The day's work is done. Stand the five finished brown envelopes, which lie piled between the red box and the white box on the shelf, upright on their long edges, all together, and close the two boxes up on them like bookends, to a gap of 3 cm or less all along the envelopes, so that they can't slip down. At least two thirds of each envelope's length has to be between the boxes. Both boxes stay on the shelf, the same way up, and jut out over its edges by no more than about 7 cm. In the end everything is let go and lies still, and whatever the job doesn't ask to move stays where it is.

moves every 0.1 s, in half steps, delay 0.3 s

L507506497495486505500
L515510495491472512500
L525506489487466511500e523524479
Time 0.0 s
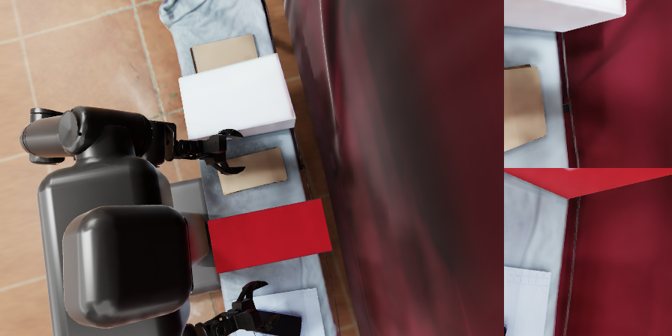C583 R525805188576559527534499406095e411720149 L501806301580559505506501400095e382719292

L529502490488466509500e527526490
L526508487489470512500
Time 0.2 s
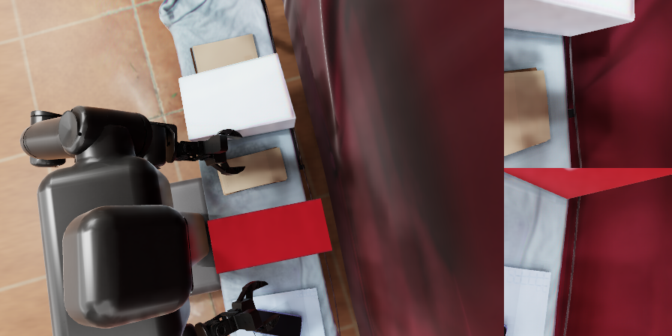C583 R525805188576559527534499406095e411720149 L501808301576564512516499401095e383720290

L528506486487468511500
L527506490487466511500e541530473
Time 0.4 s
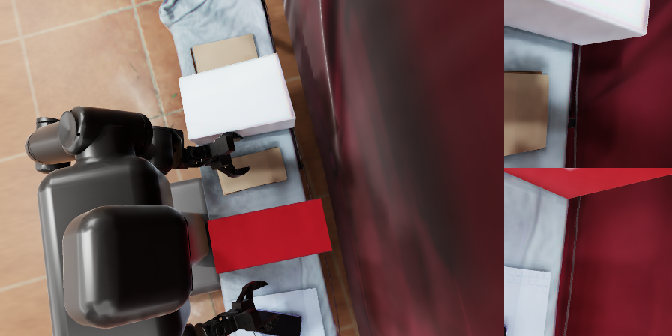C583 R525805188576559527534499406095e411720149 L503809301571568519529496404095e385723287

L526506494488466509500e545530484
L527508492489468510500
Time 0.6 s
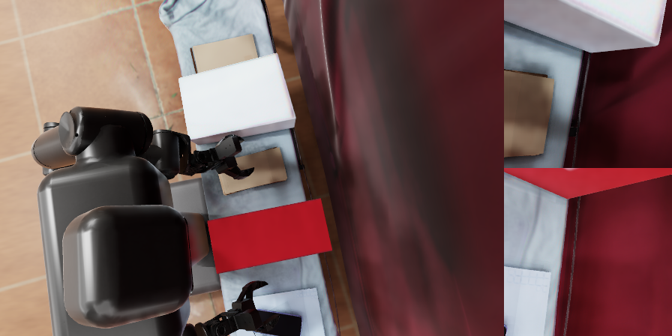C583 R525805188576559527534499406095e411720149 L504811299565572523540494409095e389726283

L523514489489466514500
L525514491487466513500e555532509
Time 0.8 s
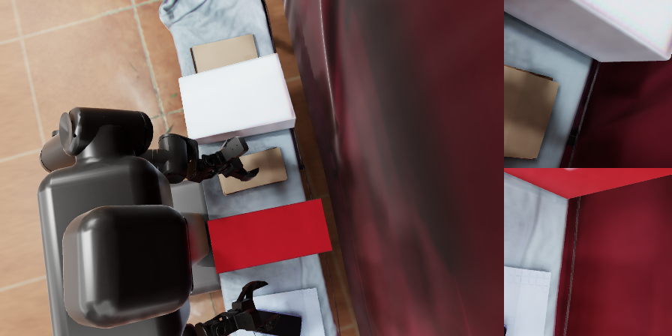C583 R525805188576559527534499406095e411720149 L507811300559576529552492415095e393728280

L526514494489468512500e555530519
L526516494489470512500
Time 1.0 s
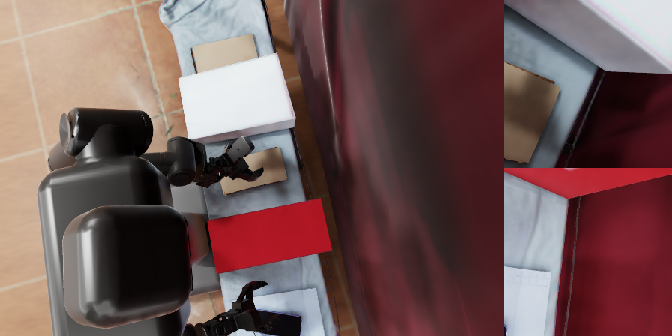C583 R525805188576559527534499406095e411720149 L508813299550580532563492423095e398731279

L527516492489468512500
L524516493489466512500e562524515
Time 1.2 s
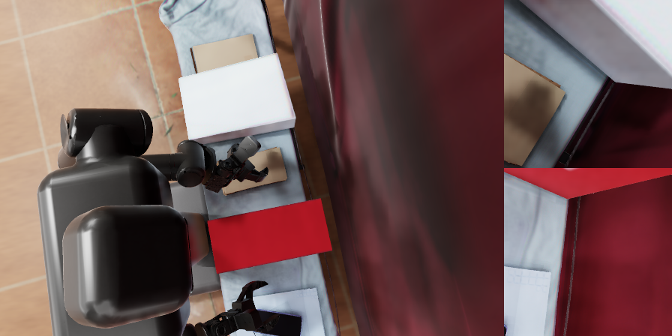C583 R525805188576559527534499406095e411720149 L510814298542584535573492432095e404734279

L524518493489468512500e563522519
L524520495489470512500
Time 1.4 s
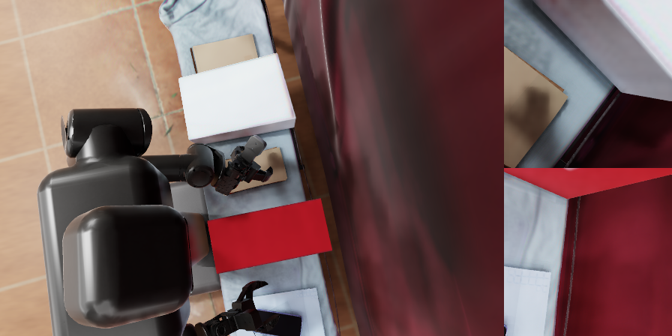C583 R525805188576559527534499406095e411720149 L511816298534587536581493441095e410737280

L524520495489468512500
L524522495489466512500e570512516
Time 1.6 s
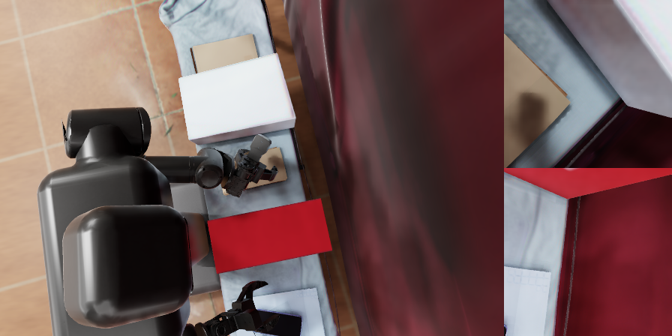C583 R525805188576559527534499406095e411720149 L513818297525590536588495452095e416739281

L523524497489466512500e573510521
L523524499489468514500
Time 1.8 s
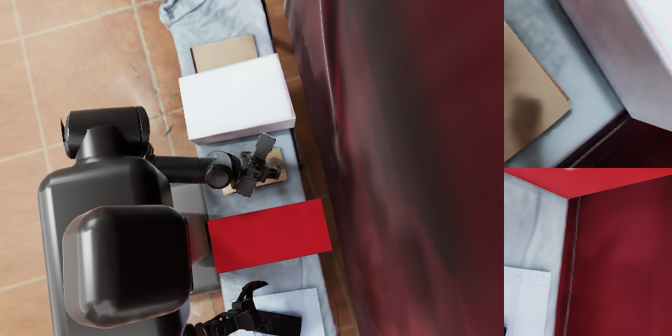C583 R525805188576559527534499406095e411720149 L515820297517592534593497463095e422741282

L523524499489468514500
L523526499489466514500
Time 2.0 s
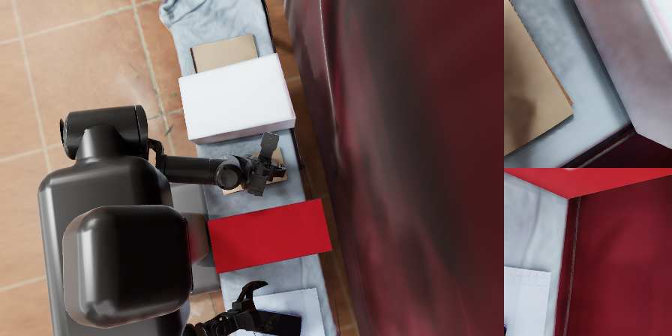C583 R525805188576559527534499406095e411720149 L516823296508594532597500475095e429742283

L522528503491466512500
L520528503491470512500
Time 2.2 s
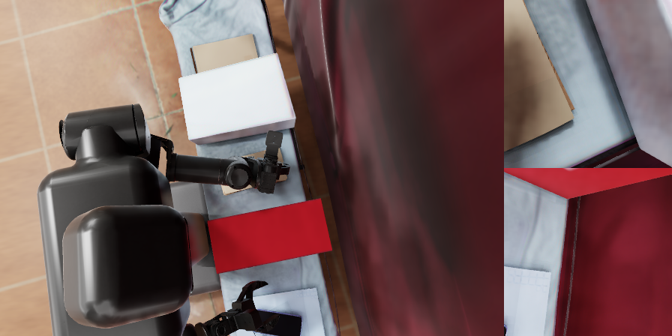C583 R525805188576559527534499406095e411720149 L518826296499596528599504487095e437742284

L516524502491476510500
L514518501494480509500
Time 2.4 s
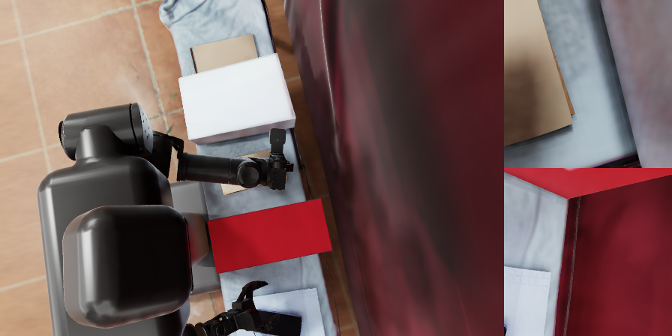C583 R525805188576559527534499406095e411720149 L520829296492597524600509500095e444742285

L510510502497490505500
L510508502497492503500
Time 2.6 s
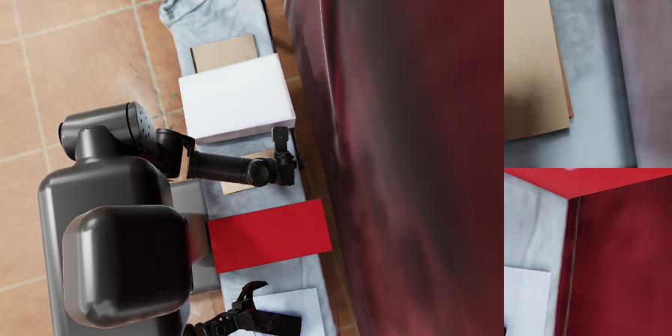C583 R525805188576559527534499406095e411720149 L521832296486597519599513508095e451741286

L506510499497490503500e531492517
L508510502497488503500e535488518
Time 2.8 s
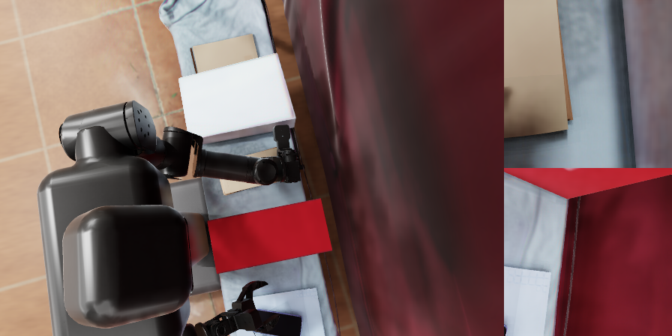C583 R525805188576559527534499406095e411720149 L522833297483597517598515513095e455740287

L509510506499490504500
L509510504497488505500
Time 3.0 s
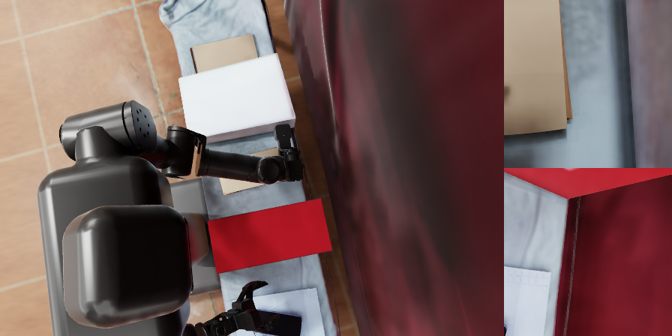C583 R525805188576559527534499406095e411720149 L522834296481597514597517517095e457739288

L508508500495490505500
L506504501498494501500e520492513
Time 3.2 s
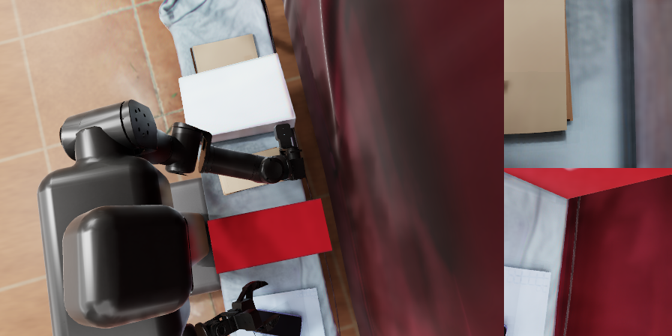C583 R525805188576559527534499406095e411720149 L523835297479597513596518520095e461738289

Le507496512
L501500504
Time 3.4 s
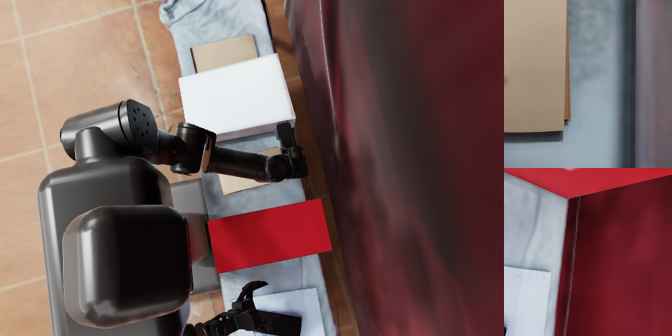C583 R525805188576559527534499406095e411720149 L523836297477597511595521523095e463737289

L503498503
hold
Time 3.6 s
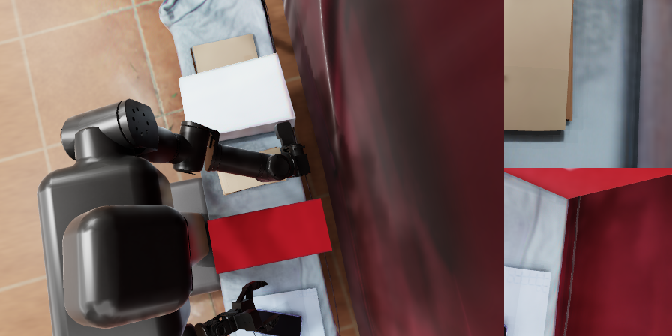C583 R525805188576559527534499406095e411720149 L523836297476597510595521524095e464736290

hold
hold
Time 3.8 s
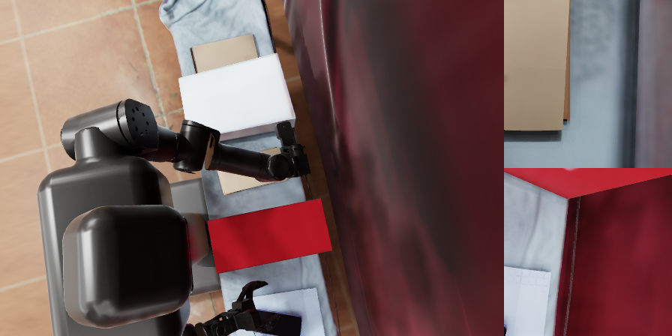C583 R525805188576559527534499406095e411720149 L523836297476597510595521524095e465736290

hold
L498508500
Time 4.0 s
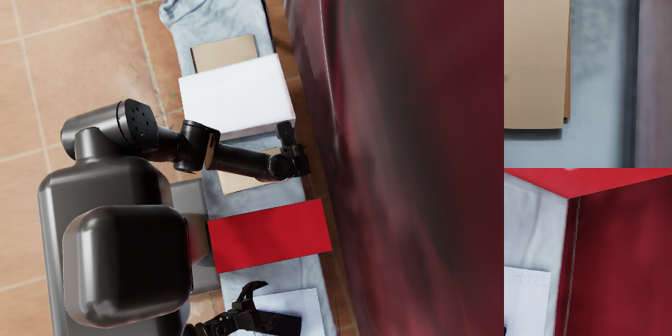C583 R525805188576559527534499406095e411720149 L524836297476597510595521524095e465736290

L498514500
L497516495
L499514494
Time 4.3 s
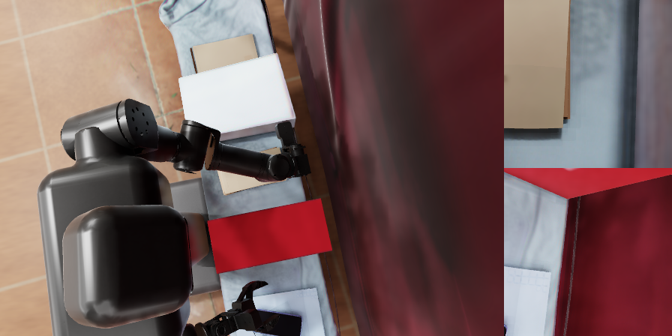C583 R525805188576559527534499406095e411720149 L524837297477597510595520524095e465736290

L497512495e513494513
L499512496500500500495e514492518
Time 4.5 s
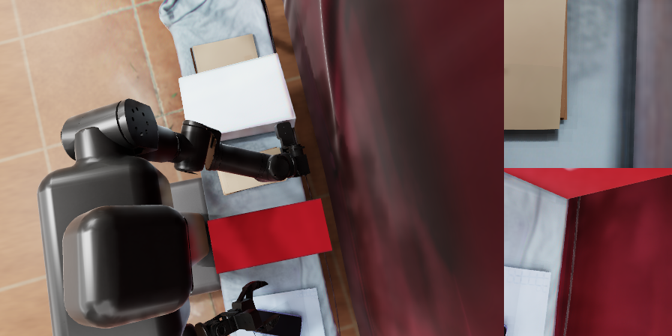C583 R525805188576559527534499406095e411720149 L523838297477597511595520524095e466736290

L503510507504502501495
L502504500500502500495
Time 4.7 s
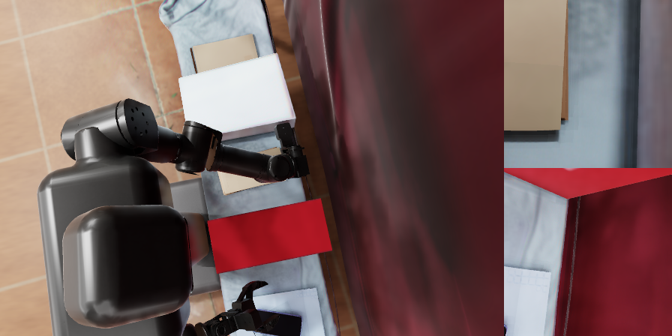C583 R525805188576559527534499406095e411720149 L523840295476597509595521525095e467735290

L500502498500500500495
L499500498500500500495
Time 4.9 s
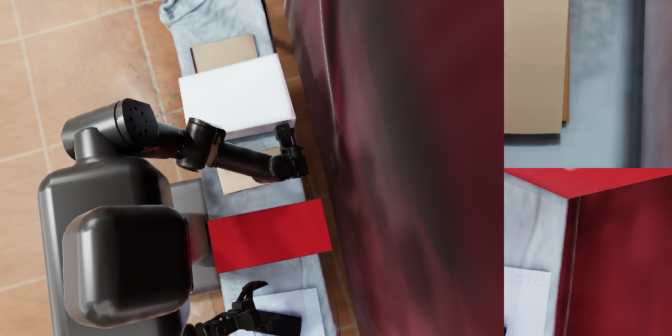C583 R525805188576559527534499406095e411720149 L523841297476597511595521524092e468735292

L499500498500500500495
L501500496500500500495
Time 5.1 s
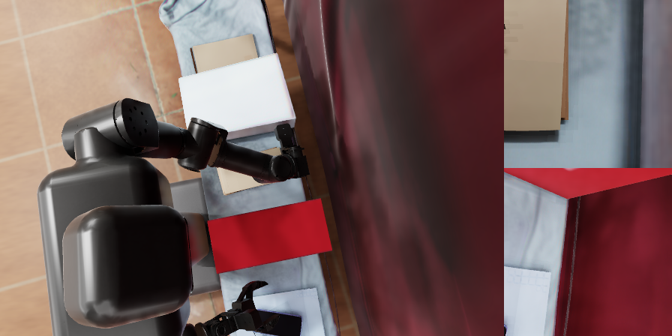C583 R525805188576559527534499406095e411720149 L523841297476597511595520524089e469734291

L499502498500500500495
L499500498500500500495
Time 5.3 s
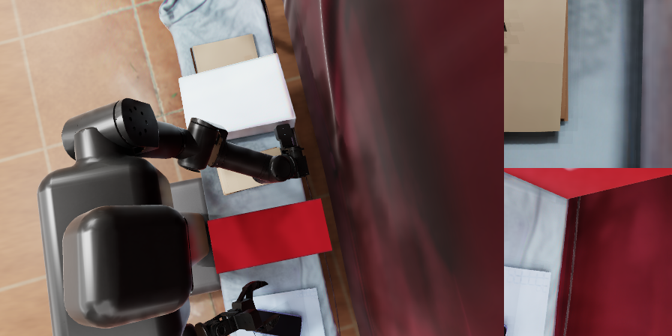C583 R525805188576559527534499406095e411720149 L523841297476597511595520524086e469734291

L500500498498500500495
hold
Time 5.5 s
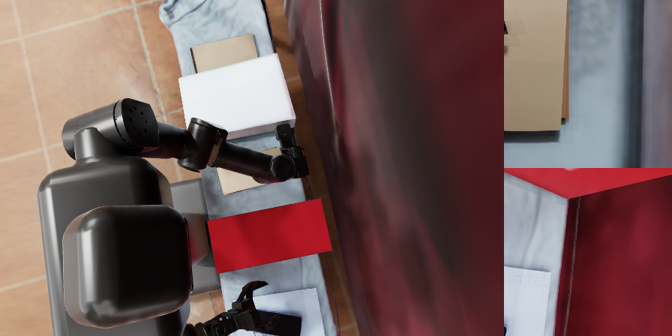C583 R525805188576559527534499406095e411720149 L523841297476597511595521524084e469734291

L496502499
L496502499
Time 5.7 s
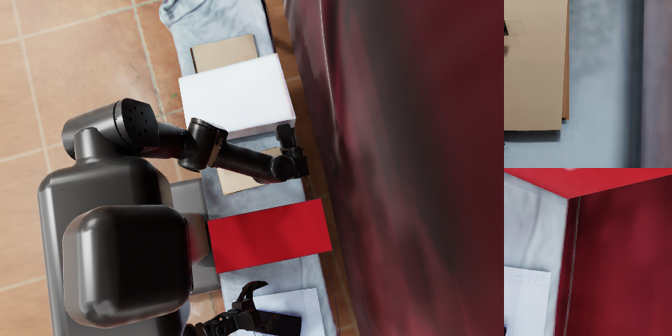C583 R525805188576559527534499406095e411720149 L524841297477597511595520524082e469734291

L496502499
L496502499
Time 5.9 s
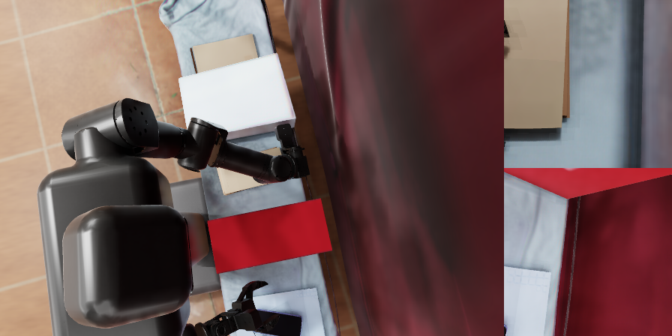C583 R525805188576559527534499406095e411720149 L524841297477597511595520524081e469734292

L496504499500500500495
L496504499500500500495
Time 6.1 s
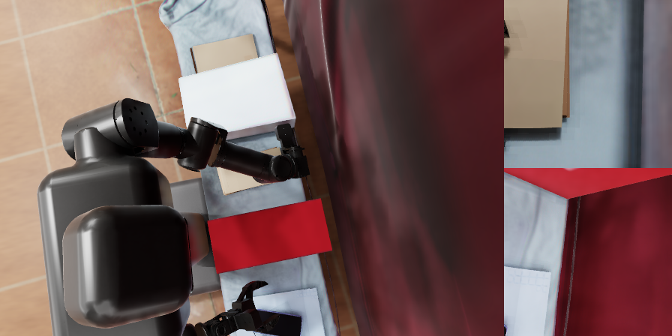C583 R525805188576559527534499406095e411720149 L524841297477597511595520524081e469735292

L496504499500500502495
L494504499500500502509
L494504499
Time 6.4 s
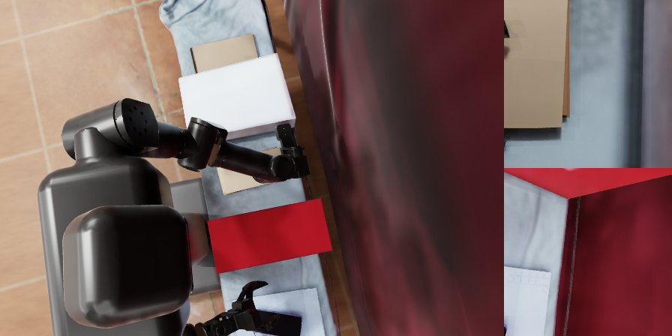C583 R525805188576559527534499406095e411720149 L524841297477597511595520524080e469734292

L494504499
L494504499
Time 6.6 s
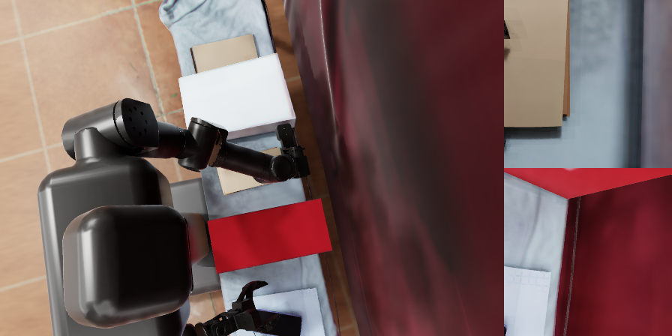C583 R525805188576559527534499406095e411720149 L524841297477597511595520524079e469734292

L494504499
L494504499
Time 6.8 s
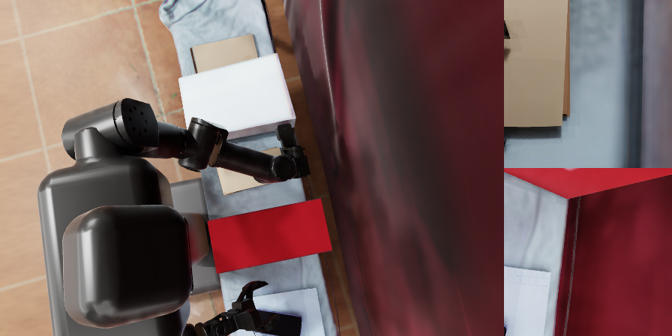C583 R525805188576559527534499406095e411720149 L524841297477597511595520524079e469734292

L494504499
L494504499
L494504499
L494504499
L494504499
L494504499
L494504499
L494504499
L494504499
L492502498500500500514
L492498498
L490498498500500500496
L494496499500500500492
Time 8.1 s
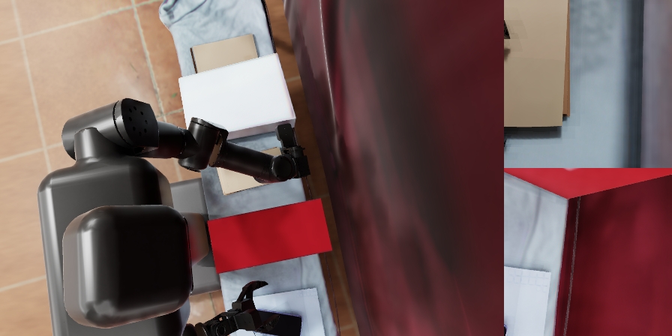C583 R525805188576559527534499406095e411720149 L524841297477597511595520524081e468735292

L488498497500500500491e489502520
L486498497e488502524
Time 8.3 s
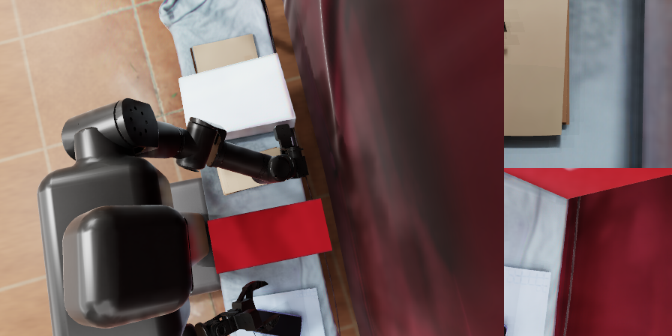C583 R525805188576559527534499406095e411720149 L522841296476597510595521524090e467735292

L484498498
L483500494
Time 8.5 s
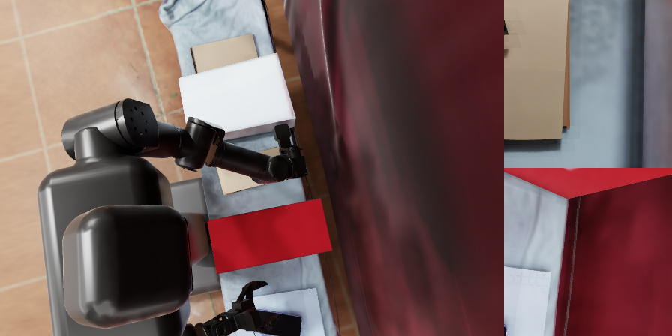C583 R525805188576559527534499406095e411720149 L521841296476597509595521525081e466735293

L481500494
L479498493
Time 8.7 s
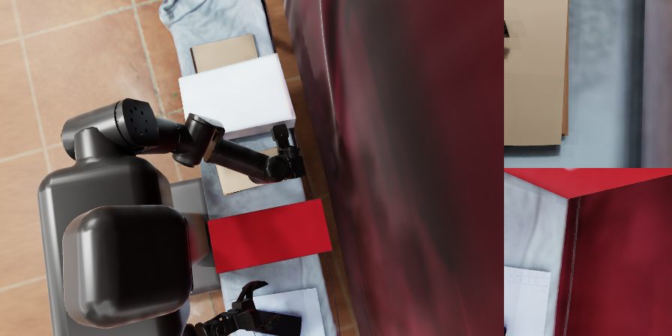C583 R525805188576559527534499406095e411720149 L519841296476597510595521524081e465736295

L479498495e486502524
L481500494e490500526
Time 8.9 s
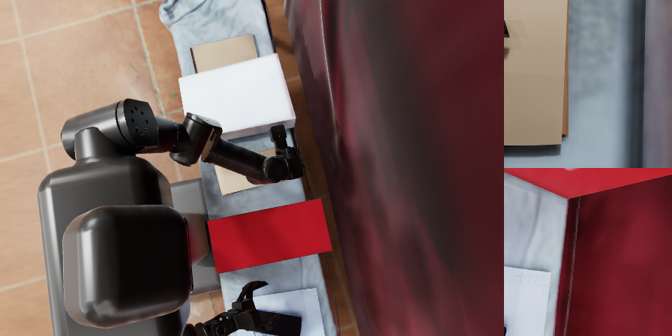C583 R525805188576559527534499406095e411720149 L518841295477597510595521524081e463737296

L482498496
L481498494
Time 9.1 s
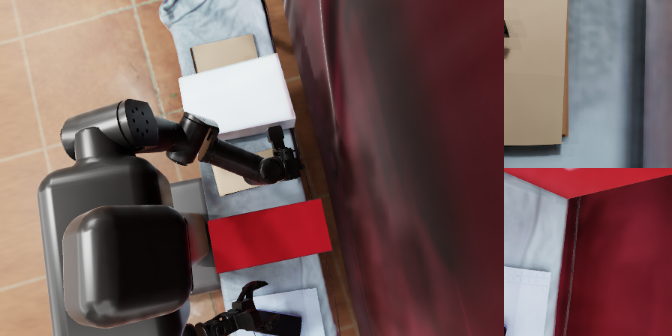C583 R525805188576559527534499406095e411720149 L515841294476597510595521525081e461737297

L479500493
L481500494
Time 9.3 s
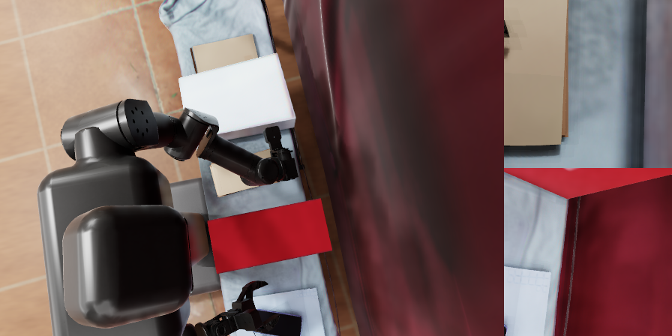C583 R525805188576559527534499406095e411720149 L514841294476597510595521524081e460737299

L479500493e492498519
L479500495e493498523
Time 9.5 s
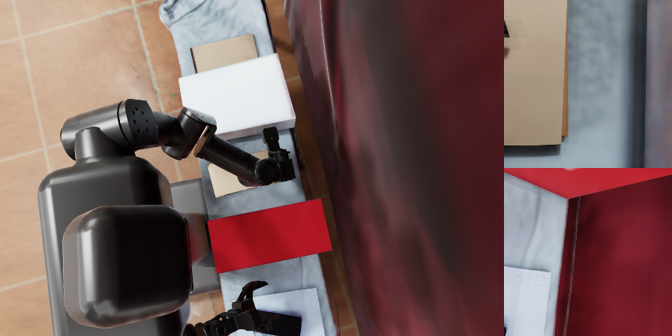C583 R525805188576559527534499406095e411720149 L512841294476597510595520524081e458738300

L479498495
L479498493
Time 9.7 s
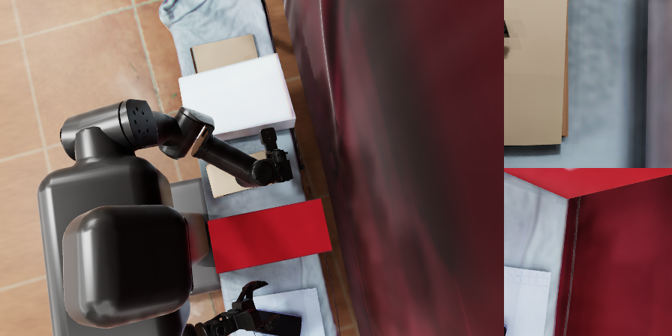C583 R525805188576559527534499406095e411720149 L510841293477597510595520525081e457738301

L479500493
L479500493
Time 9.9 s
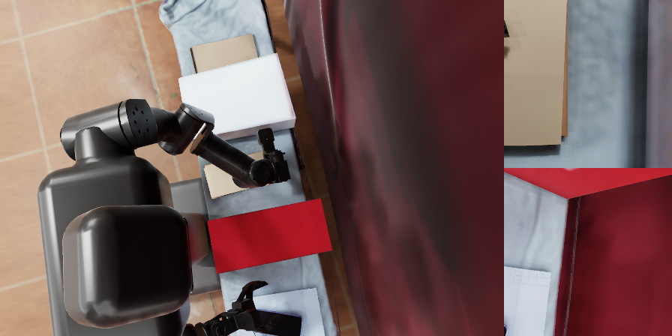C583 R525805188576559527534499406095e411720149 L508841293477597510595520524081e456738303

L479500493e492498517
L477500493e495496519
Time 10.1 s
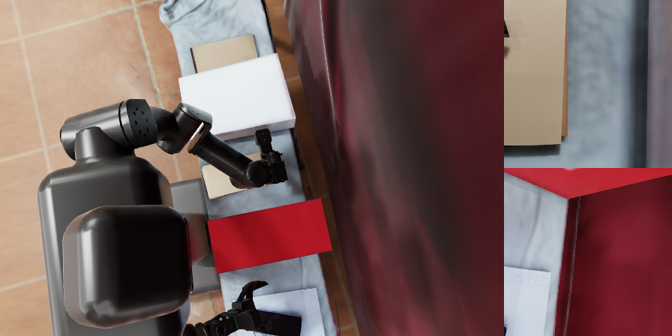C583 R525805188576559527534499406095e411720149 L506841292477597510595520524081e454738303

L479498493
L479498493
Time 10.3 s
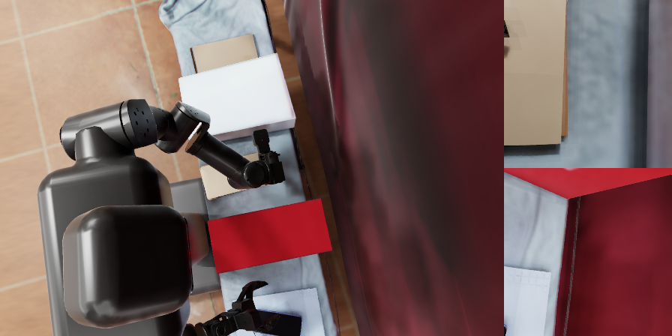C583 R525805188576559527534499406095e411720149 L504841292477597510595520525081e453738305

L479500493
L479500493
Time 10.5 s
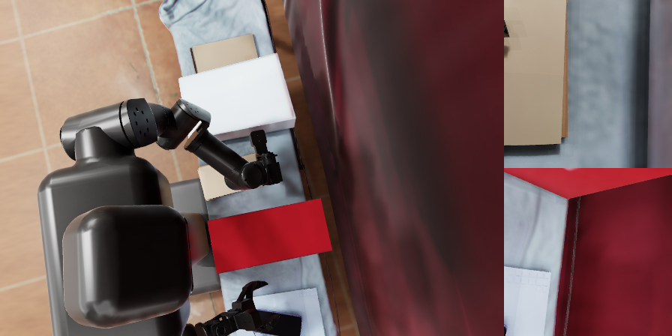C583 R525805188576559527534499406095e411720149 L502841291477597511595520524081e452738306

L477500493
L477500493
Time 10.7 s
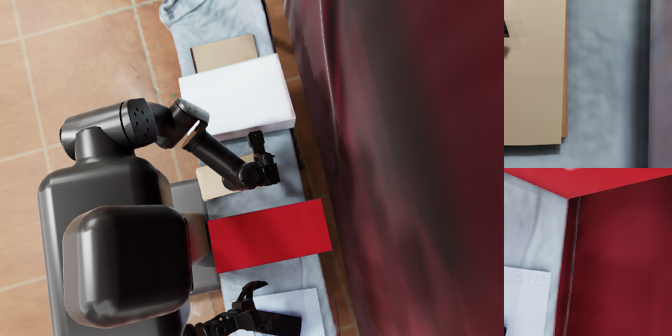C583 R525805188576559527534499406095e411720149 L500841291477597510595520524081e451738307

L477500493e494496515
L477500493e496496516
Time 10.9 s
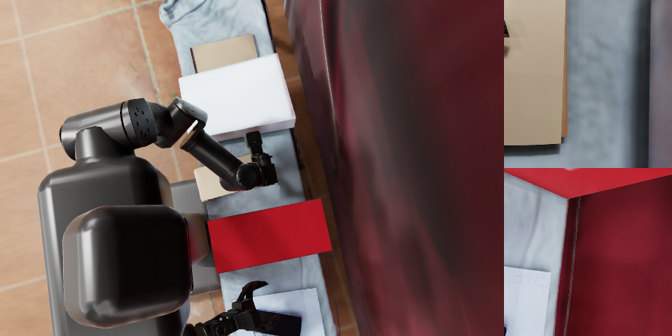C583 R525805188576559527534499406095e411720149 L498841290477597511595520524081e450738307

L477500493
L477500493
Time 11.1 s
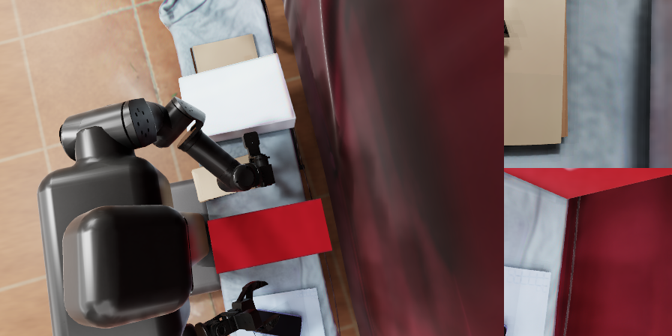C583 R525805188576559527534499406095e411720149 L496841290477597510595520525081e449738308

L493480496503500488500
L510460500505500477500
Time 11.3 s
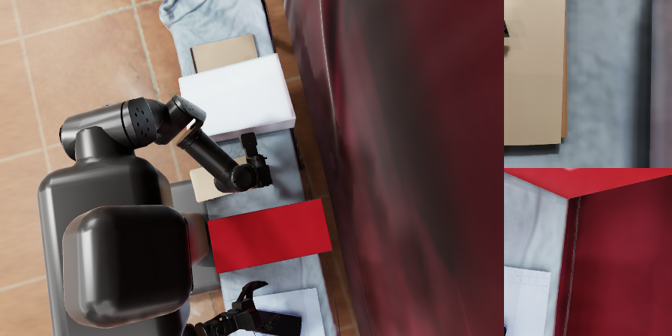C583 R525805188576559527534499406095e411720149 L494841289477597511595520524081e448738309

L486462491499504471500
L448474484493508470500
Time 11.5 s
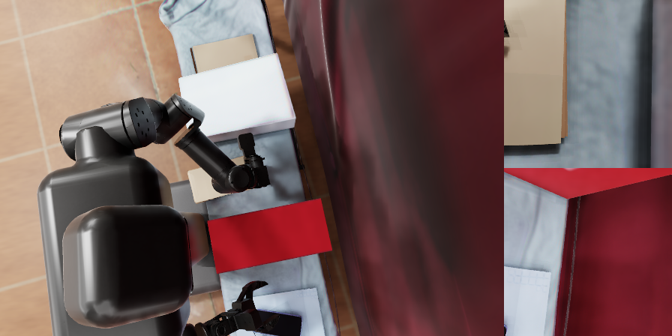C583 R525805188576559527534499406095e411720149 L493840289479597512595517525081e446737310

L442486486494506480500
L444484485492506480500
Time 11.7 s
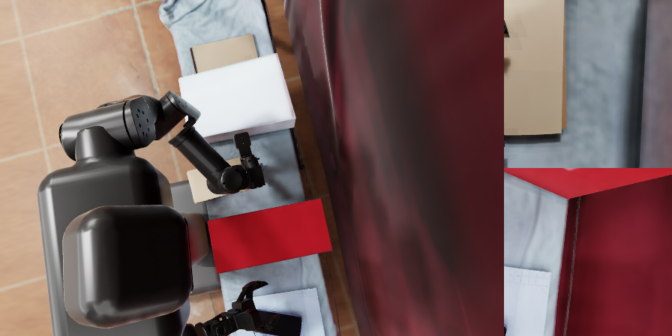C583 R525805188576559527534499406095e411720149 L494835289491599513597506523081e439737314

L446480485492508472500
L443486489494506480500
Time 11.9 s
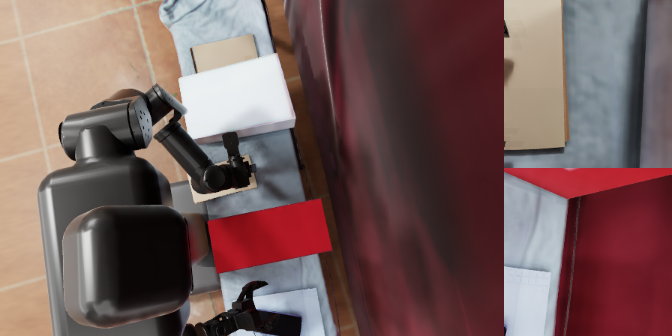C583 R525805188576559527534499406095e411720149 L487834288498599511598499521081e431735317

L442486484492506480495
L445480489492508472495
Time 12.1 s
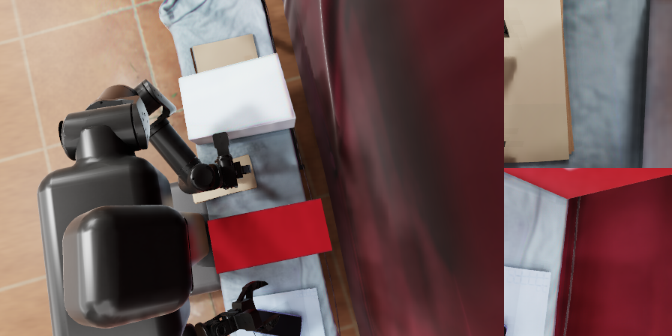C583 R525805188576559527534499406095e411720149 L483833287510599509598489518081e423733320

L439486490494506482500
L442484486494506482500
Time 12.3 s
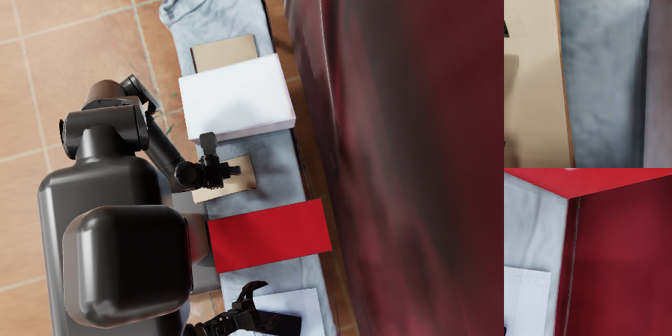C583 R525805188576559527534499406095e411720149 L479831286519598506597481516080e415729322

L444480487492508472500
L443488491494506482500
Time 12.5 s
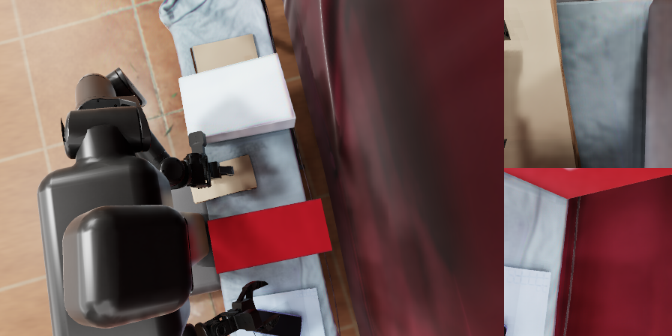C583 R525805188576559527534499406095e411720149 L472830285525597504596475514077e408725324

L444492495496506481500
L452488495495510468500
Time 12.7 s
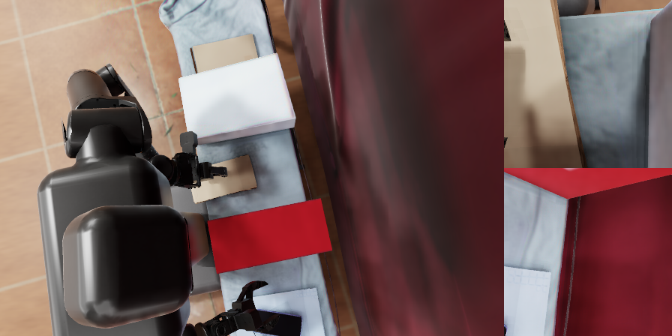C583 R525805188576559527534499406095e411720149 L468828284536593500592464512076e402721326

L428502500497514470495
L435508505499514469495e462470495
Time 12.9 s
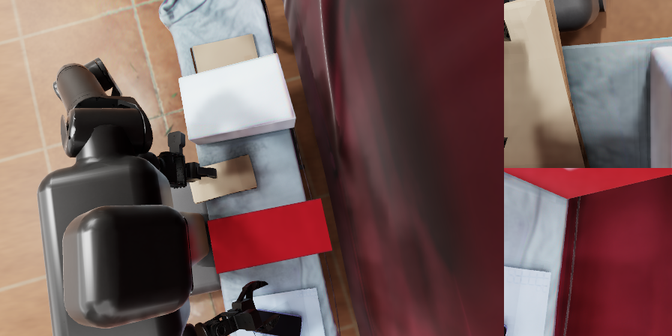C583 R525805188576559527534499406095e411720149 L464827283544590498589456511076e397717328

L446516510499514467494e471486485
L448522512501512469500
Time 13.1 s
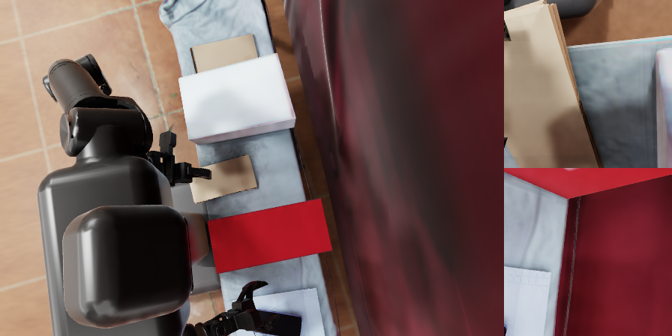C583 R525805188576559527534499406095e411720149 L457826282554584494584446507076e394713328

L457528517503514468500
L464530514503516468500
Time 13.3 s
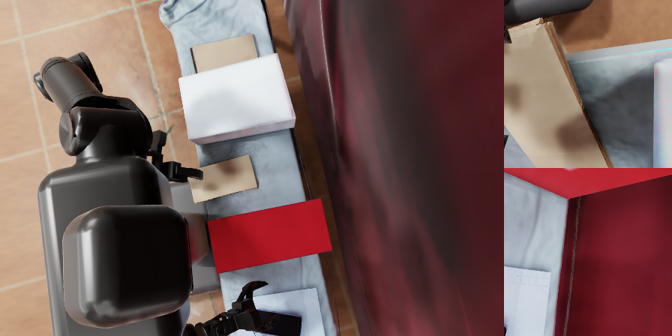C583 R525805188576559527534499406095e411720149 L452827282564576490577436504072e391711328

L470534516505516468500
L476532515506514466500
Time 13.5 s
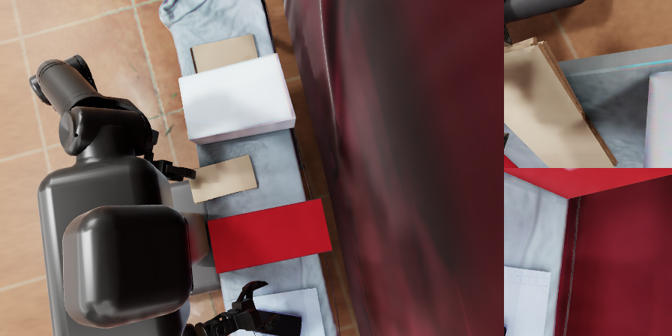C583 R525805188576559527534499406095e411720149 L448829283573567487568427500070e390712325

L496532507504512466495
L514532503502512466495
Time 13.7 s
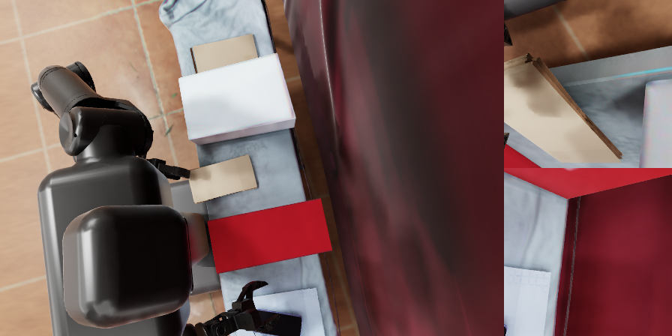C583 R525805188576559527534499406095e411720149 L445832285580558484559419496070e390716321

L531520499501508478495
L531514501502504490500
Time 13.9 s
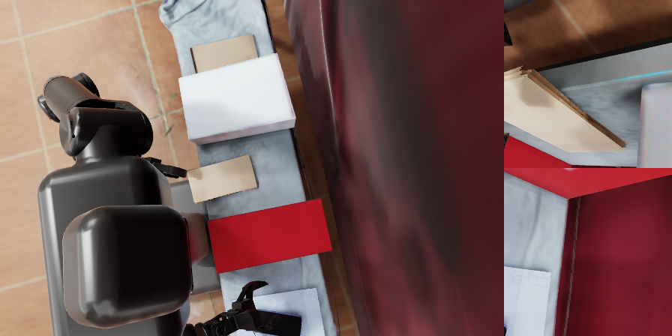C583 R525805188576559527534499406095e411720149 L443834285586548481548412493069e393722315

L528502496499500494500
L522502493499500496500
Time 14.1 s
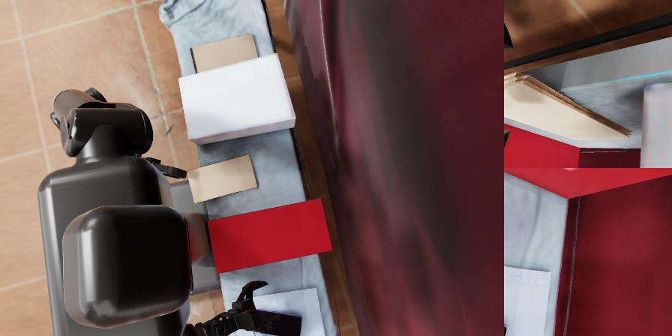C583 R525805188576559527534499406095e411720149 L446837285589540478539408491066e397727310

L520500494499500496500
L520500494499500496500
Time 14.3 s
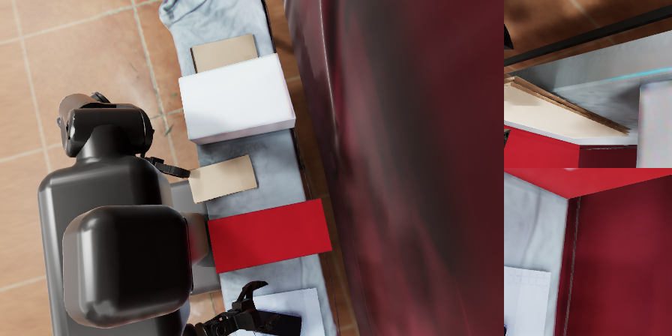C583 R525805188576559527534499406095e411720149 L448837285590538478537408491065e398728308

L518500494499502496500
L518500494499502496500
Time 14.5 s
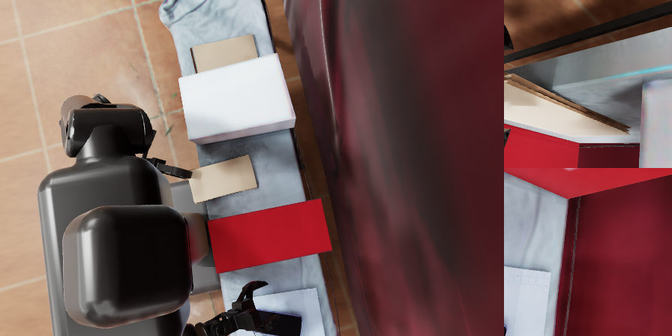C583 R525805188576559527534499406095e411720149 L449837285590537478536407492065e399729307

L517500496
L512498494
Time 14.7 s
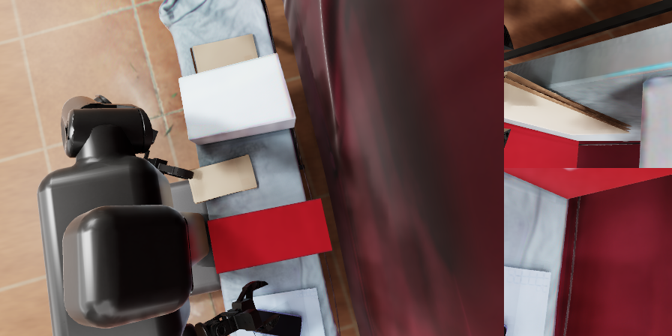C583 R525805188576559527534499406095e411720149 L451837284591536478535407492065e400730307

L507498496
L505498497e500504492
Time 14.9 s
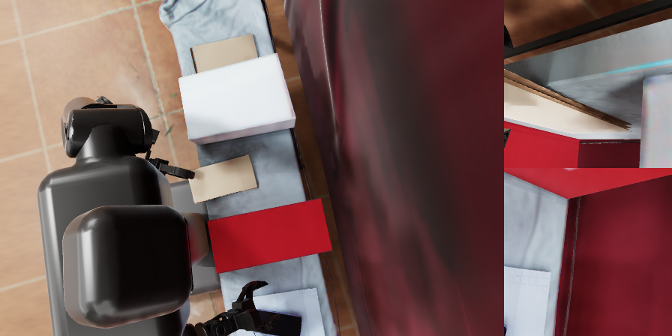C583 R525805188576559527534499406095e411720149 L452838284591535478534406492065e401730307

L505498497
hold
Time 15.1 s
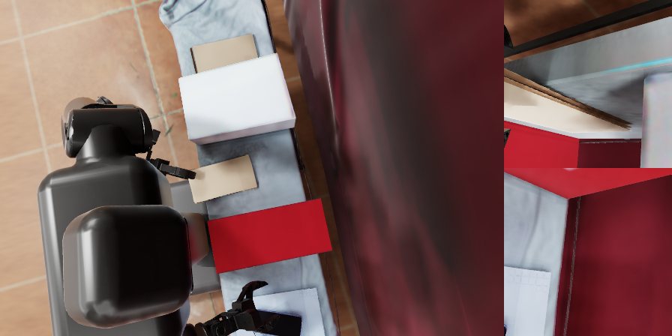C583 R525805188576559527534499406095e411720149 L452838284591535478534406492065e401730306

hold
hold
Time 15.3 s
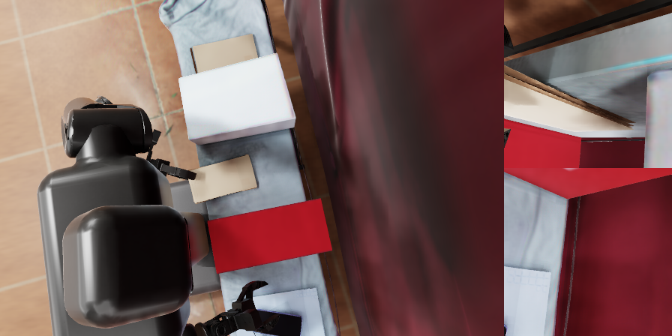C583 R525805188576559527534499406095e411720149 L453837284591535477534406492065e401730306

hold
hold
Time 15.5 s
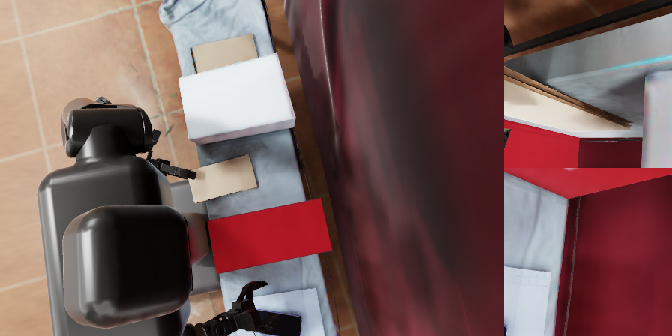C583 R525805188576559527534499406095e411720149 L453837284591535477534406492065e401730306

hold
hold
hold
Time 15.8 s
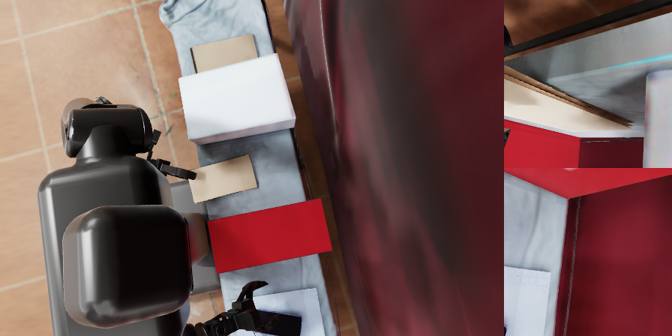C583 R525805188576559527534499406095e411720149 L453837284591535477534406492065e401730306

L506500493500498498483
L511502488500494498483
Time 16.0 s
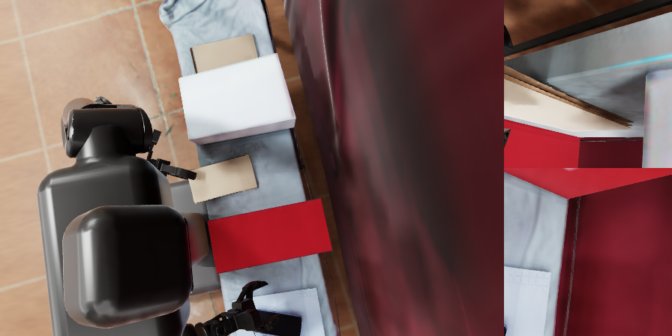C583 R525805188576559527534499406095e411720149 L453837284591535477534406492065e401730306

Re516496467 L510496492500496498474
Re520496457 L505492503500498500482
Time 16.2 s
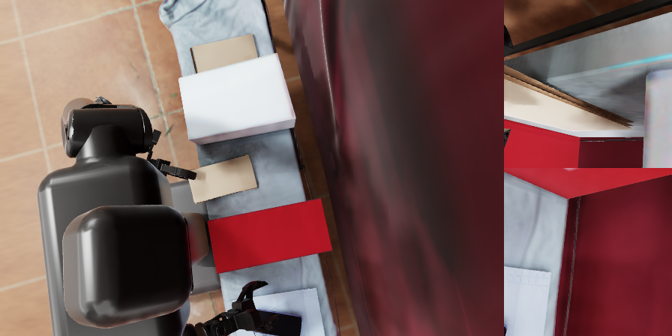C583 R525805188576559527534499406095e411720149 L453837283591535478534406492061e401731305

R499500506 L501490506500500500468
R499500504 L499488504500500500475
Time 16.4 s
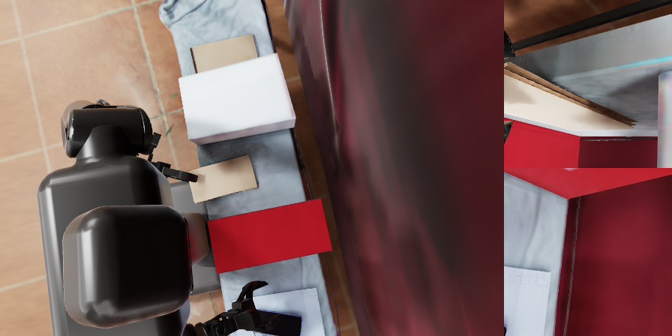C583 R525805187576560526533499406095e412719147 L454837281592534479533406493047e400731305

L500484502502500500468
Re520496466 L500478502502500500479
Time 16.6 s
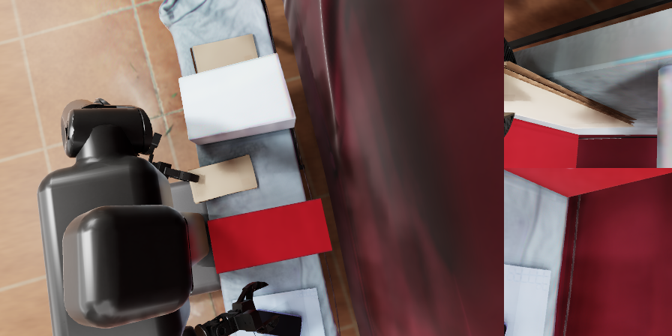C583 R525805188576559527534499406095e413719145 L454836282592534479533406493032e400730306

Re521496464 L498472501500500500487
L495464503500500500489
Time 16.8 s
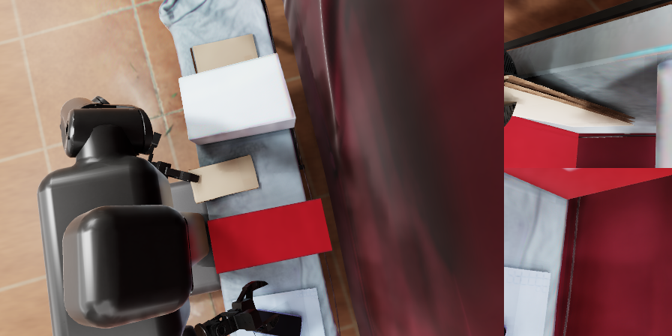C583 R525805188576559527534499406095e414719144 L455834282592534479533406493014e398729307

L495448511516504502489
L496434516533508501489
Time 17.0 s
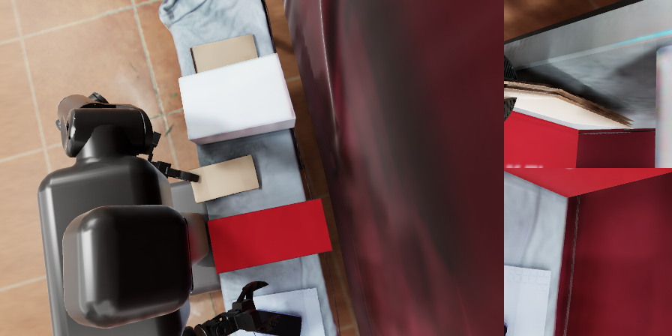C583 R525805188576559527534499406095e415719142 L455832282592534479533406493012e396726309

R499508506498484500500 L494434517536508502490
R497516514495468497500e542498450 L494442517536506502490
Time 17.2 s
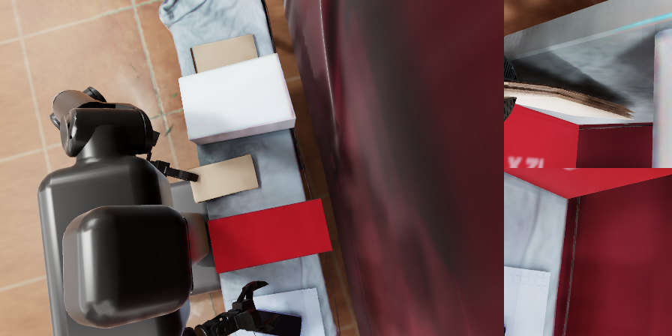C583 R525805188576559527534499406095e415719141 L454828283591536480534407488012e393722313

R499520512493462496500 L494456517536508502490e474466513
R496520516493462496500 L494466517536508502490
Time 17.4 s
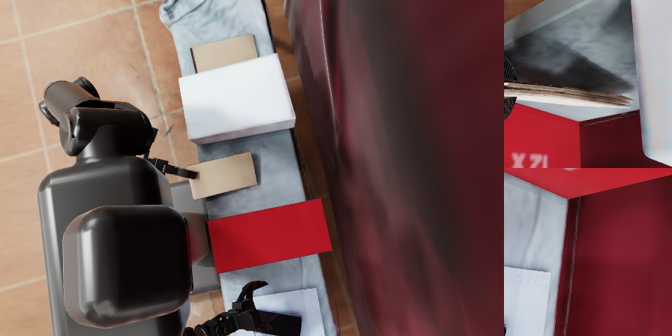C583 R524806189574559530538500408095e417719139 L454821285590539483534410473011e390717317

R499518514493462496500 L494476525538508503490
R499520514493462496500 L496482524538508503490
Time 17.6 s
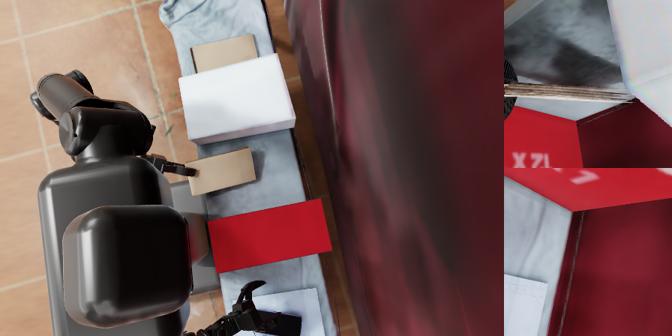C583 R524808191570559539551497414095e421718135 L454816286589542485534415460011e387714319

R501520513493462494500 L495488521536508502490
R498522516495462497500 L495492521536510502490
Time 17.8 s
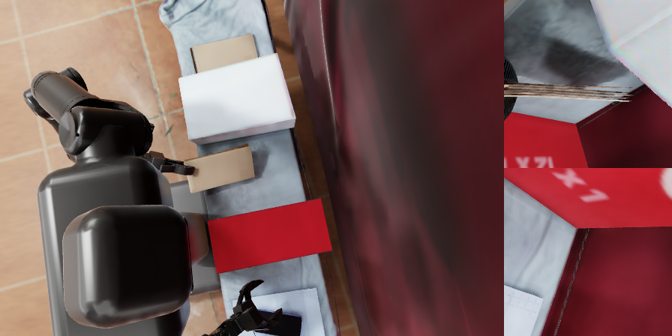C583 R523810193565559547562494422095e426719131 L454814290589545489534422447011e386712320

R498524516493462496500 L495496523538510503491
R501522515493462496500 L498498524539510501491
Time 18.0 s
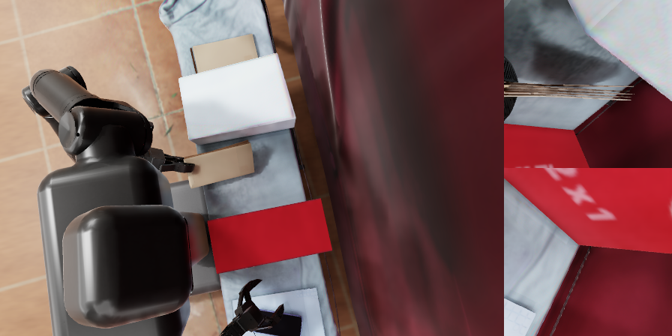C583 R523811194559559555572491431095e431719129 L454812292588547493533430437011e386712320

R498524516493462496500 L498500524539508501491
R500524516493462494500 L500502525538508503491
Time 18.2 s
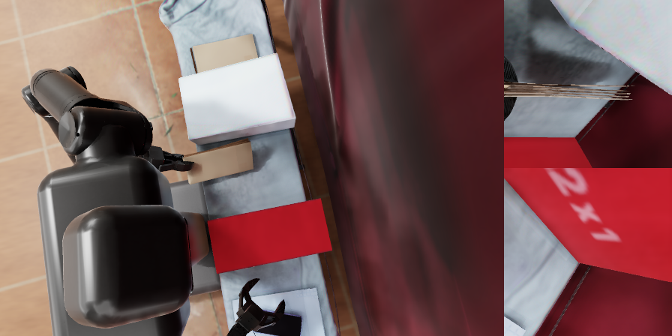C583 R523814196552560561581489442095e436720127 L453812294587549497531440427011e386712320

R500524518495462495500 L502506527538508503491
R502526519495462497500 L505508532539508501491
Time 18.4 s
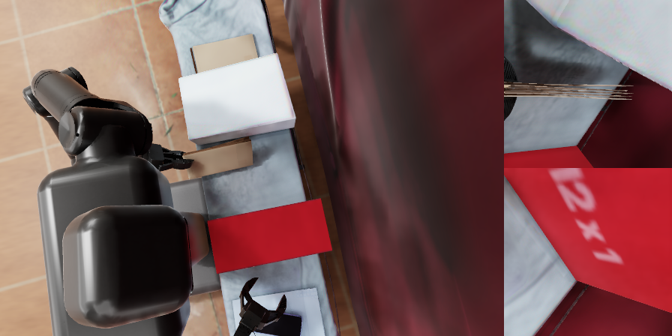C583 R522816198543561567588487455095e441721126 L453811296587550501529451418010e386713320

R501528521493462496500 L503512530541508501491
R501528521493464494500 L505512530540508503491
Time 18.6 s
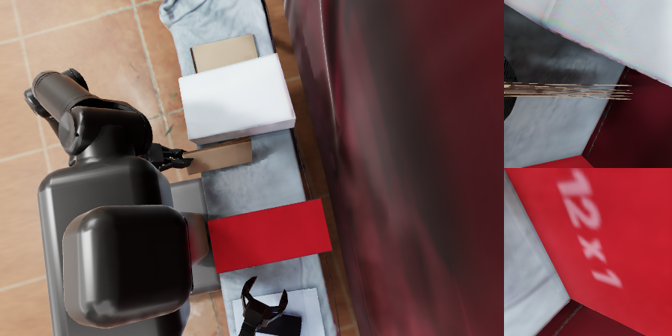C583 R521819201534561571594485468095e447723127 L453812298586550505527463411010e386713319

R501526523495466495500 L505510530536508502491
R499524520495472497500 L506508526531506501491
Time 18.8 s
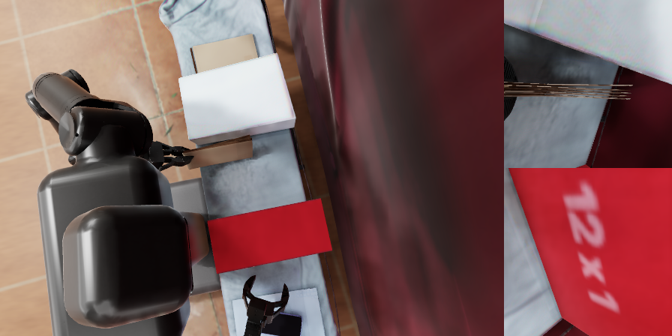C583 R521821204524563574597483482095e453725128 L453813301586550510524476406010e387714318

R502520517495478497500 L503508521524504502491e496502489
R502512509498488500500 L503504513512502501491
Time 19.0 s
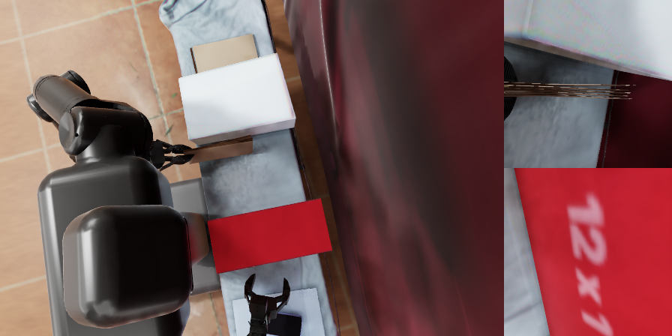C583 R520824206516564575598481495095e458727131 L453813303586549513521489403010e387715318

R503508505498490500500 L497506512
R501510504499490498500 L497510505
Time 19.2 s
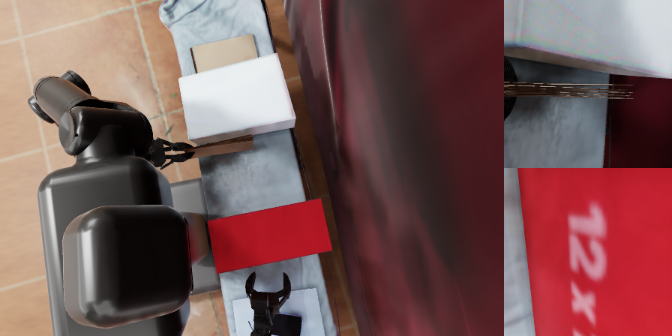C583 R520826208510565575598480504095e462728133 L454814305586548516519498402010e387715317

R502508509499490498500 L499510506
R501510506498490500500 L503508505
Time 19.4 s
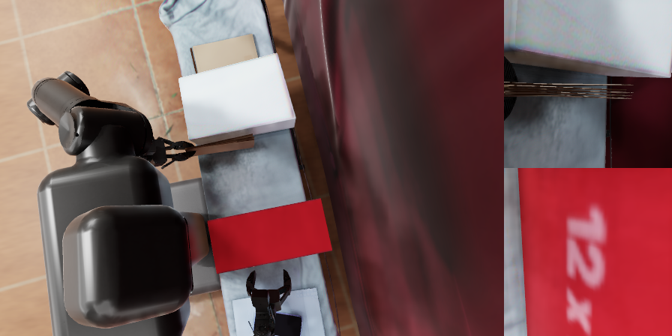C583 R520827209507566575598481508095e464729134 L454815306586548517520500402010e387715316

R503508507499490498500 L501508504
R503508505499490498500 L501508502
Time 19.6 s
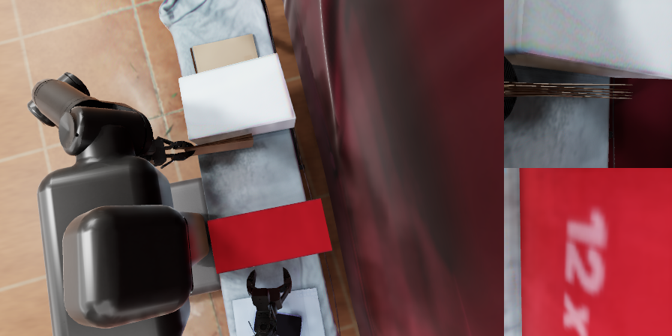C583 R519828210505566575597480512095e466730136 L453816306586548517520500402010e387716316

R501508502498492500500 L499508504
R504504499 L500504502
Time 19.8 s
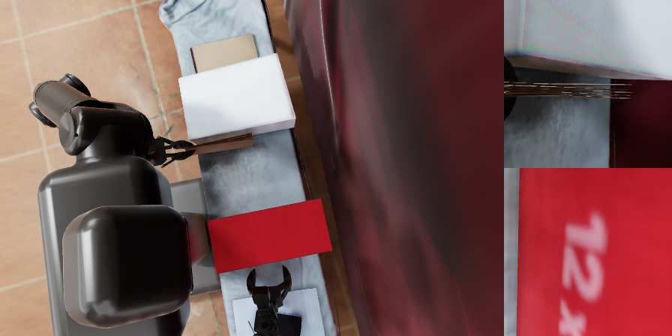C583 R519829211502566575597480516095e468730137 L453816307586548517520500402010e387717315

R503500497
R503500497
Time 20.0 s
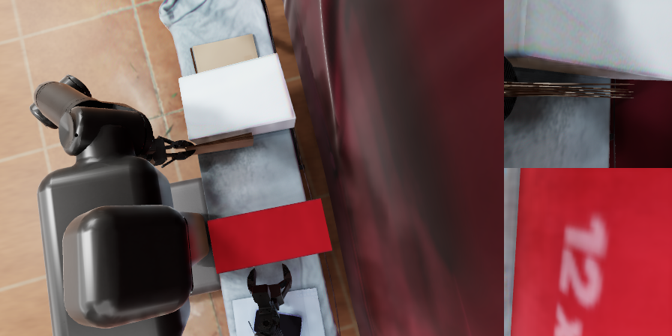C583 R519830212499567574596480519095e469731138 L453817307586548517520500402010e387717315

R503500497
R503500497
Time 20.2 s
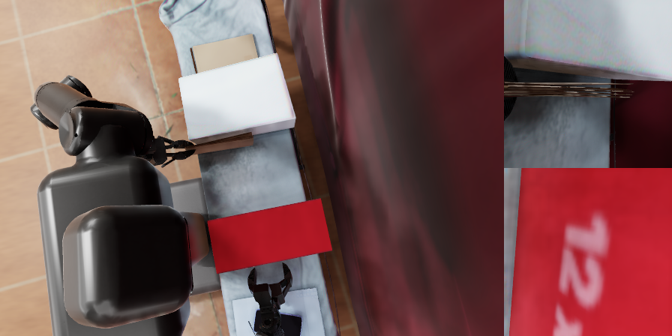C583 R519830212499567574596480519095e470731139 L453817307586548517520500402010e387717314

R503498497
R503498497
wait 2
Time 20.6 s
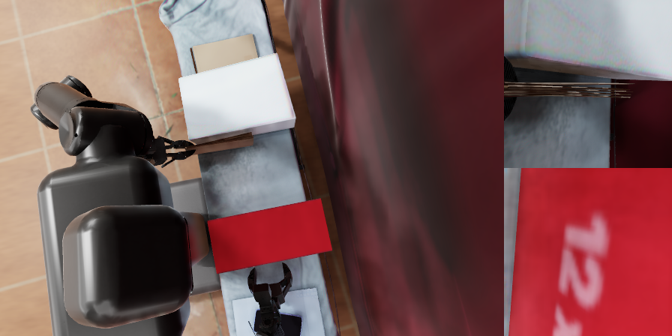C583 R519830212499567574596480520095e470731139 L453817307586548517520500402010e387717314

hold
hold
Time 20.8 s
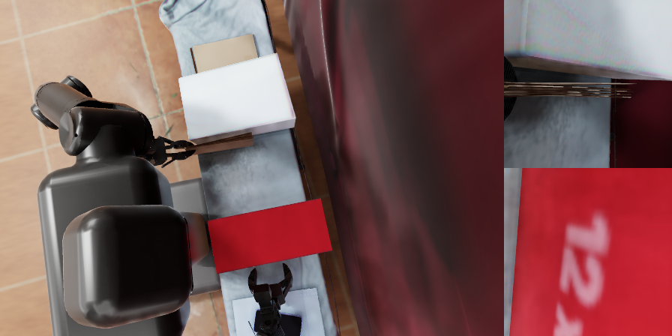C583 R520830212499567574596479519095e470731139 L453817307586548517520500402010e387717314

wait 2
R494500527
R488500553
R484498560
R488500544
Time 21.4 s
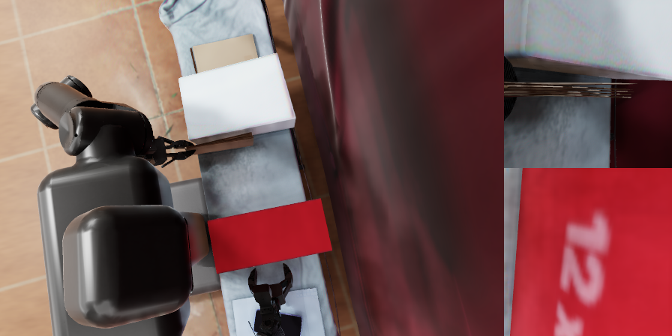C583 R520830213500567574596480519095e469731139 L453817307586548517520500402010e388717314

R492500533
R489498540
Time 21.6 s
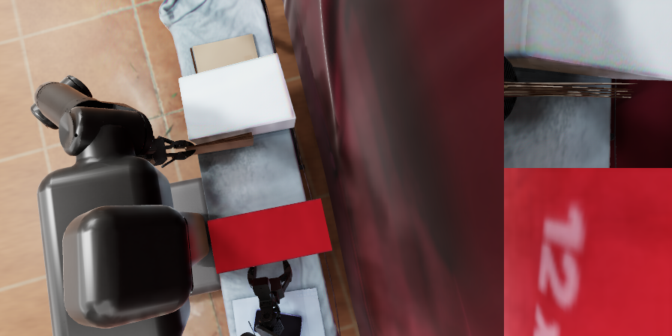C583 R518830220499567574596480519095e469732140 L453817307586548517520500402010e388717314

R483494566
R476492587506498499500
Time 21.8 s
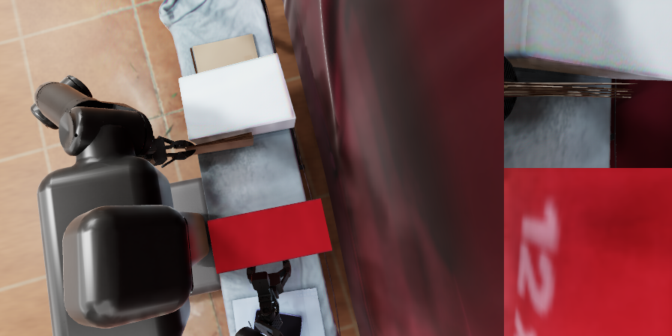C583 R519831220500568573596480519095e468733141 L453817307586548517520500402010e388717314

R472490594506496499500
R470492592
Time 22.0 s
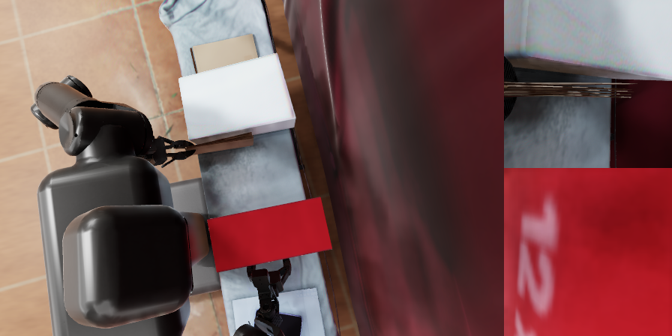C583 R519832224501569573596480518095e468733143 L453817307586548517520500402010e388717314

R473492588
R475490589
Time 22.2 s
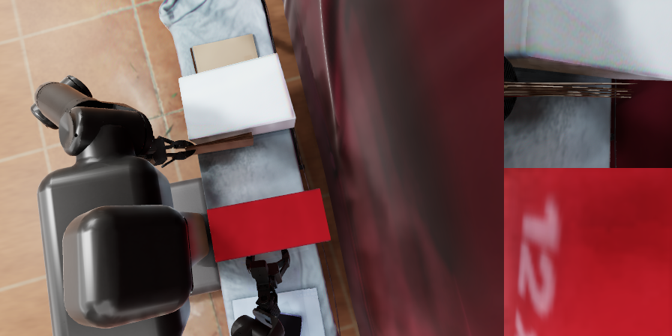C583 R517831232501568573596479518095e467735146 L453817307586548517520500402010e388717314

R475490589
R477490589
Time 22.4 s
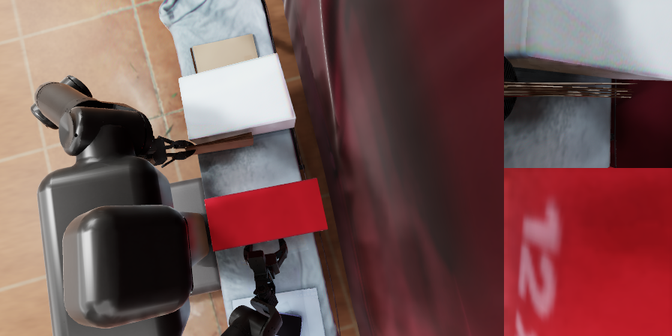C583 R515832239501568573596479518095e466736150 L453817307586548517520500402010e388717314

R477490589
R478490587504498501500
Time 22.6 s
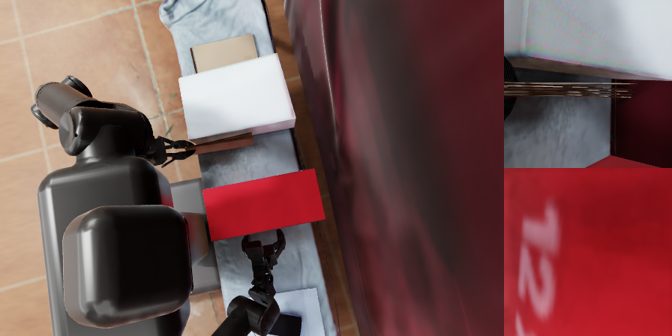C583 R513832246500568573596479519095e466738154 L453817307586548517520500402010e388717314

R478490587
R478490585
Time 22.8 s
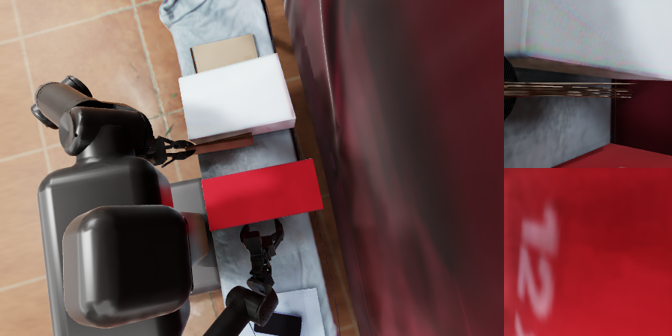C583 R512832253501568573596479518095e466739158 L453817307586548517520500402010e388717314

R479490581
R480490577e518502537
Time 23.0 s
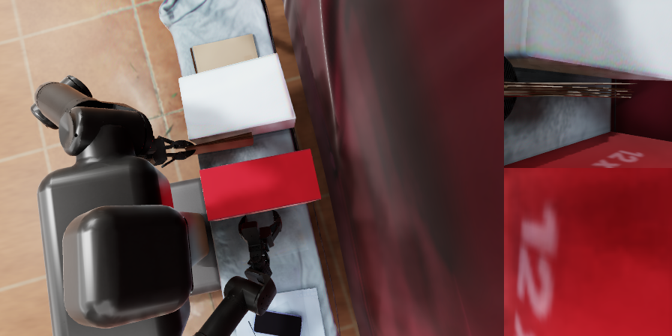C583 R511832260500568573596480518095e466740162 L453817307586548517520500402010e388717314

R480492576e524500536
R480492576
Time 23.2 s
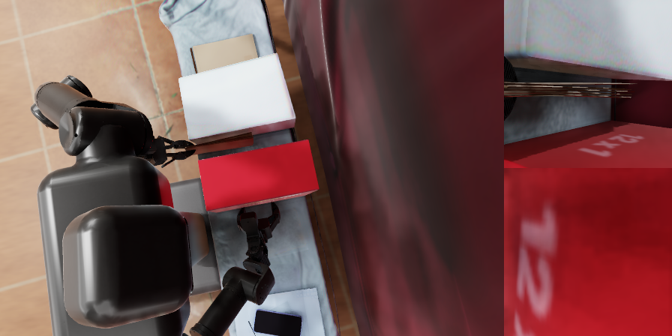C583 R509832267500568574596480518095e466740167 L453817307586548517520500402010e388717314

R479490571 L502500500500500500514
R481488563
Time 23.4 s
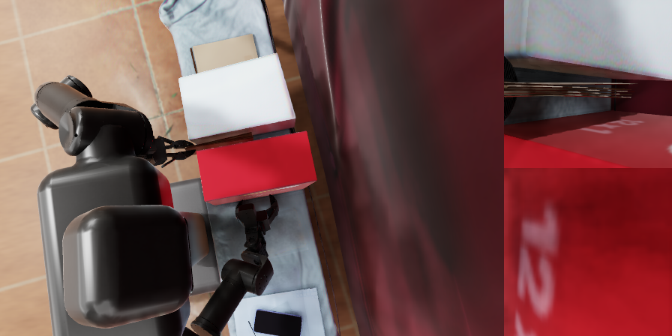C583 R508832273501568574596480518095e468740170 L453817307586548517520500402010e388717314

R500500500500500500500 L500500500
R500500500500500500500 L500500500500500500493
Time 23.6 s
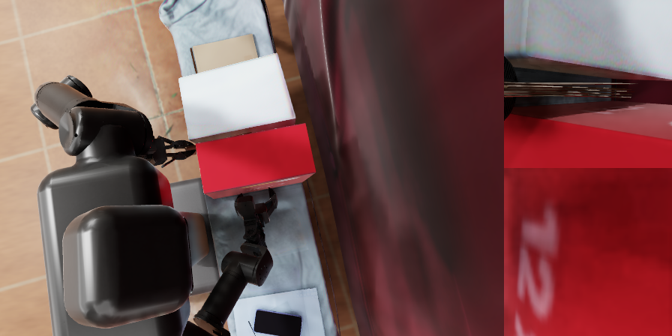C583 R508831276501567574596479518095e469740173 L453817307586548517519500402011e388717314

R500504482 L500500500500500500490
R500498490 L500500500500500500491
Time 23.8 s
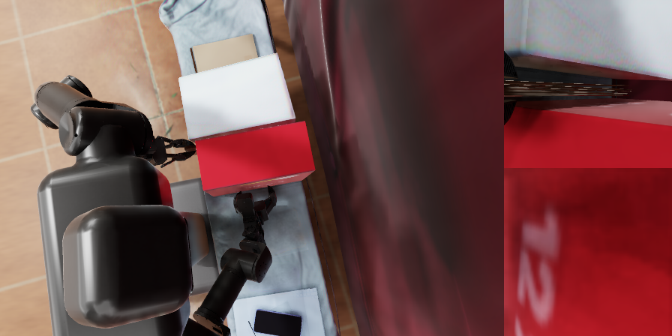C583 R507832279501568573596479518095e469740174 L453817307586548517519500402021e388717315

R504500493
R504498501
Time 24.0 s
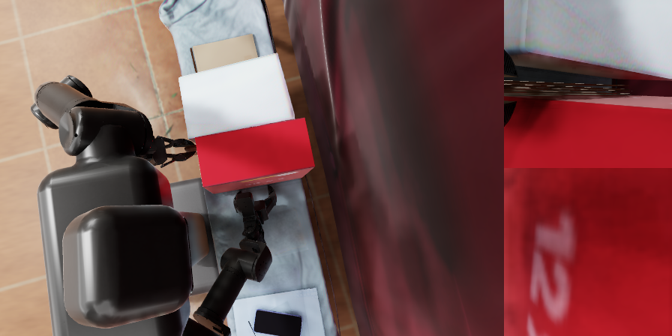C583 R507832278501568573596480518095e469740174 L453817307586548517519500402015e388717315

R504498501
R504498501
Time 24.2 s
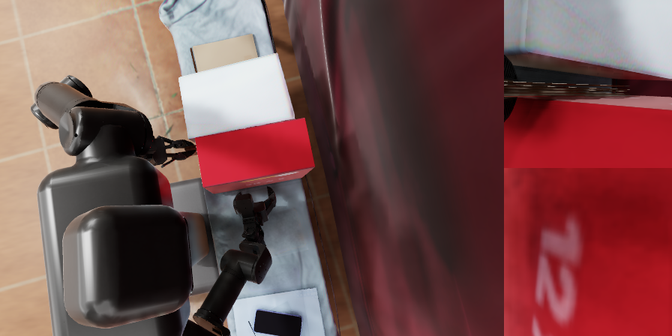C583 R507832277500568573596480519095e469740173 L453817307586548517519500402012e388717315

R505492503502500500500 L500500498500500500509
R503484507504500501500 L499498496500500500509
R501486515 L491498494500502500515
R498492518e516498504 L483498492500502500510
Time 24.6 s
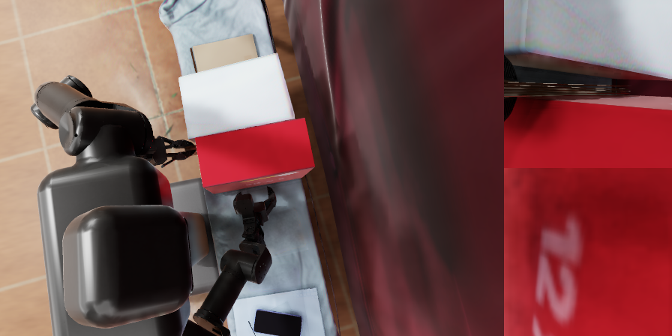C583 R507832277500568573596480519095e469740173 L453817307586548517519500402013e388717315

R496498526e520496511 L465496492500500500516
R493500529 L451494491500500500512
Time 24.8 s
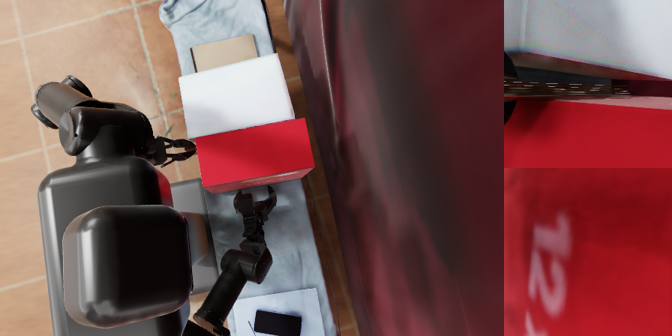C583 R507830278500567574596480518095e469740173 L453817307586548517519500402021e387717314

R490498535 L438484492500500502515
R485492546 L436474491501500502510
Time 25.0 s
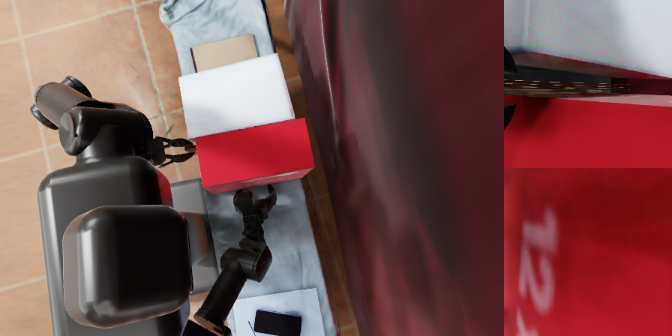C583 R507830280501567574596480517095e471740174 L451816306587547517519500402029e387717313

R483490545 L434466491501500502513
R484490541e519494523 L436460491500500502509
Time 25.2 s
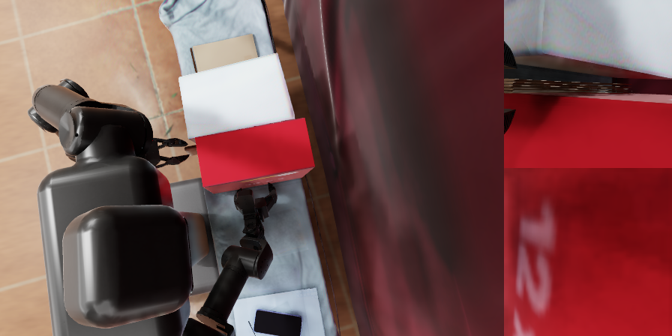C583 R507831281501568573597480517095e472740176 L446815305587547517519499402037e385716312

R488490532e524494514 L460476495500500500506
R490492524502494499500 L486492499
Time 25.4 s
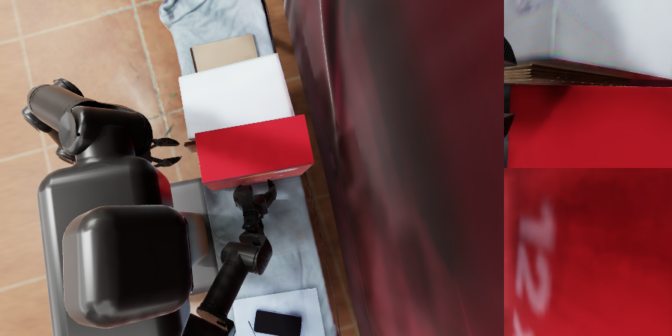C583 R506831285501568573597480517095e472739178 L439811304586548517519500402044e382713312

R496490493
R499488467
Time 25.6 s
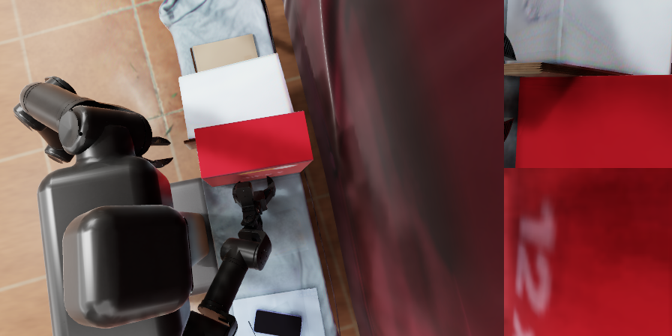C583 R506831287501568573597480517095e474739180 L434808303586548517519500402049e381712312

R503474453
R507468454
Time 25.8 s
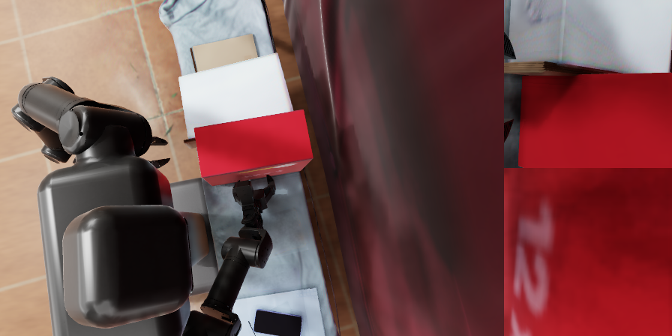C583 R506831287500567574596480518095e475739178 L434808303586548517519500402050e380711311

R509466469e510494447
R507470479e514492458
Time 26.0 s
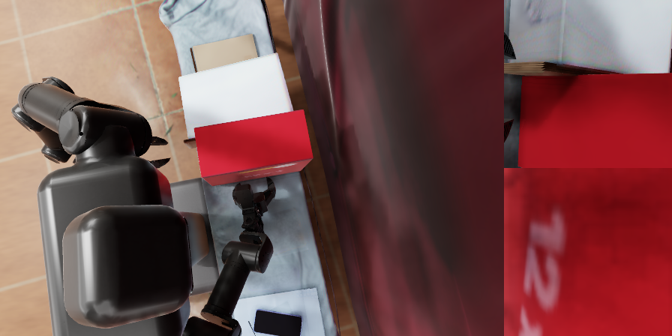C583 R506829282499567574596480519095e474739173 L434808303586548517519500402050e380711311

R502476484
R498476489
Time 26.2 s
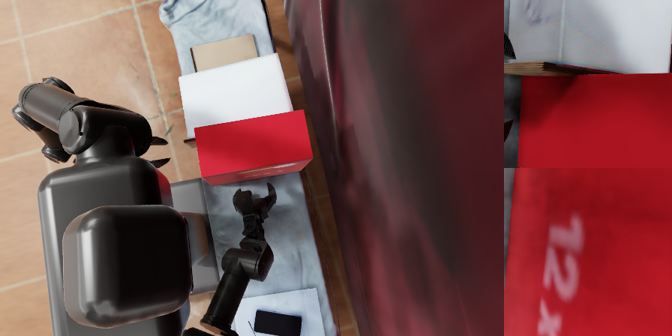C583 R507825278500567575597481517095e475739167 L434808303586548517519500402050e380711311

R496482489
R498488489
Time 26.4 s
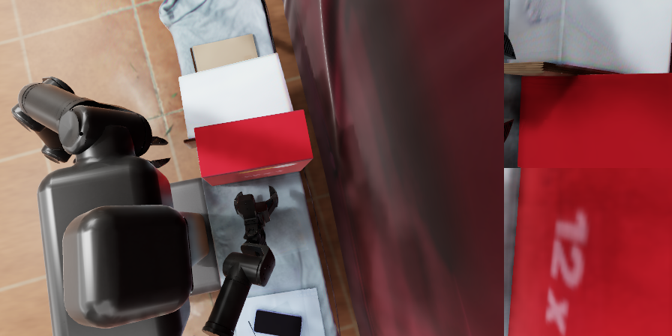C583 R508823276500567574596480518095e476738164 L434808303586547517519500402050e380711311

R502488492
R504488491
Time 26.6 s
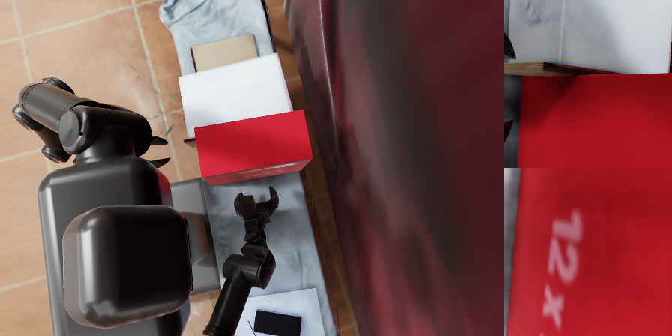C583 R507821275500567574596480519095e476738162 L434808303586547517519500402050e380711311

R502488490
R502490490 Le493494494
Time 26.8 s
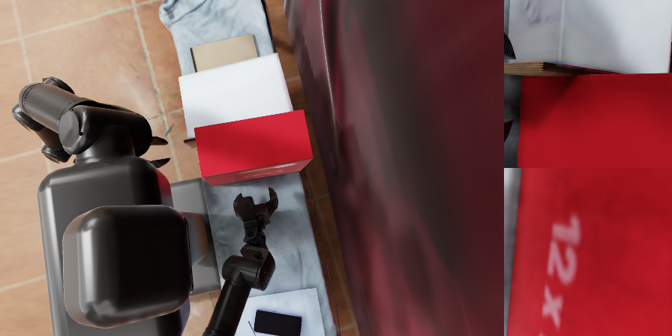C583 R507820275500567574596480519095e475738160 L434808303586547517519500402050e380711311

R503494495 Le493494494
R503498497 L496500499
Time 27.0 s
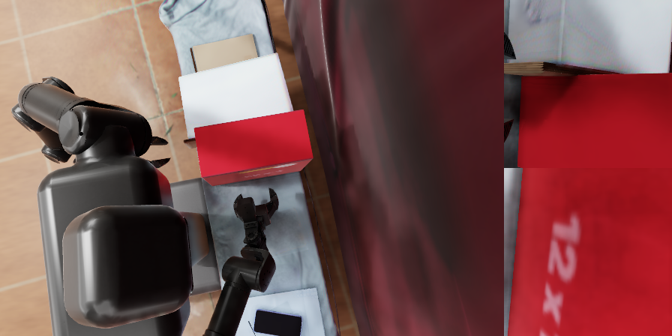C583 R507818274500567574596480519095e475737159 L434808303586547517519500402050e380711311

hold
hold
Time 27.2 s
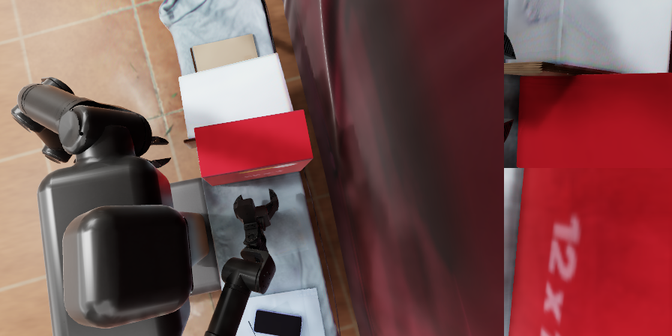C583 R508818273500567574596480519095e475737158 L435808303586547517519500402050e380711311

hold
hold
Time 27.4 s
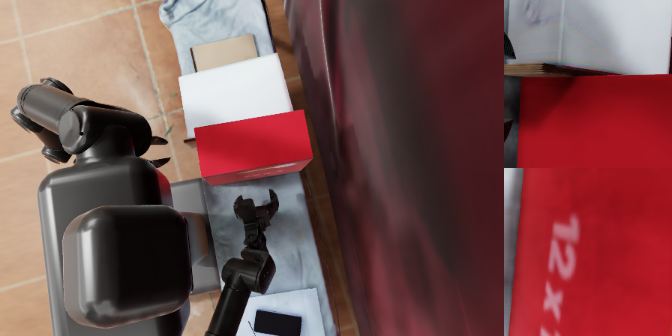C583 R508817273500567574596480519095e475737158 L434808304586547517519501402050e380711311

hold
hold
hold
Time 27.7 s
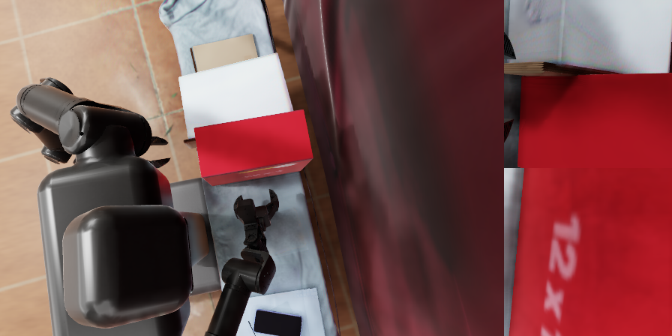C583 R508818273500567574596480519095e475737158 L434808303586547517519500402050e380711310

hold
hold
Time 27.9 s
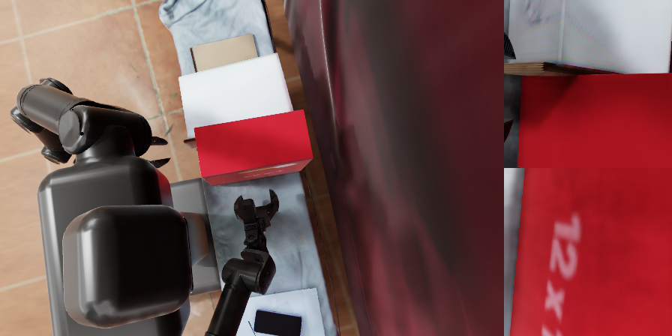C583 R508818273500567574596480519095e475737158 L434808303586547517519500402050e380711310

hold
hold
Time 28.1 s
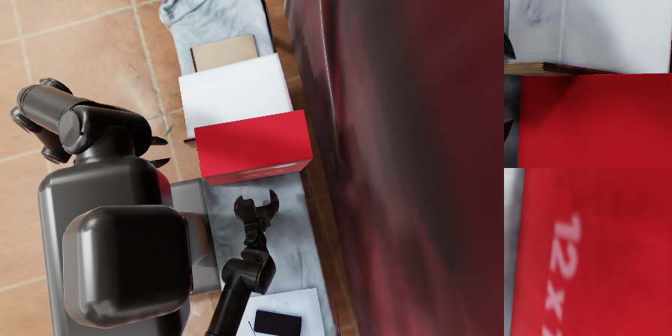C583 R508818273500567574596480519095e475737158 L434808303586547517519500402050e380711310

hold
hold
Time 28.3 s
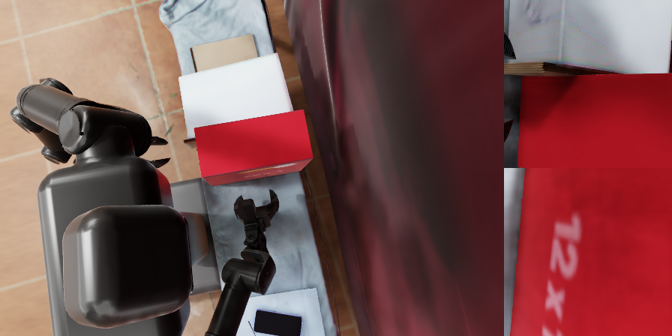C583 R508818273500567574596480519095e475737158 L434808303586547517519500402050e380711310

hold
hold
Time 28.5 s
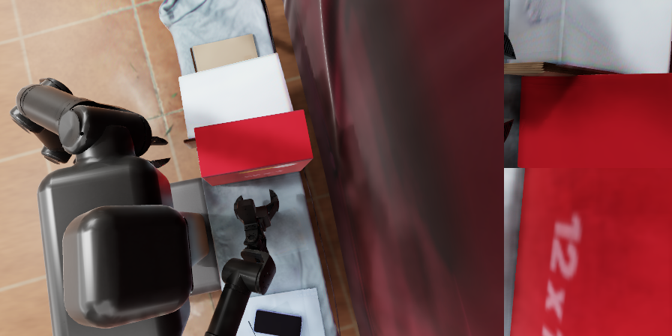C583 R508818273500567574596480519095e475737158 L434808303586547517519500402050e380711310

hold
hold
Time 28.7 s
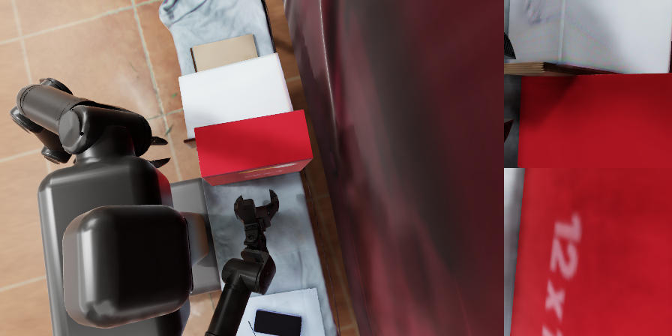C583 R508818273500567574596480519095e475737158 L434808303586547517519500402050e380711310

done
